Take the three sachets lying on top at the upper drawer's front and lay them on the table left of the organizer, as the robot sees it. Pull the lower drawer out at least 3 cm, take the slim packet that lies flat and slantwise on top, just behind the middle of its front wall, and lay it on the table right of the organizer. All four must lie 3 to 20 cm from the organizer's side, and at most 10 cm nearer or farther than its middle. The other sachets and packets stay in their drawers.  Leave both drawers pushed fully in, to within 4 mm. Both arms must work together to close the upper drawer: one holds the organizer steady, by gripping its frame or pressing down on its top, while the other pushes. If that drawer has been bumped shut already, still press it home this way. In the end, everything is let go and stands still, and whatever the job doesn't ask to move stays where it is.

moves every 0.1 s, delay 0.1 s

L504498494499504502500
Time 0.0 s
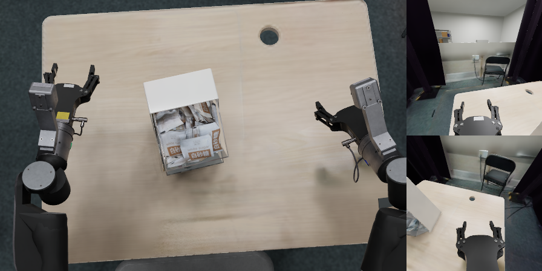C575 R570787349474559576594498534071e571779226 L435787367510529595599499490070e426779223

L507495489499507505500
L515488476498515511500
L523484465496523516500
L527479454495529520500
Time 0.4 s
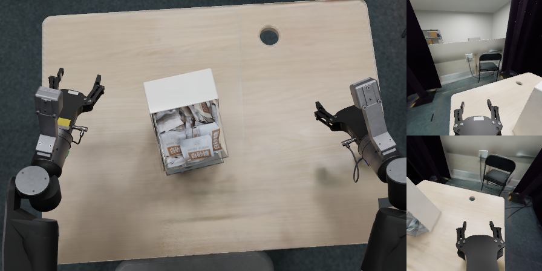C575 R570787349474559576594498534071e571779226 L441783358525534590595511470070e416775220

L530477449495532523500
L531475447495533524500
L531475447495533524500
L531474448496533524500
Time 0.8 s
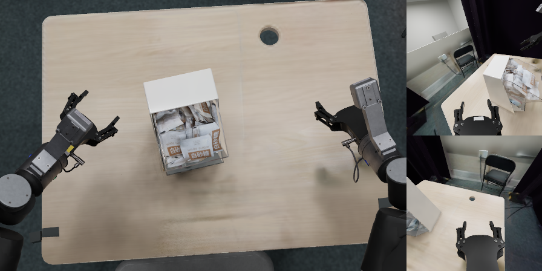C575 R570787349474559576594498534071e571779226 L455775337549554568563532429070e393761221

L531475449496534524500
L530480458499533526500
L528484469502531527500
L530490480505530527500
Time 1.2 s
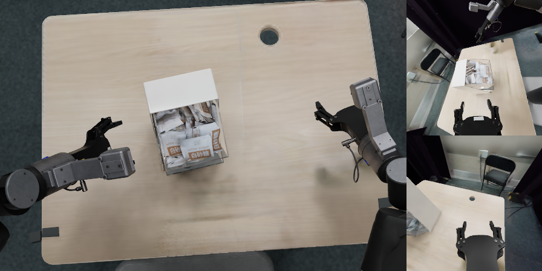C575 R570787349474559576594498534071e571779226 L467768318552576540510541409070e381744236

L531492489509530527500
L533497495510531527500e517473567
L533501499511530527500e518455567
L530505504513529527500
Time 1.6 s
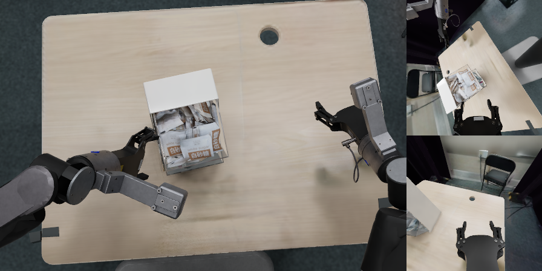C575 R570787349474559576594498534071e571779226 L480769314534589531456544422070e386732261

L528507506514529528500
L528508507514529528500e541437553
L527508509515529528500
L524507509514526525500
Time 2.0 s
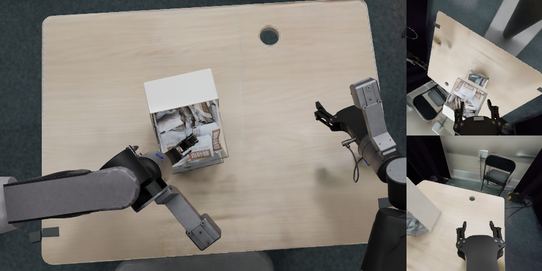C575 R570787349474559576594498534071e571779226 L491772317513591539415531457070e400711282

L522508506511523523500e552455525
L515505505508515516500e540463515
L509502504505509510500
L504501502502504505500
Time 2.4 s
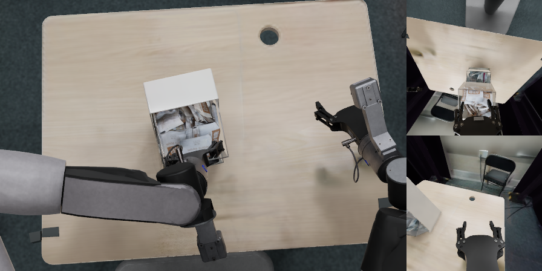C575 R570787349474559576594498534071e571779226 L498774319502588547403513481070e416697290

Le505492500
Le501494499
hold
hold
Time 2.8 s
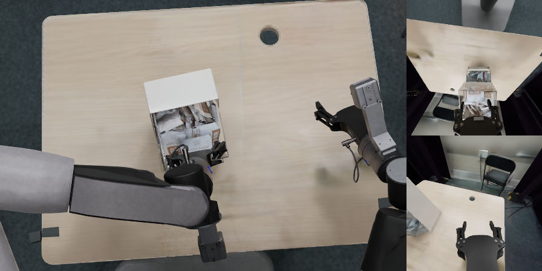C575 R570787349474559576594498534071e571779226 L498775319501588548402511482070e418695291

hold
L500504503
L500509505
L500513506e505490500
L500514506e508486500
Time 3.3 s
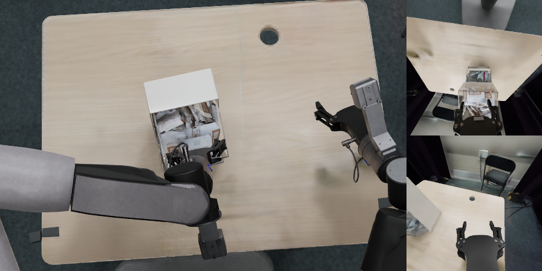C575 R570787349474559576594498534071e571779226 L499778320502588547402512482070e419695291

L498510508
L498510506
L500509505e507489499
L500509504e509485499
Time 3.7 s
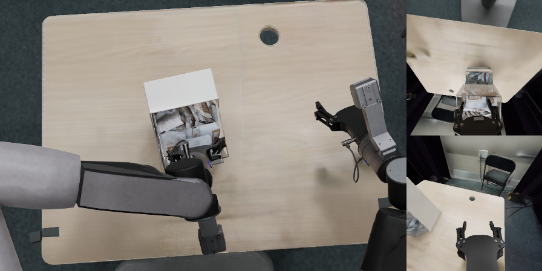C575 R570787349474559576594498534071e571779226 L498782322502588547402512482070e421692291

L498503505501500500460
L499501502501500500460
L498500500500500500460
L498501499500500500460
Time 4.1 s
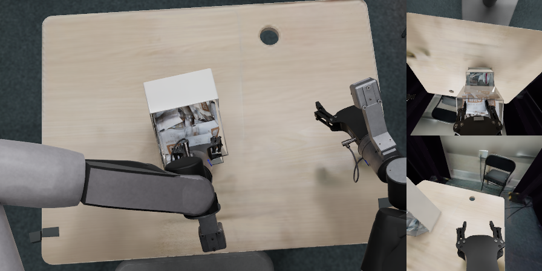C575 R570787349474559576594498534071e571779226 L498783324502587548402512483054e423690291

L499501499500500500460
L499501499500500501460
L499495499
L500490500
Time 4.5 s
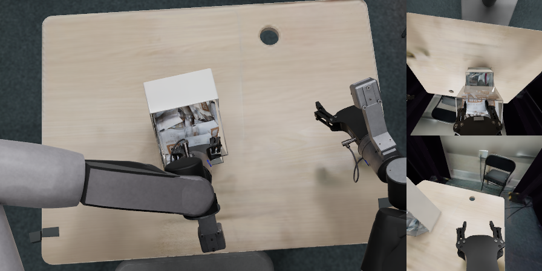C575 R570787349474559576594498534071e571779226 L498782323501588548402511482053e423688290

L501482500
L501477501e500474491
L502478501e502471490
L500479502
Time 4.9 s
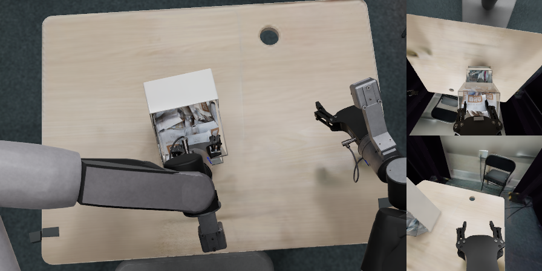C575 R570787349474559576594498534071e571779226 L498775323501588548402512482053e423683289

L500489500
L501495500
hold
hold
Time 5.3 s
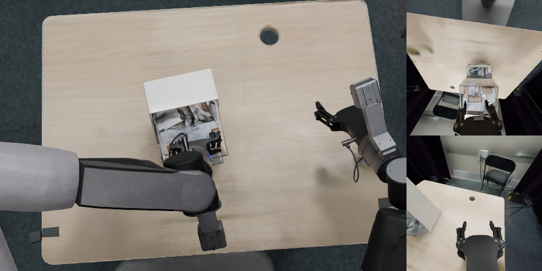C575 R570787349474559576594498534071e571779226 L498772324501587549402511482053e421680287

L497494496
L493490492499500499490
L475490492494499497490
L457494494490497496490e452491474
L442500499486494494490e442498466
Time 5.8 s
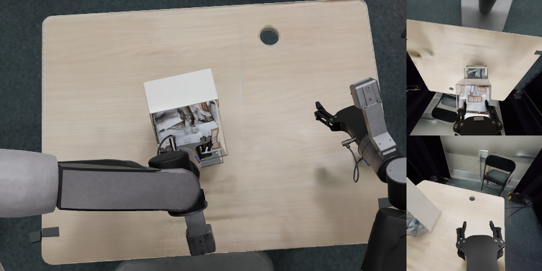C575 R570787349474559576594498534071e571779226 L486770319505592538403513480053e409680280

L434505501485494494490
L439523508485493494490
L447538514485493495490
L463555519486494497490
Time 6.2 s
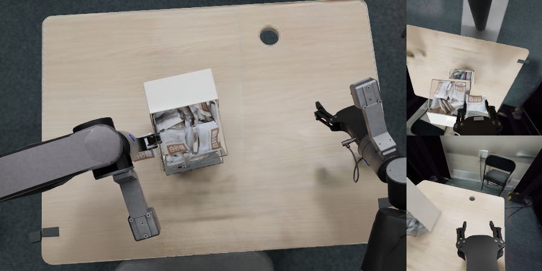C575 R570787349474559576594498534071e571779226 L466778321510597520405515471053e395684273

L476563523490495498490
L486569520492497500490
L489571518492498501490
L493569513495498502490e518544522
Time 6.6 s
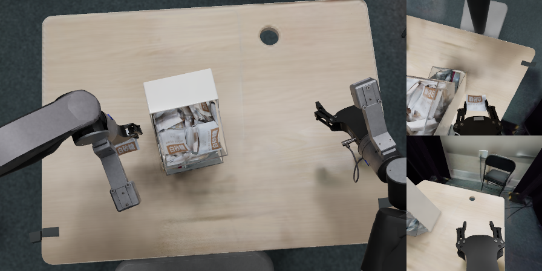C575 R570787349474559576594498534071e571779226 L459803331511599509407513465053e397697279

L495568509497498502490e516546516
L500554502498498501490
L500540500
L500526500
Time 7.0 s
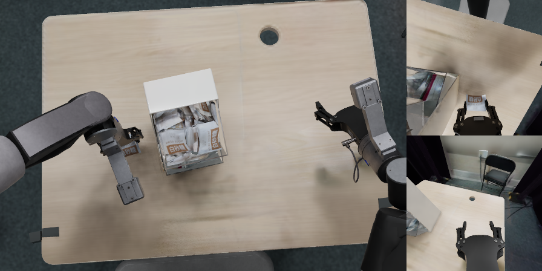C575 R570787349474559576594498534071e571779226 L458824333509599507408511463053e403710285

L499520499
L499510500500500501518
L499504500500500501518
L500500501501500500516
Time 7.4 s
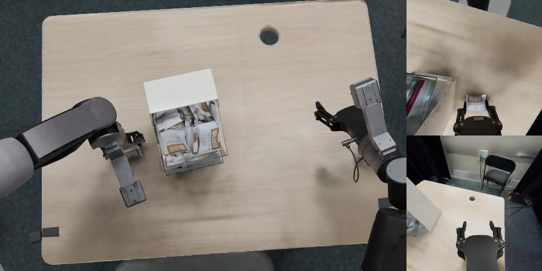C575 R570787349474559576594498534071e571779226 L458829333508599506408510463067e405713286

L499500501
hold
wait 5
L500494500
L499487500
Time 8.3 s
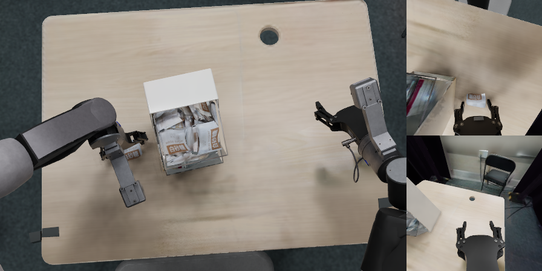C575 R570787349474559576594498534071e571779226 L457828333508599507408510463070e404712285

L500470498501495498460
L501456496501491496460
L504442494503483493468
L506435492504476491488
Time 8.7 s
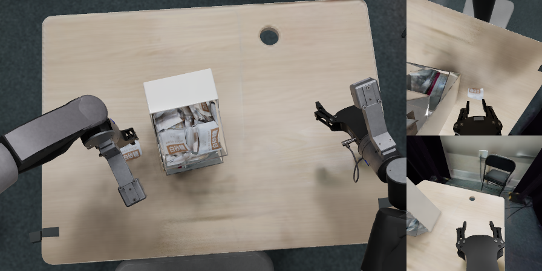C575 R570787349474559576594498534071e571779226 L457813331511599510415515450030e397706280

L512433487501470491500e468488470
L516434484498467491500e476493475
L523440482494466490500
L524446481491465491500
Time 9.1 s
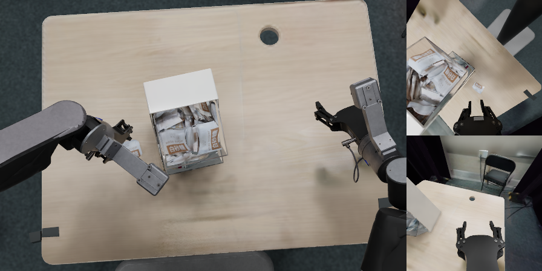C575 R570787349474559576594498534071e571779226 L463788324517598513451520415027e388701271

L527453482490465492500
L530456483489465493500
L538468494493467499500
L545478503496470505500
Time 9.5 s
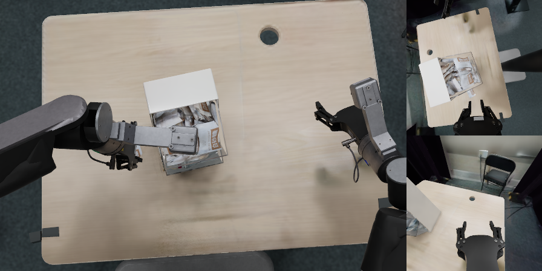C575 R570787349474559576594498534071e571779226 L474771319518598510504509400027e393696274

L544496511499482510500
L533506525504485518500e589429530
L524509526505489519500e583444523
L515508523506493516500e567463513
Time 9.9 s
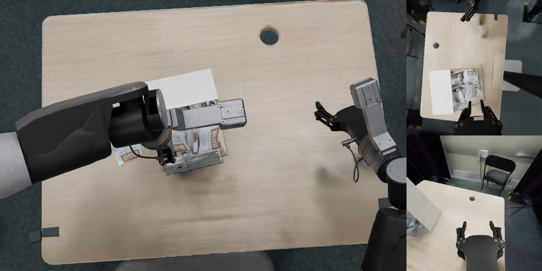C575 R570787349474559576594498534071e571779226 L488772323504599510520509403027e411685284

L505502514504498507500
L501500504
hold
hold
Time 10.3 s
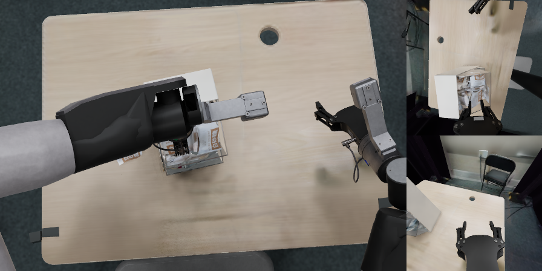C575 R570787349474559576594498534071e571779226 L489773326497599514521514403027e423678286

hold
L501505501
L500511502
L499516501e510495500
L499517501e513491499
L497513503
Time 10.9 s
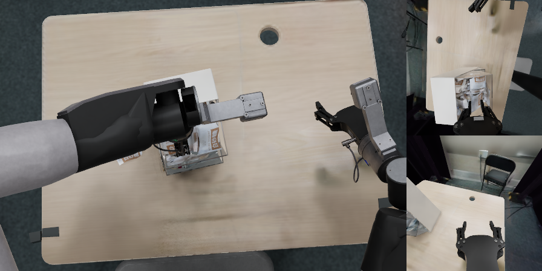C575 R570787349474559576594498534071e571779226 L489778326498599514521514403027e425678287

L498512502
L500511501e512493499
L500510500e515490498
L498505502501501502473
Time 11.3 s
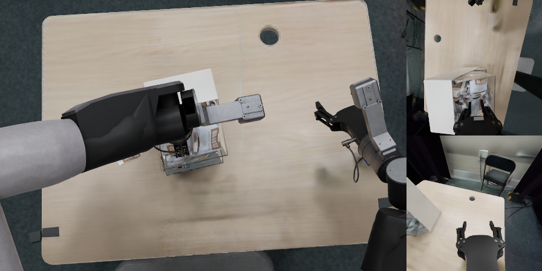C575 R570787349474559576594498534071e571779226 L489782327498599514521514403027e428676287

L499504500500500501473
L500504498499500500484
L499504498499500500486e506496499
L499504498499500500487e506496499
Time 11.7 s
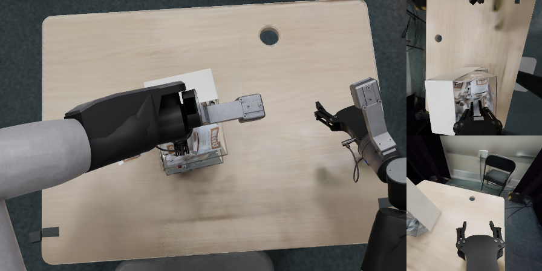C575 R570787349474559576594498534071e571779226 L489783328498599514521515403014e430674286

L499503498499500501487
L500500496
L500497493
L500495491
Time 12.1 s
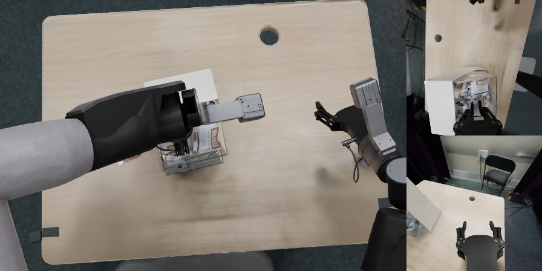C575 R570787349474559576594498534071e571779226 L489782327497599514521514403013e431673286

L501494490
L501493491500501500490
L501493491500501500491
L501492492500500500492e504488493
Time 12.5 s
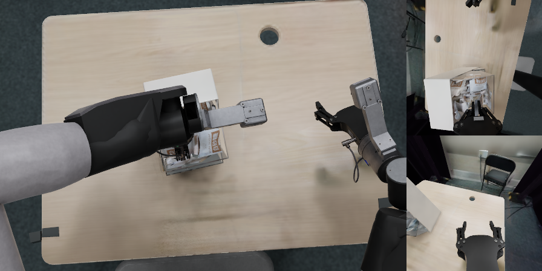C575 R570787349474559576594498534071e571779226 L490779324498599514521514403008e431670284

L501491493500500501494e506487492
L501484495500500501494
L501479495499500500494
L501478497
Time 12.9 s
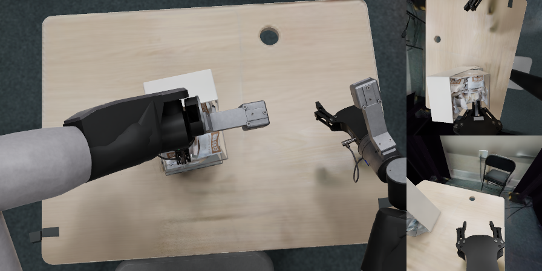C575 R570787349474559576594498534071e571779226 L490774322497599513521513403007e432666281

L501481498e503484488
L501490498e505488491
L500497500
hold
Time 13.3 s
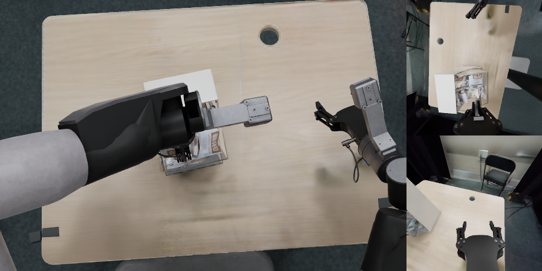C575 R570787349474559576594498534071e571779226 L490769322497599514521514403006e432662278

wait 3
L498495496
L496490494
L480487493499505499495
L466488491497509498495e465491481
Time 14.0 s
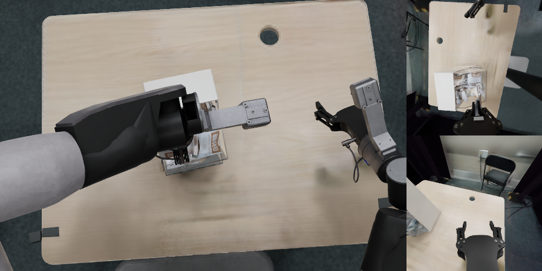C575 R570787349474559576594498534071e571779226 L487766320498599513517513402006e427660275

L449493492494513496495e449498477
L439497493493516496495
L434502494492516495495
L435504496492517495495e442524478
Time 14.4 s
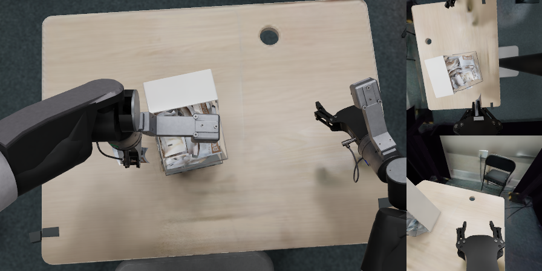C575 R570787349474559576594498534071e571779226 L465765316506600503493503400006e409662267

L440517506492518495495e450538493
L449529515491517493495
L462542523492515495495
L472550531494513497495e498548532
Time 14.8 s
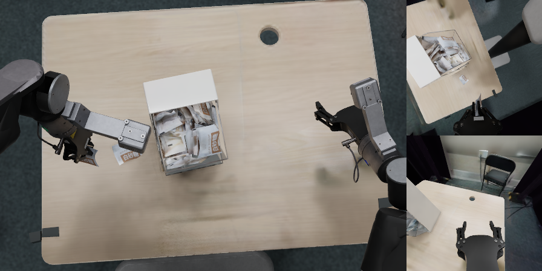C575 R570787349474559576594498534071e571779226 L444774321512599490466494406006e397675268

L482555533494512498495e506555538
L490556534494510496495
L492558531495509497495
L491561527496508498495
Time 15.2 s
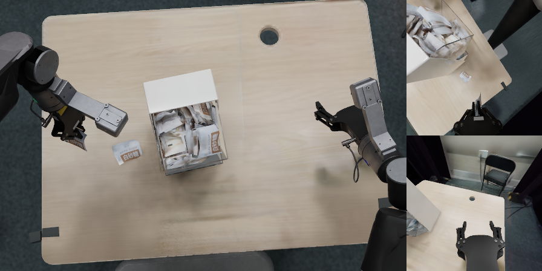C575 R570787349474559576594498534071e571779226 L438795335513597481450490414006e401693280

L494560516497504500495e521554521
L497558508e516551512
L502545502
L501533501
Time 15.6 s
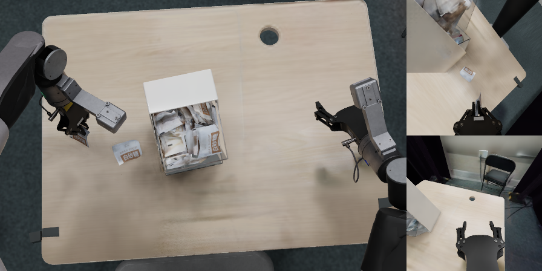C575 R570787349474559576594498534071e571779226 L437817339512597477447487416006e408710288

L500522501
L499517501
L499508500500501500538
L499503500500501500538
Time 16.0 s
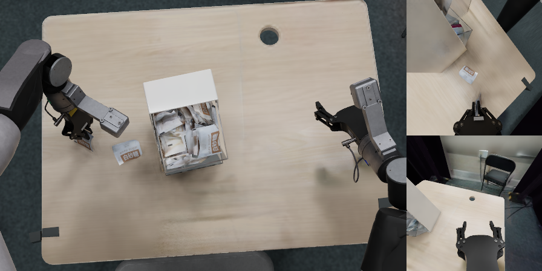C575 R570787349474559576594498534071e571779226 L437823339513597477447487416013e411716289

L500500501500500500530
L500500501500499500510
hold
hold
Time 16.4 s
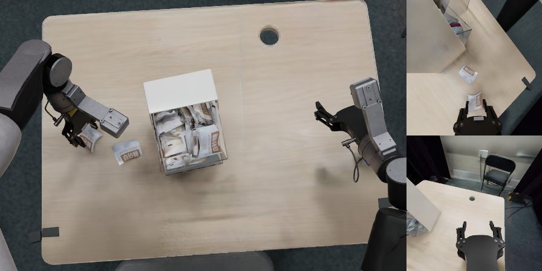C575 R570787349474559576594498534071e571779226 L437823340513597477447487416043e410715288

hold
L499494502
L498487504
L498469503505500499485
L500456500510499498485
L505443491515497497490
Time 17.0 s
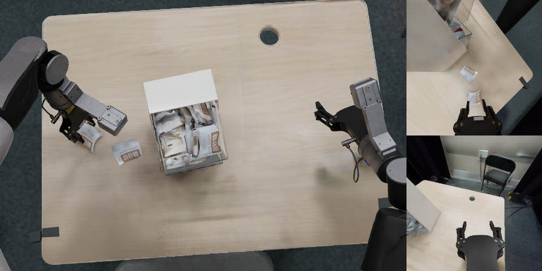C575 R570787349474559576594498534071e571779226 L436811340514598487449496414029e401706282

L511437483519495496500
L523438475514490496500e453472451
L533443472508485496500e467486461
L545450471502482495500
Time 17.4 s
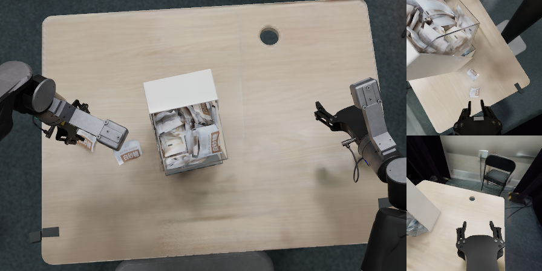C575 R570787349474559576594498534071e571779226 L444791332518598505463512408029e389694270

L548455471498481495500
L550460472496480495500
L551461473495479496500
L556468479497481499500
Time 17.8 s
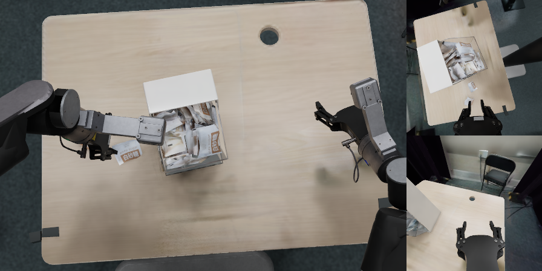C575 R570787349474559576594498534071e571779226 L463774321522597505496506400029e389691269

L561474486499483501500
L565489496501488505500
L567501507503492509500
L561508512503495510500
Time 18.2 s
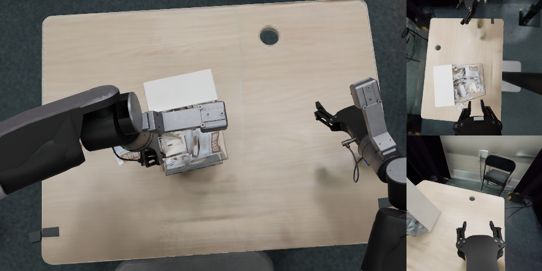C575 R570787349474559576594498534071e571779226 L491769320514599510517508402029e409687282

L550509520505495512500e586463522
L533506516504498509500e563475510
L519503512504499506500
L508502506502499503500
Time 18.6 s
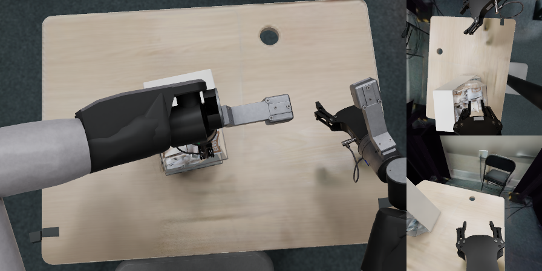C575 R570787349474559576594498534071e571779226 L503771325503599515520514403029e428680288

L502501501e508496499
Le502495498
hold
hold
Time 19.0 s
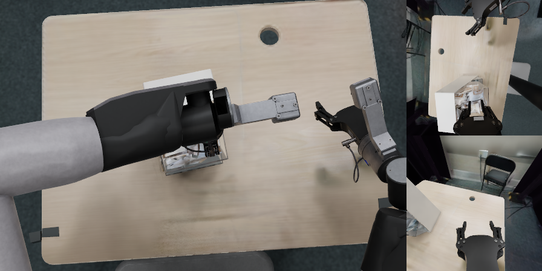C575 R570787349474559576594498534071e571779226 L504771325502599515520515403029e432679289

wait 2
L501506500
L501511501
L500516502e510495499
L500517503e512491498
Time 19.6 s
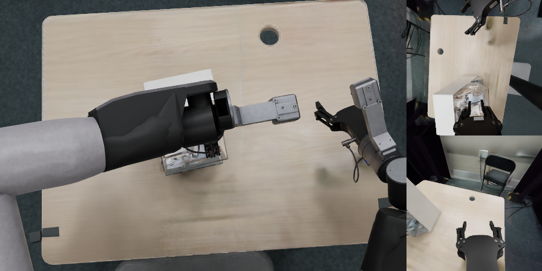C575 R570787349474559576594498534071e571779226 L505775325503599515520514403029e433679289

L497513505
L498511504
L500510503
L500510502e510494498
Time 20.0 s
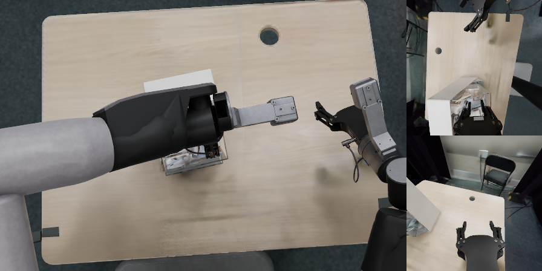C575 R570787349474559576594498534071e571779226 L504780326502599515520514403029e436678289

L500506501500501500472e510490496
L498503502500501501472
L498503500500500501484
L498503500500500500485
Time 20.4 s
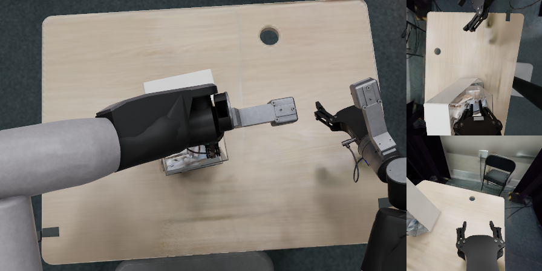C575 R570787349474559576594498534071e571779226 L505781327503599515519514403015e438676288

L498503500500500500486
L498502499500500500486e503497499
L498499497e503494497
L498496495
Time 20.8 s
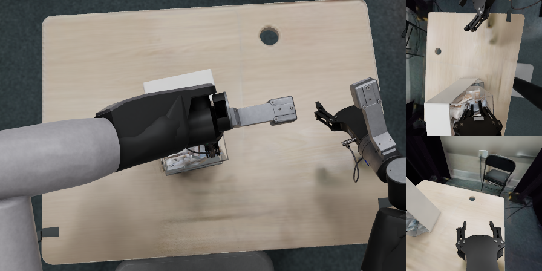C575 R570787349474559576594498534071e571779226 L504781327503599516519515403014e438675288

L498494494
L499493493
L499489495499500500489
L498485496499500500491
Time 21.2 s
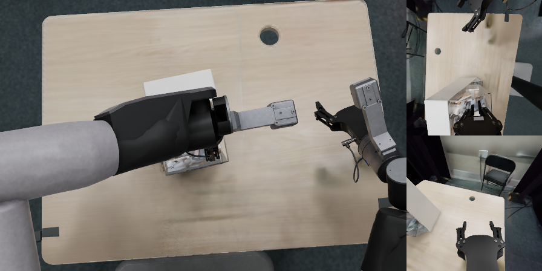C575 R570787349474559576594498534071e571779226 L504779324503599514519514403009e438672286

L498479499500500500492e500483489
L498475500501500500494e501480487
L498477502502500500494
L498481500501500500495
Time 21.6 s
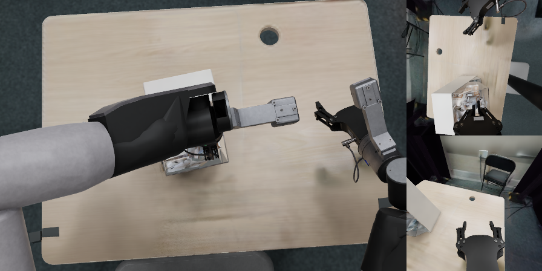C575 R570787349474559576594498534071e571779226 L503770324503599515519514403006e438668283

L499489500
L500495501
hold
hold
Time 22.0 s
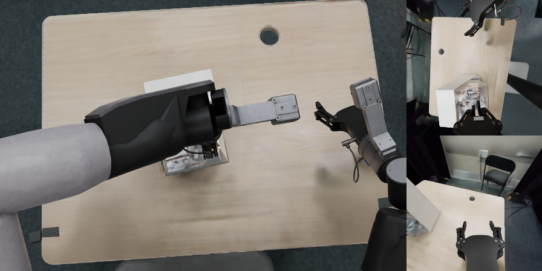C575 R570787349474559576594498534071e571779226 L503768323503599515519514403006e436665281

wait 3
L497495497
L494491493
L477491491498504499495
L461494491496507499495e467487483
L445497491495509498495e454489478
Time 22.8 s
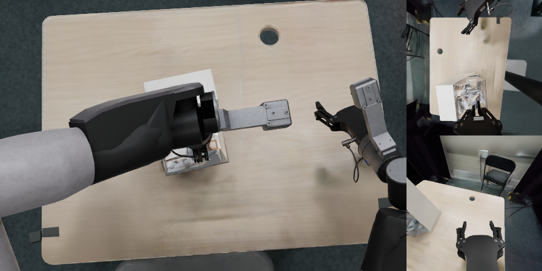C575 R570787349474559576594498534071e571779226 L495765320505599512513511401006e428663277

L436498492495511498495
L432500490494511498495
L432500490494512498495e441514474
L434505492493512498495e441524477
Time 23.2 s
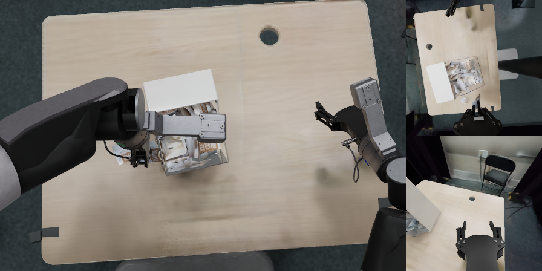C575 R570787349474559576594498534071e571779226 L468764316507600504493504400006e409663268

L437511492492512496495
L446528497492514496495
L453542504492515496495e474540505
L469557507491514497495e485550522
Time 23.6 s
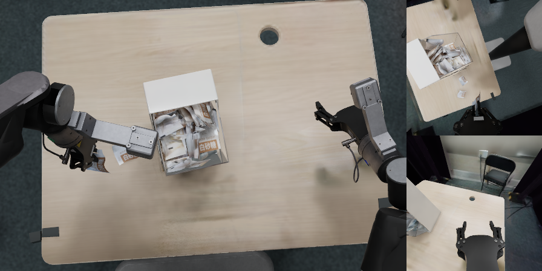C575 R570787349474559576594498534071e571779226 L446774315510599491470495405006e395673265

L485565510492512497495
L493568510493511498495
L494568510494510498495e511550531
L494565506496506499495e507553522
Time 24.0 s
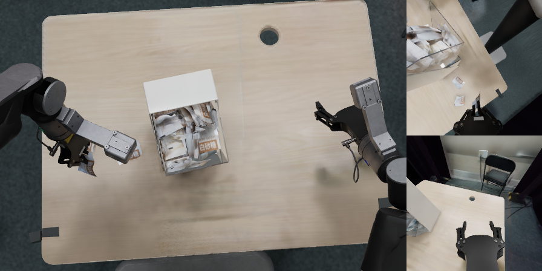C575 R570787349474559576594498534071e571779226 L440802321511597480453488412006e395692275

L499562502497501499495
L501548501
L500536500
L500524500e501523502
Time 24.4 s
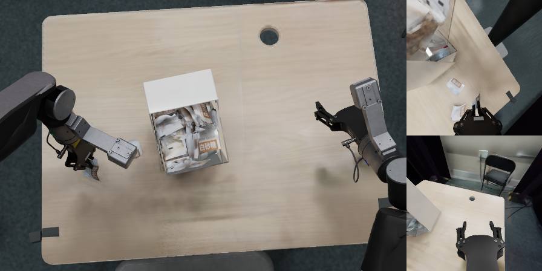C575 R570787349474559576594498534071e571779226 L440818322512597479453487413006e397705280

L500518499e498520499
L502509499500499499538
L500503499500500500538
L499500500500500500530
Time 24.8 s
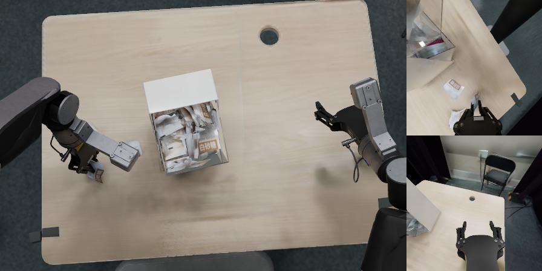C575 R570787349474559576594498534071e571779226 L440823321512597478453486413033e398709281

L500500500500500500510
hold
hold
hold
R497499497499497498460 L499493502
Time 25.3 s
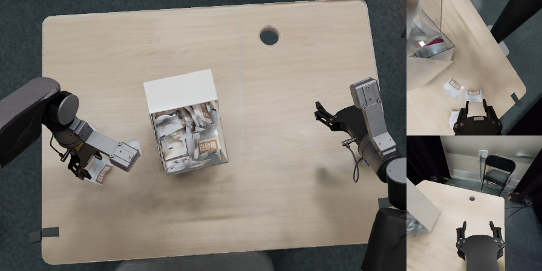C575 R570787349474559576594498534071e573778226 L440823321512597478453486413043e397709280

R494498494499493496460 L499486503
R488496487498487492466 L500468502505500499486
R483496482497482489486 L501454498511500498486
R479494478497477485495 L506440496517497495490
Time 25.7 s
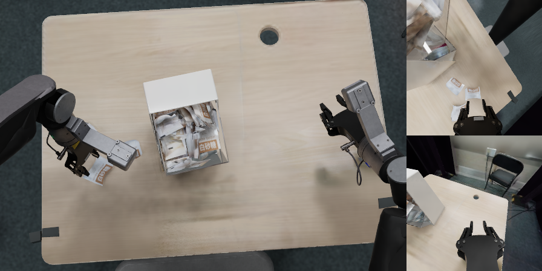C575 R565786345467563570586491549026e581775226 L440812322512598485452493412031e392704274

R476493474496474483500 L512433493519494493500e458480445
R475492472496472482500 L520432500512487492500e471489458
R475492473496472481500e555456513 L528434509505480489500
R476492474496472481500e553449520 L532438520498476488500
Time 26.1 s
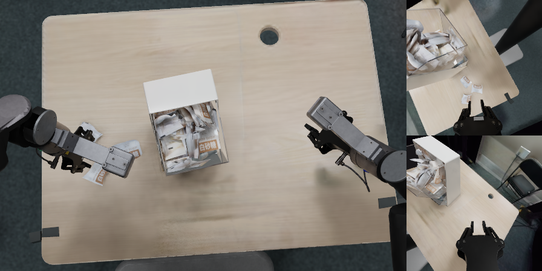C575 R554783334459575551558478579026e598763229 L447786322523597505471512405029e382696261

R477492474496471481500 L533441525494473487500
R476490474496471482500 L538447532494474488500
R476489475497472482500e526451538 L543453533494476489500
R476488476498472482500e518452542 L551471534495483493500
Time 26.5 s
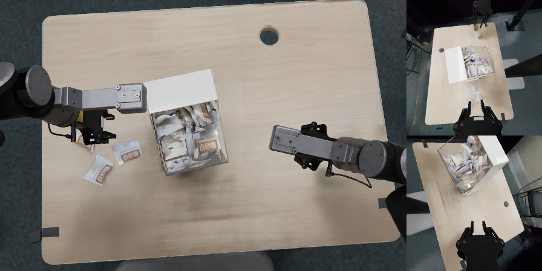C575 R543781322463588529515475596026e612745241 L463764332539592507510503401029e386694266

R478488476498472481500 L557486534497489495500
R476486478498471482500 L556500528498496498500e539511540
R476485477498470482500 L551507525e540513536
R470487474497468480500e484422565 L537508517
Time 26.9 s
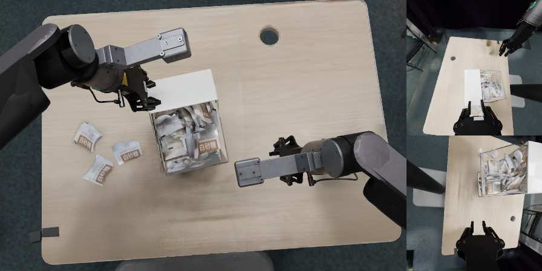C575 R534778312473595514478480595026e614728258 L484761345541591509519501402029e398694279

R463489470497465477500e467417574 L523505510
R451499472498468478500e449429582 L509502506
R444508476500473479500e433442584 L504501502
R446515487502484485500e431462568
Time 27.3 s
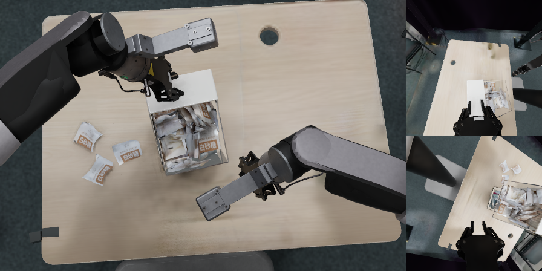C575 R516779302489599502446492584026e604714277 L489762347541591508519500402029e405696284

R452517495503493494500
R468514497
R478511495
R490506499e488494506
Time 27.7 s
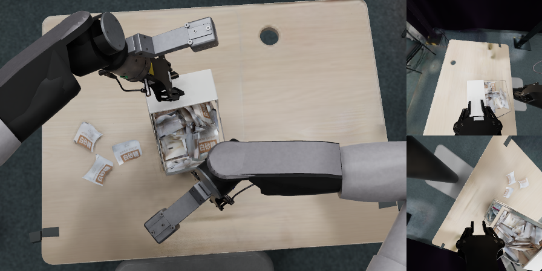C575 R502784300493600505441492580026e586707293 L490762347541591508519500402029e405696285

R497503499e495492503
R501499502
hold
hold
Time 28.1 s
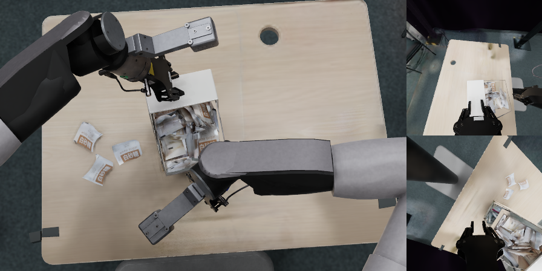C575 R501785300494600504441493580026e584706294 L490762347541591508519500402029e405696285

hold
R500500503 L500507500
R500500505 L500513500500499500500
R500500507 L500514499
R500500507e496483501 L500512498
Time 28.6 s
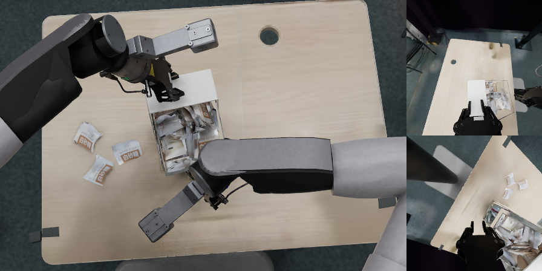C575 R501785302493600504441493580026e584705294 L490766348541591509521500402029e405698285

R500500507e495479501 L500509498
R502498511 L500508498
R501499509500499499500 L500505499
R500500507 L499504499
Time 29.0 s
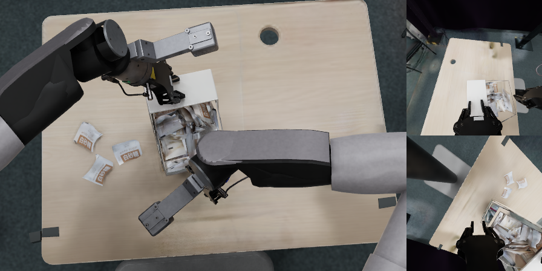C575 R501785305494600504440493580026e583700294 L490768348542591509521500402028e405699285

R499500508 L499504498
R499500508e496488500 L499504498
R499500510e494486500 L499504498
R499499513 L499504498
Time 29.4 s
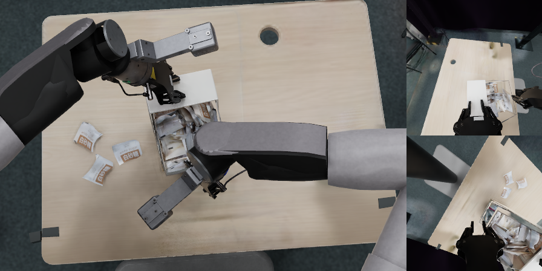C575 R501785307494600503440494579025e581699294 L490768348542590509521500402028e405699285

R498499514 L499504498
R498499512 L499504498
R498499511 L499504498
R498500509e495491500 L499504498
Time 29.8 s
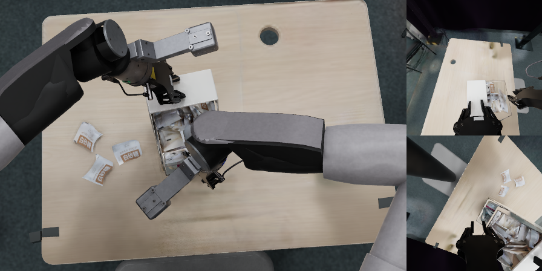C575 R500785311494600503440494580025e579696295 L490768348542590509521500402028e405699285

R499500507e495490500 L499504498
R500499507 L499504498
R500499505 L499504498
R500499504 L499504498
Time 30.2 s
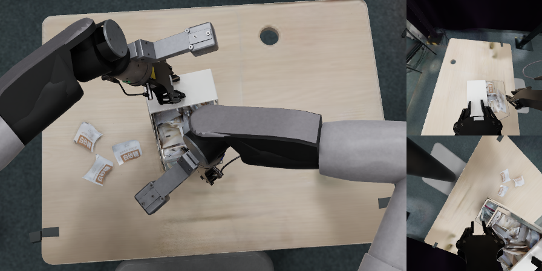C575 R499785312494600503440494579024e578695295 L490768348542590509521501402028e405699285

R500499504 L499504498
R500499504 L499503498
R500499504 L499503498
R500499503 L499504498
R500499503 L499504498
R500499502 L499503498
L499503498
L499504498
L499503498
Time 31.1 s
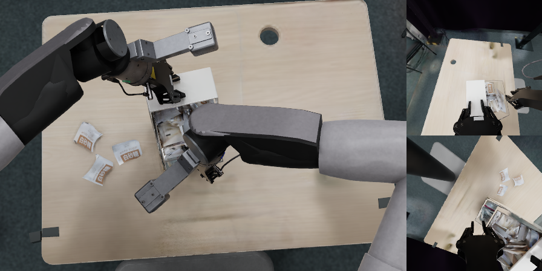C575 R500785313494600503440494580024e579695295 L490768348542590509521501402028e405699285

L499503498
L499503498
R501500495501501501500 L499503498
R503500489 L499503498
R505502485503503505500 L498498498
R507504483504505509500 L497492497
R510509483505507511500 L487482495
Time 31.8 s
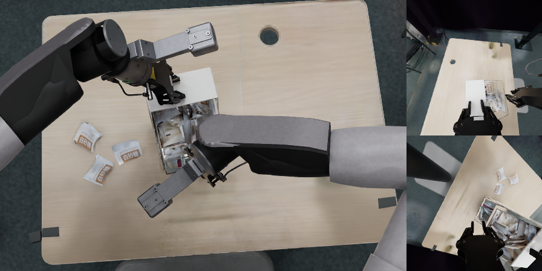C575 R501785312485598514447480582024e587699291 L489767346541591507520499402028e402698283

R510512485506508513500 L478472493
R510521487506508513500 L460476489
R510528491506508513500 L448483483
R510536494505508513500 L449489483
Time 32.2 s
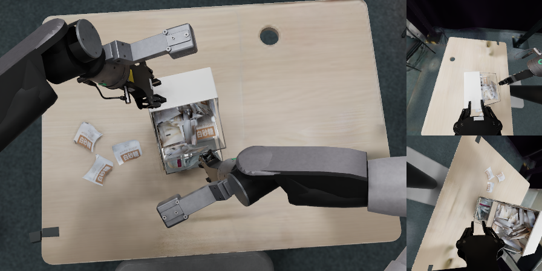C575 R504791313468590531463458583024e600709282 L473760340541591508520499402028e394695275

R511541496504509513500 L458489485
R509544499502508510500 L472492490
R506545501501506508500 L482493494
R503535503499503504500 L493496497
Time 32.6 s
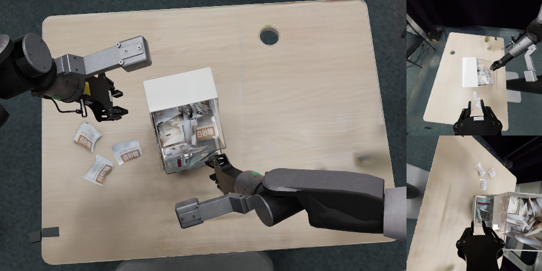C575 R506803317459581542477447581024e606718276 L463758336541591508520499402028e386694267

R502527499496501500500 L498497500
R498513498 L500497501
R497506494 L500497501
R498503493 L500497501
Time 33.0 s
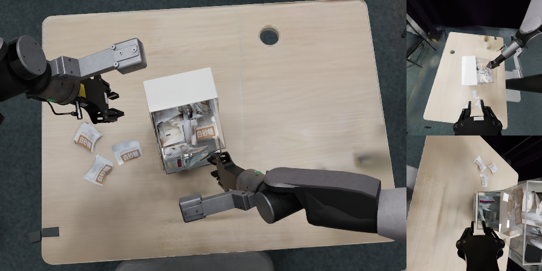C575 R507809319460582541479448583024e605722276 L462757336541591508520499402028e385694266

R498503493 L500498501
R498503493
R498503493
R498503494
R499502496
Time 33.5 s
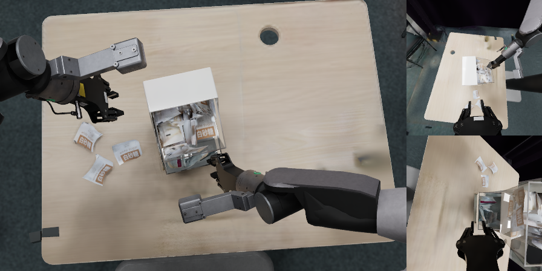C575 R506809318460582540478449583024e605722276 L462757336541591508520500402028e385693266

R499501497
hold
hold
hold
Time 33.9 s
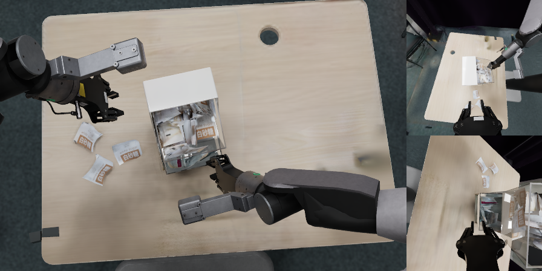C575 R506810317460582540478449583024e605722276 L462757336541591508520500402028e385693266

hold
R500504502
R499508504
R499511505
R499512505
R500512505
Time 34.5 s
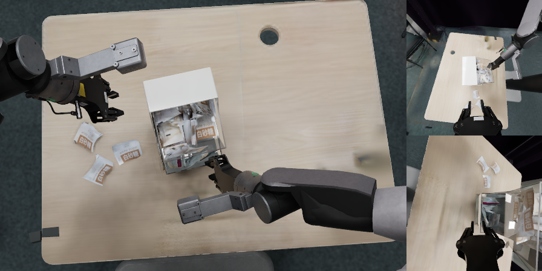C575 R505813318459583539478450584024e604724277 L462757336541591508520500402028e385693266

R500510504
R501506500500500499500
R502502495498500498500
R504501486495500496500
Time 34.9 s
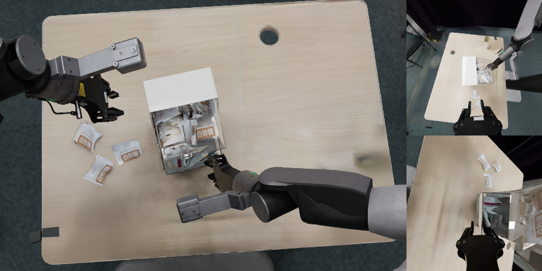C575 R506816318461583539478451584024e602724278 L462757336541591508520500402028e385693266

R505499480494500494500
R505498476493500493500
R505498474492500493500
R504498478493500494500
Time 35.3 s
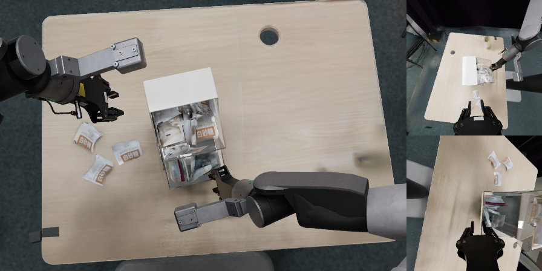C575 R508816309469591530474462589024e602723280 L462757336541591508520500402028e385693266

R503498483494500495500
R501498489497500498500e500502499
R500498493e502504497
R501493497
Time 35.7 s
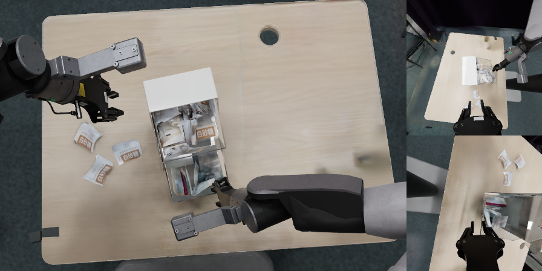C575 R509815303473593525472468591024e601722281 L462757336541591508520500402028e385693266

R501486499
R499480506499498496500
R497478510499496493500
R492484518499493490500
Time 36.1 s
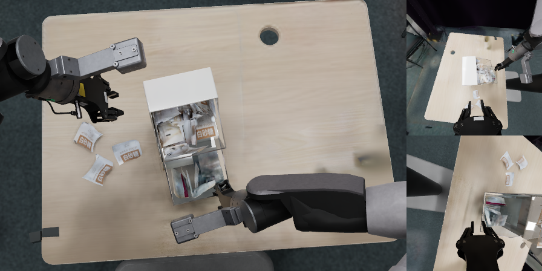C575 R509810302478595520468473591024e598719284 L462757336541591508520500402028e385693266

R492492519497491487500
R493496520497491487500
R493497519498492488500
R495498514499495492500
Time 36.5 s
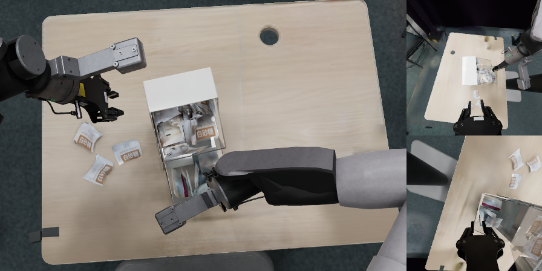C575 R507809307493599512454486588024e586712293 L462757336541591508520500402028e385693266

R496498511500497495500
R499499507
R499499505
R500499503
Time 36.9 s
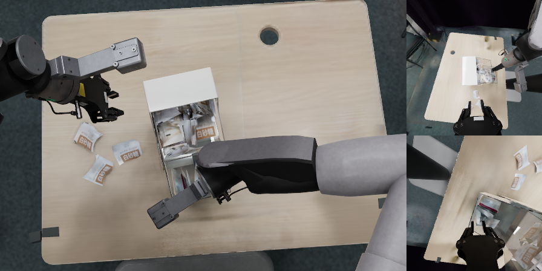C575 R506808309498599511451489586024e580709296 L462757336541591508520500402028e385693266

R500499503
R500499502
hold
hold
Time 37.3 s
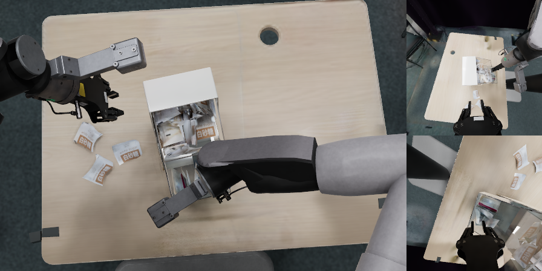C575 R506808310497599512451488586024e580709296 L462757336541591508520500402028e385693266

hold
R500505501
R500510502
R500512500
R500512499
R500511499
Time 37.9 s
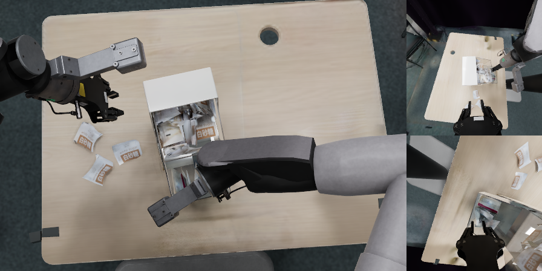C575 R506812310497599512451488586024e579711296 L462757336541591508520500402028e385693266

R500510500
R500506499500500500476
R500503499500500500476
R500501499500500500487
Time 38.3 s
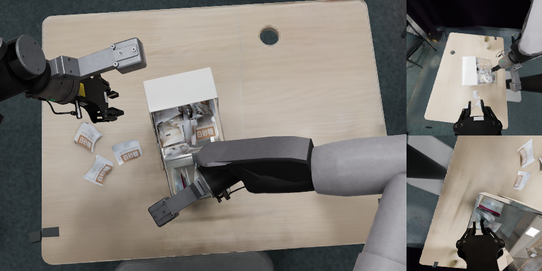C575 R506814311498599512451488586007e579712296 L462757336541591508520500402028e385693266

R500501499500500500494
R500501498500500500495
R500501499500500500495
R500495498
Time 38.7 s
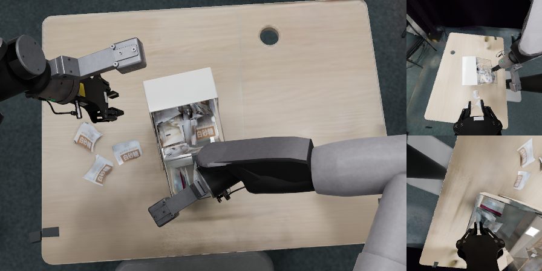C575 R506814311498599513451488586006e579712296 L462757336541591508520500402028e385693266

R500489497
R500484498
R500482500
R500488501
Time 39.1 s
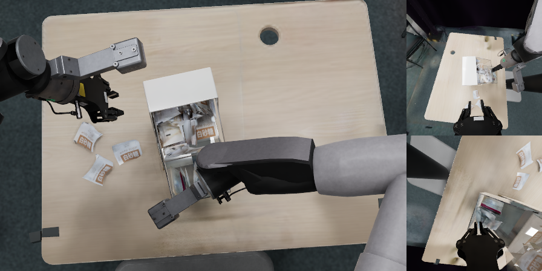C575 R506810309498599512451489586000e580710296 L462757336541591508520500402028e385693266

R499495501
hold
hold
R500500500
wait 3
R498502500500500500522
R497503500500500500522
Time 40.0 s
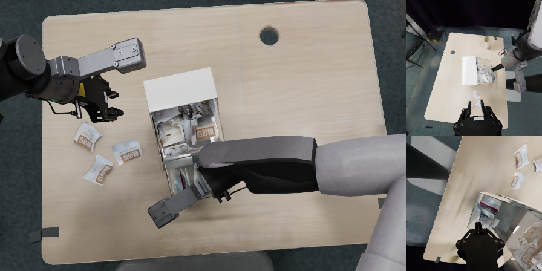C575 R506809309498599512451488586012e580709296 L462757336541591508520500402028e385693266

R496504500500500500517
R496505501
R497503501
R498501500
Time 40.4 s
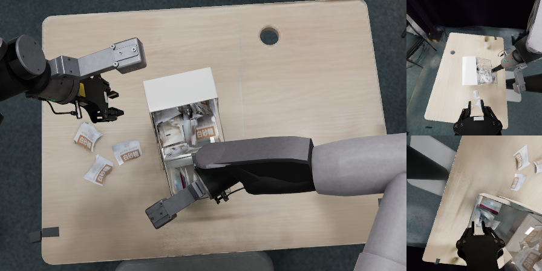C575 R505810309498599512451488586021e579710296 L462757336541591508520500402028e385693266

R499500501
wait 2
R499504500
R498506499
R499508499
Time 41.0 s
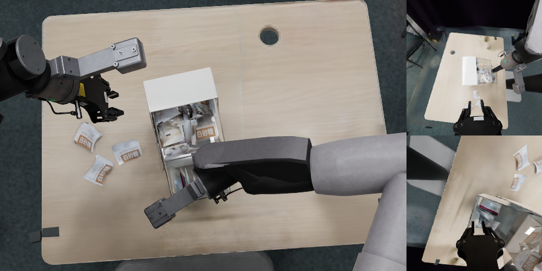C575 R504811309497599512451488586021e578711297 L462757336541591508520500402028e385693266

R500508500
R501508500
R500508500
R501505501499500500488
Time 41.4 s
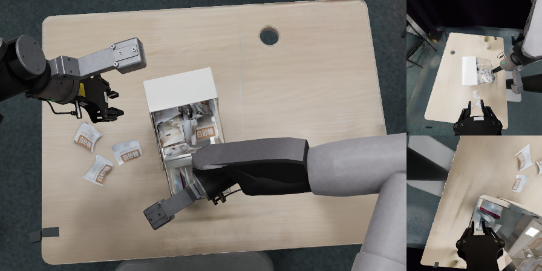C575 R504814309497599512451488586021e578713297 L462757336541591508520500402028e385693266

R501503500499500500488
R502501500500500499492
hold
hold
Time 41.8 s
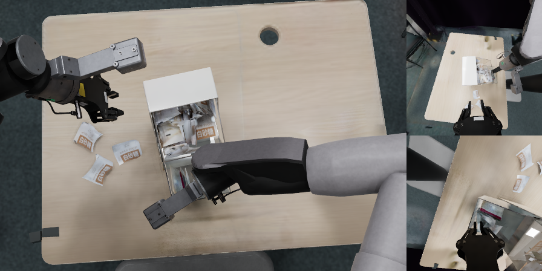C575 R504814309497599512451488586010e577713297 L462757336541591508520500402028e385693266

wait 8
R500494500
R500488499
R499484499
R498483499
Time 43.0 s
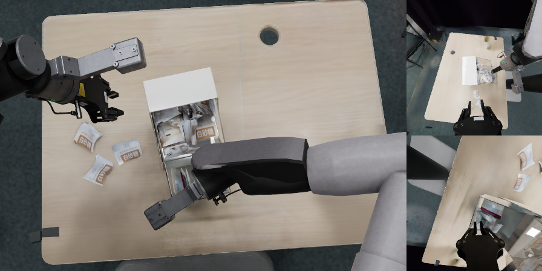C575 R505810309499599511451489586009e578711297 L462757336541591508520500402028e385693266

R498489500
R498495501
R499498501
R499498501
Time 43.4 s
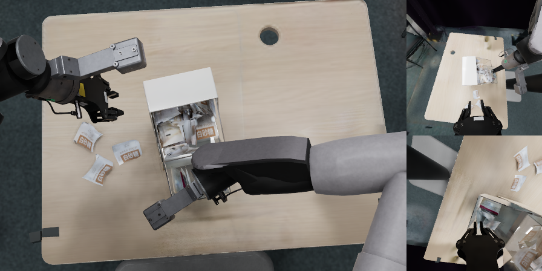C575 R505809309498599512451489586009e578709297 L462757336541591508520500402028e385693266

R498498500
hold
hold
hold
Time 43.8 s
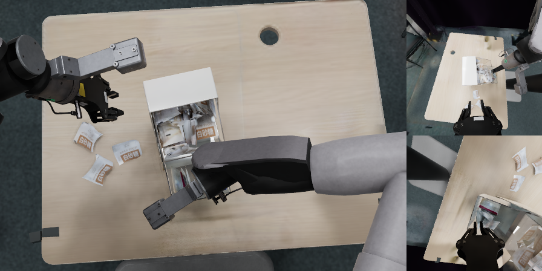C575 R504808309498599512451489586009e579709296 L462757336541591508520500402028e385693266

hold
R503495498
R506491497
R519488501501497502500
R530487505503493504500
R546492511505490505500
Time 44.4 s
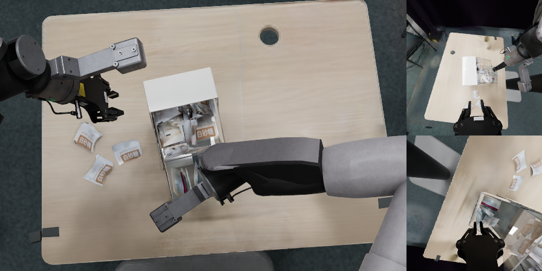C575 R510804309494599513446486583009e588705291 L462757336541591508520500402028e385693266

R554496514506487507500
R559499518506488507500
R559500520505488507500
R550512532501490506500e531514463
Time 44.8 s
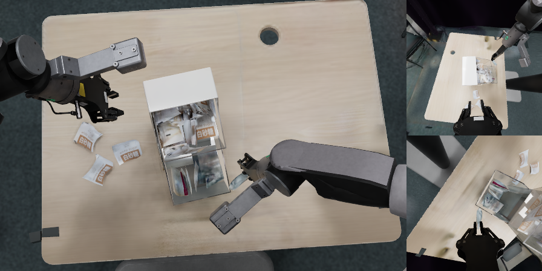C575 R530803315479596518431473567009e605702277 L462757336541591508520500402028e385693266

R543524545498493505500e510519489
R524537549493498502500
R508543550490502499500
R496538543491501498500
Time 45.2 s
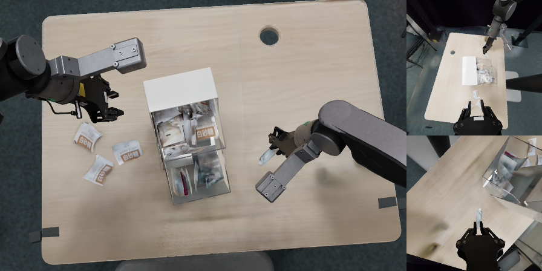C575 R540815334474596509428475565009e605708277 L462757336541591508520500402028e385693266

R496534534493501497500
R498528520496501498500
R498524511498500499500
R500520504
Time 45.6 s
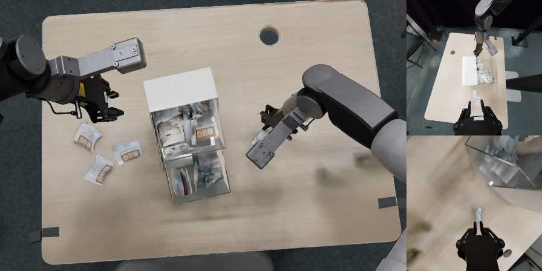C575 R539825343477597503428481567009e593714288 L462757336541591508520500402028e385693266

R500516501e495514502
R501510499499500500515e499510499
R500504498499500500515
R501501500500501500511
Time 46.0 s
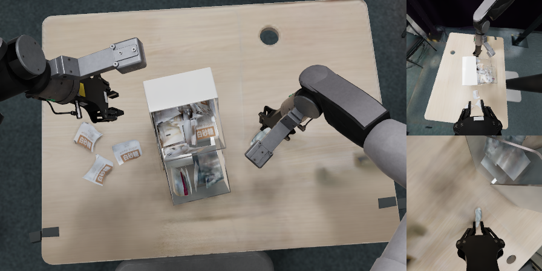C575 R539829344477597502428482567022e591717289 L462757336541591508520500402028e385693266

hold
hold
hold
R500494499
R501487498
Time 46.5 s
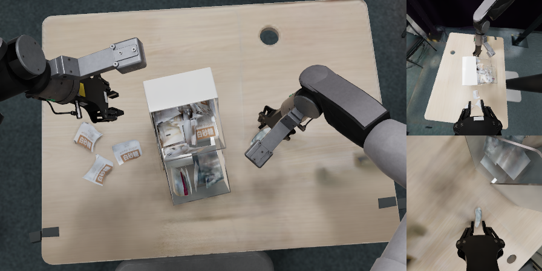C575 R539829343477597502429482568024e593716288 L462757336541591508520500402028e385693266

R499475487500503500500
R497467476500507500500
R492469456499513500500
R489474442498517500500
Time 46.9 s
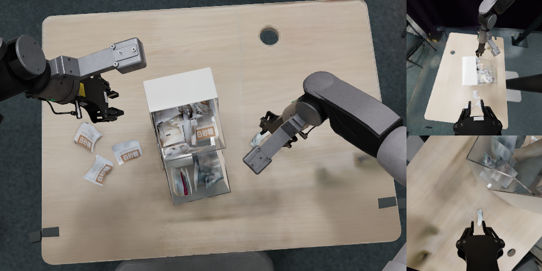C575 R538817331478597504440483578024e602712280 L462757336541591508520500402028e385693266

R487478432497518500500e533500464
R488479433498518500500e529506464
R478483434498517503500
R470487436498517505500
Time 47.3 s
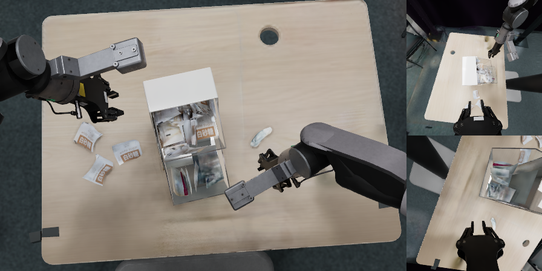C575 R533810308479597508461484591024e610713272 L462757336541591508520500402028e385693266

R454499452500511509500
R442509467502506513500
R442515478501503512500
R447516482500501511500e482539513
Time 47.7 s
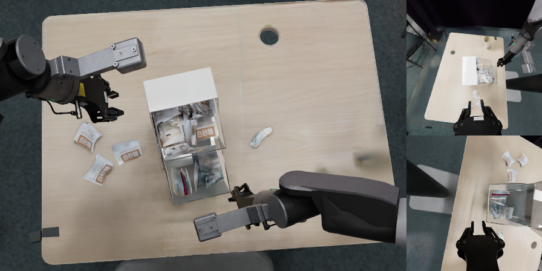C575 R512811295466593514476477594024e609720271 L462757336541591508520500402028e385693266

R463513490501500508500e487531506
R477510491500501505500
R489505496
R496502498
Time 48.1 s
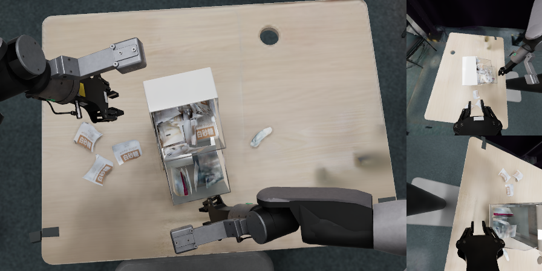C575 R501815292458590515479474594024e605729274 L462757336541591508520500402028e385693266

hold
hold
R499501505
R498501509
R496500519
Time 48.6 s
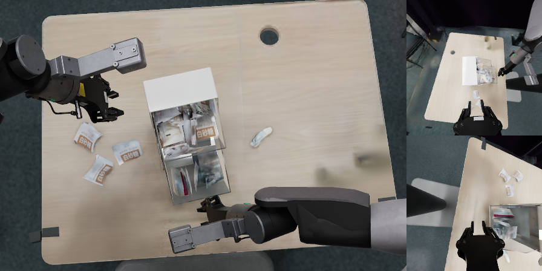C575 R501815293458590515479475594024e603729275 L462757336541591508520500402028e385693266

R494499528
R493499534
R493498536
R494498532
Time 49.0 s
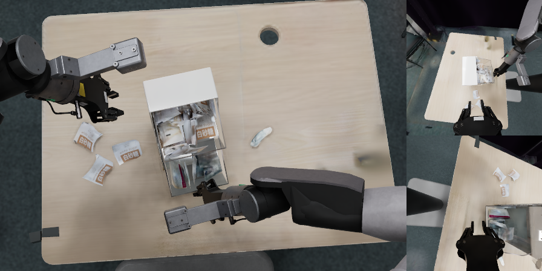C575 R498816304458590514479475595024e600729279 L462757336541591508520500402028e385693266

R495498528
R496499519
R497499513e497504501
R498499508e498504500
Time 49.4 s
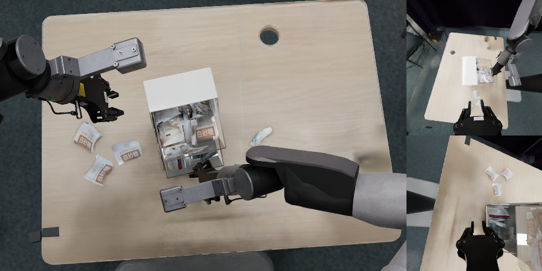C575 R497815313458590515479474594024e597729282 L462757336541591508520500402028e385693266

R498500507
R499500504
R500499502
hold
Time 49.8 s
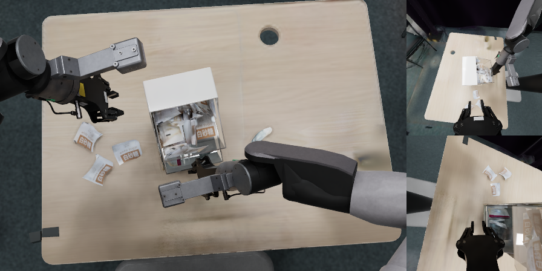C575 R496816313458590515479475594024e597729282 L462757336541591508520500402028e385693266

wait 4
R502498494
R505498486
R521495479
R536493476
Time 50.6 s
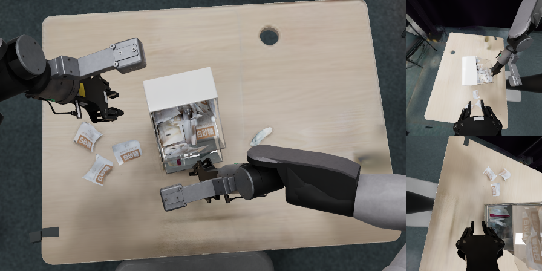C575 R499814310458589516479473594024e601728279 L462757336541591508520500402028e385693266

R535494484
R525495492
R512498496
R505500497
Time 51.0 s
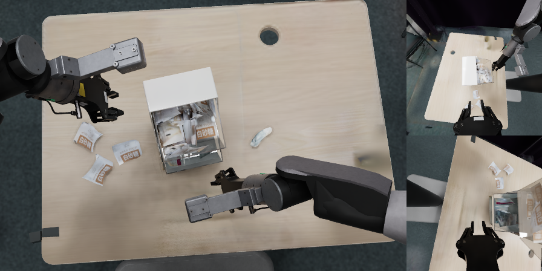C575 R510811306458589516479474594024e608724271 L462757336541591508520500402028e385693266

R501501497
R501502497
R501502497
R501502497
R500501498
hold
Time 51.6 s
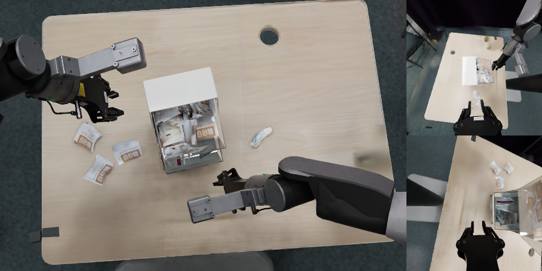C575 R510811306458590516479474594024e609724271 L462757336541591508520500402028e385693266

hold
hold
hold
hold
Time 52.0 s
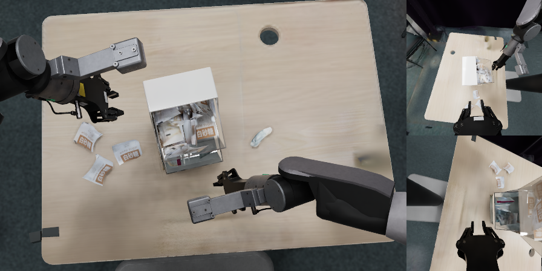C575 R510811306458590515479474594024e609724271 L462757336541591508520500402028e385693266

hold
hold
hold
hold
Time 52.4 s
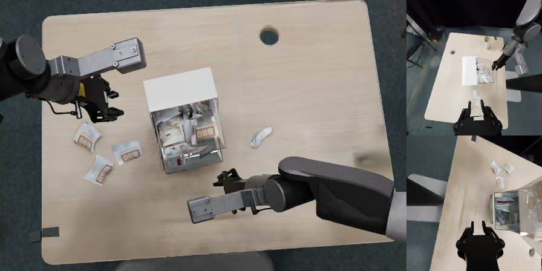C575 R510811306458590515479474594024e609724271 L462757336541591508520500402028e385693266

hold
hold
hold
hold
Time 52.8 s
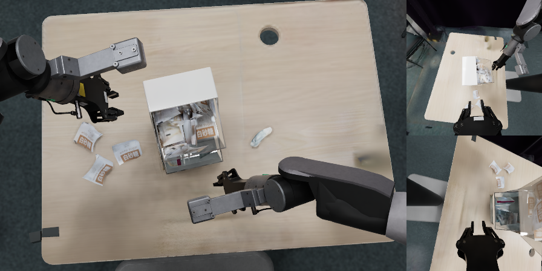C575 R510811306458590515479474594024e609724271 L462757336541591508520500402028e385693266

done
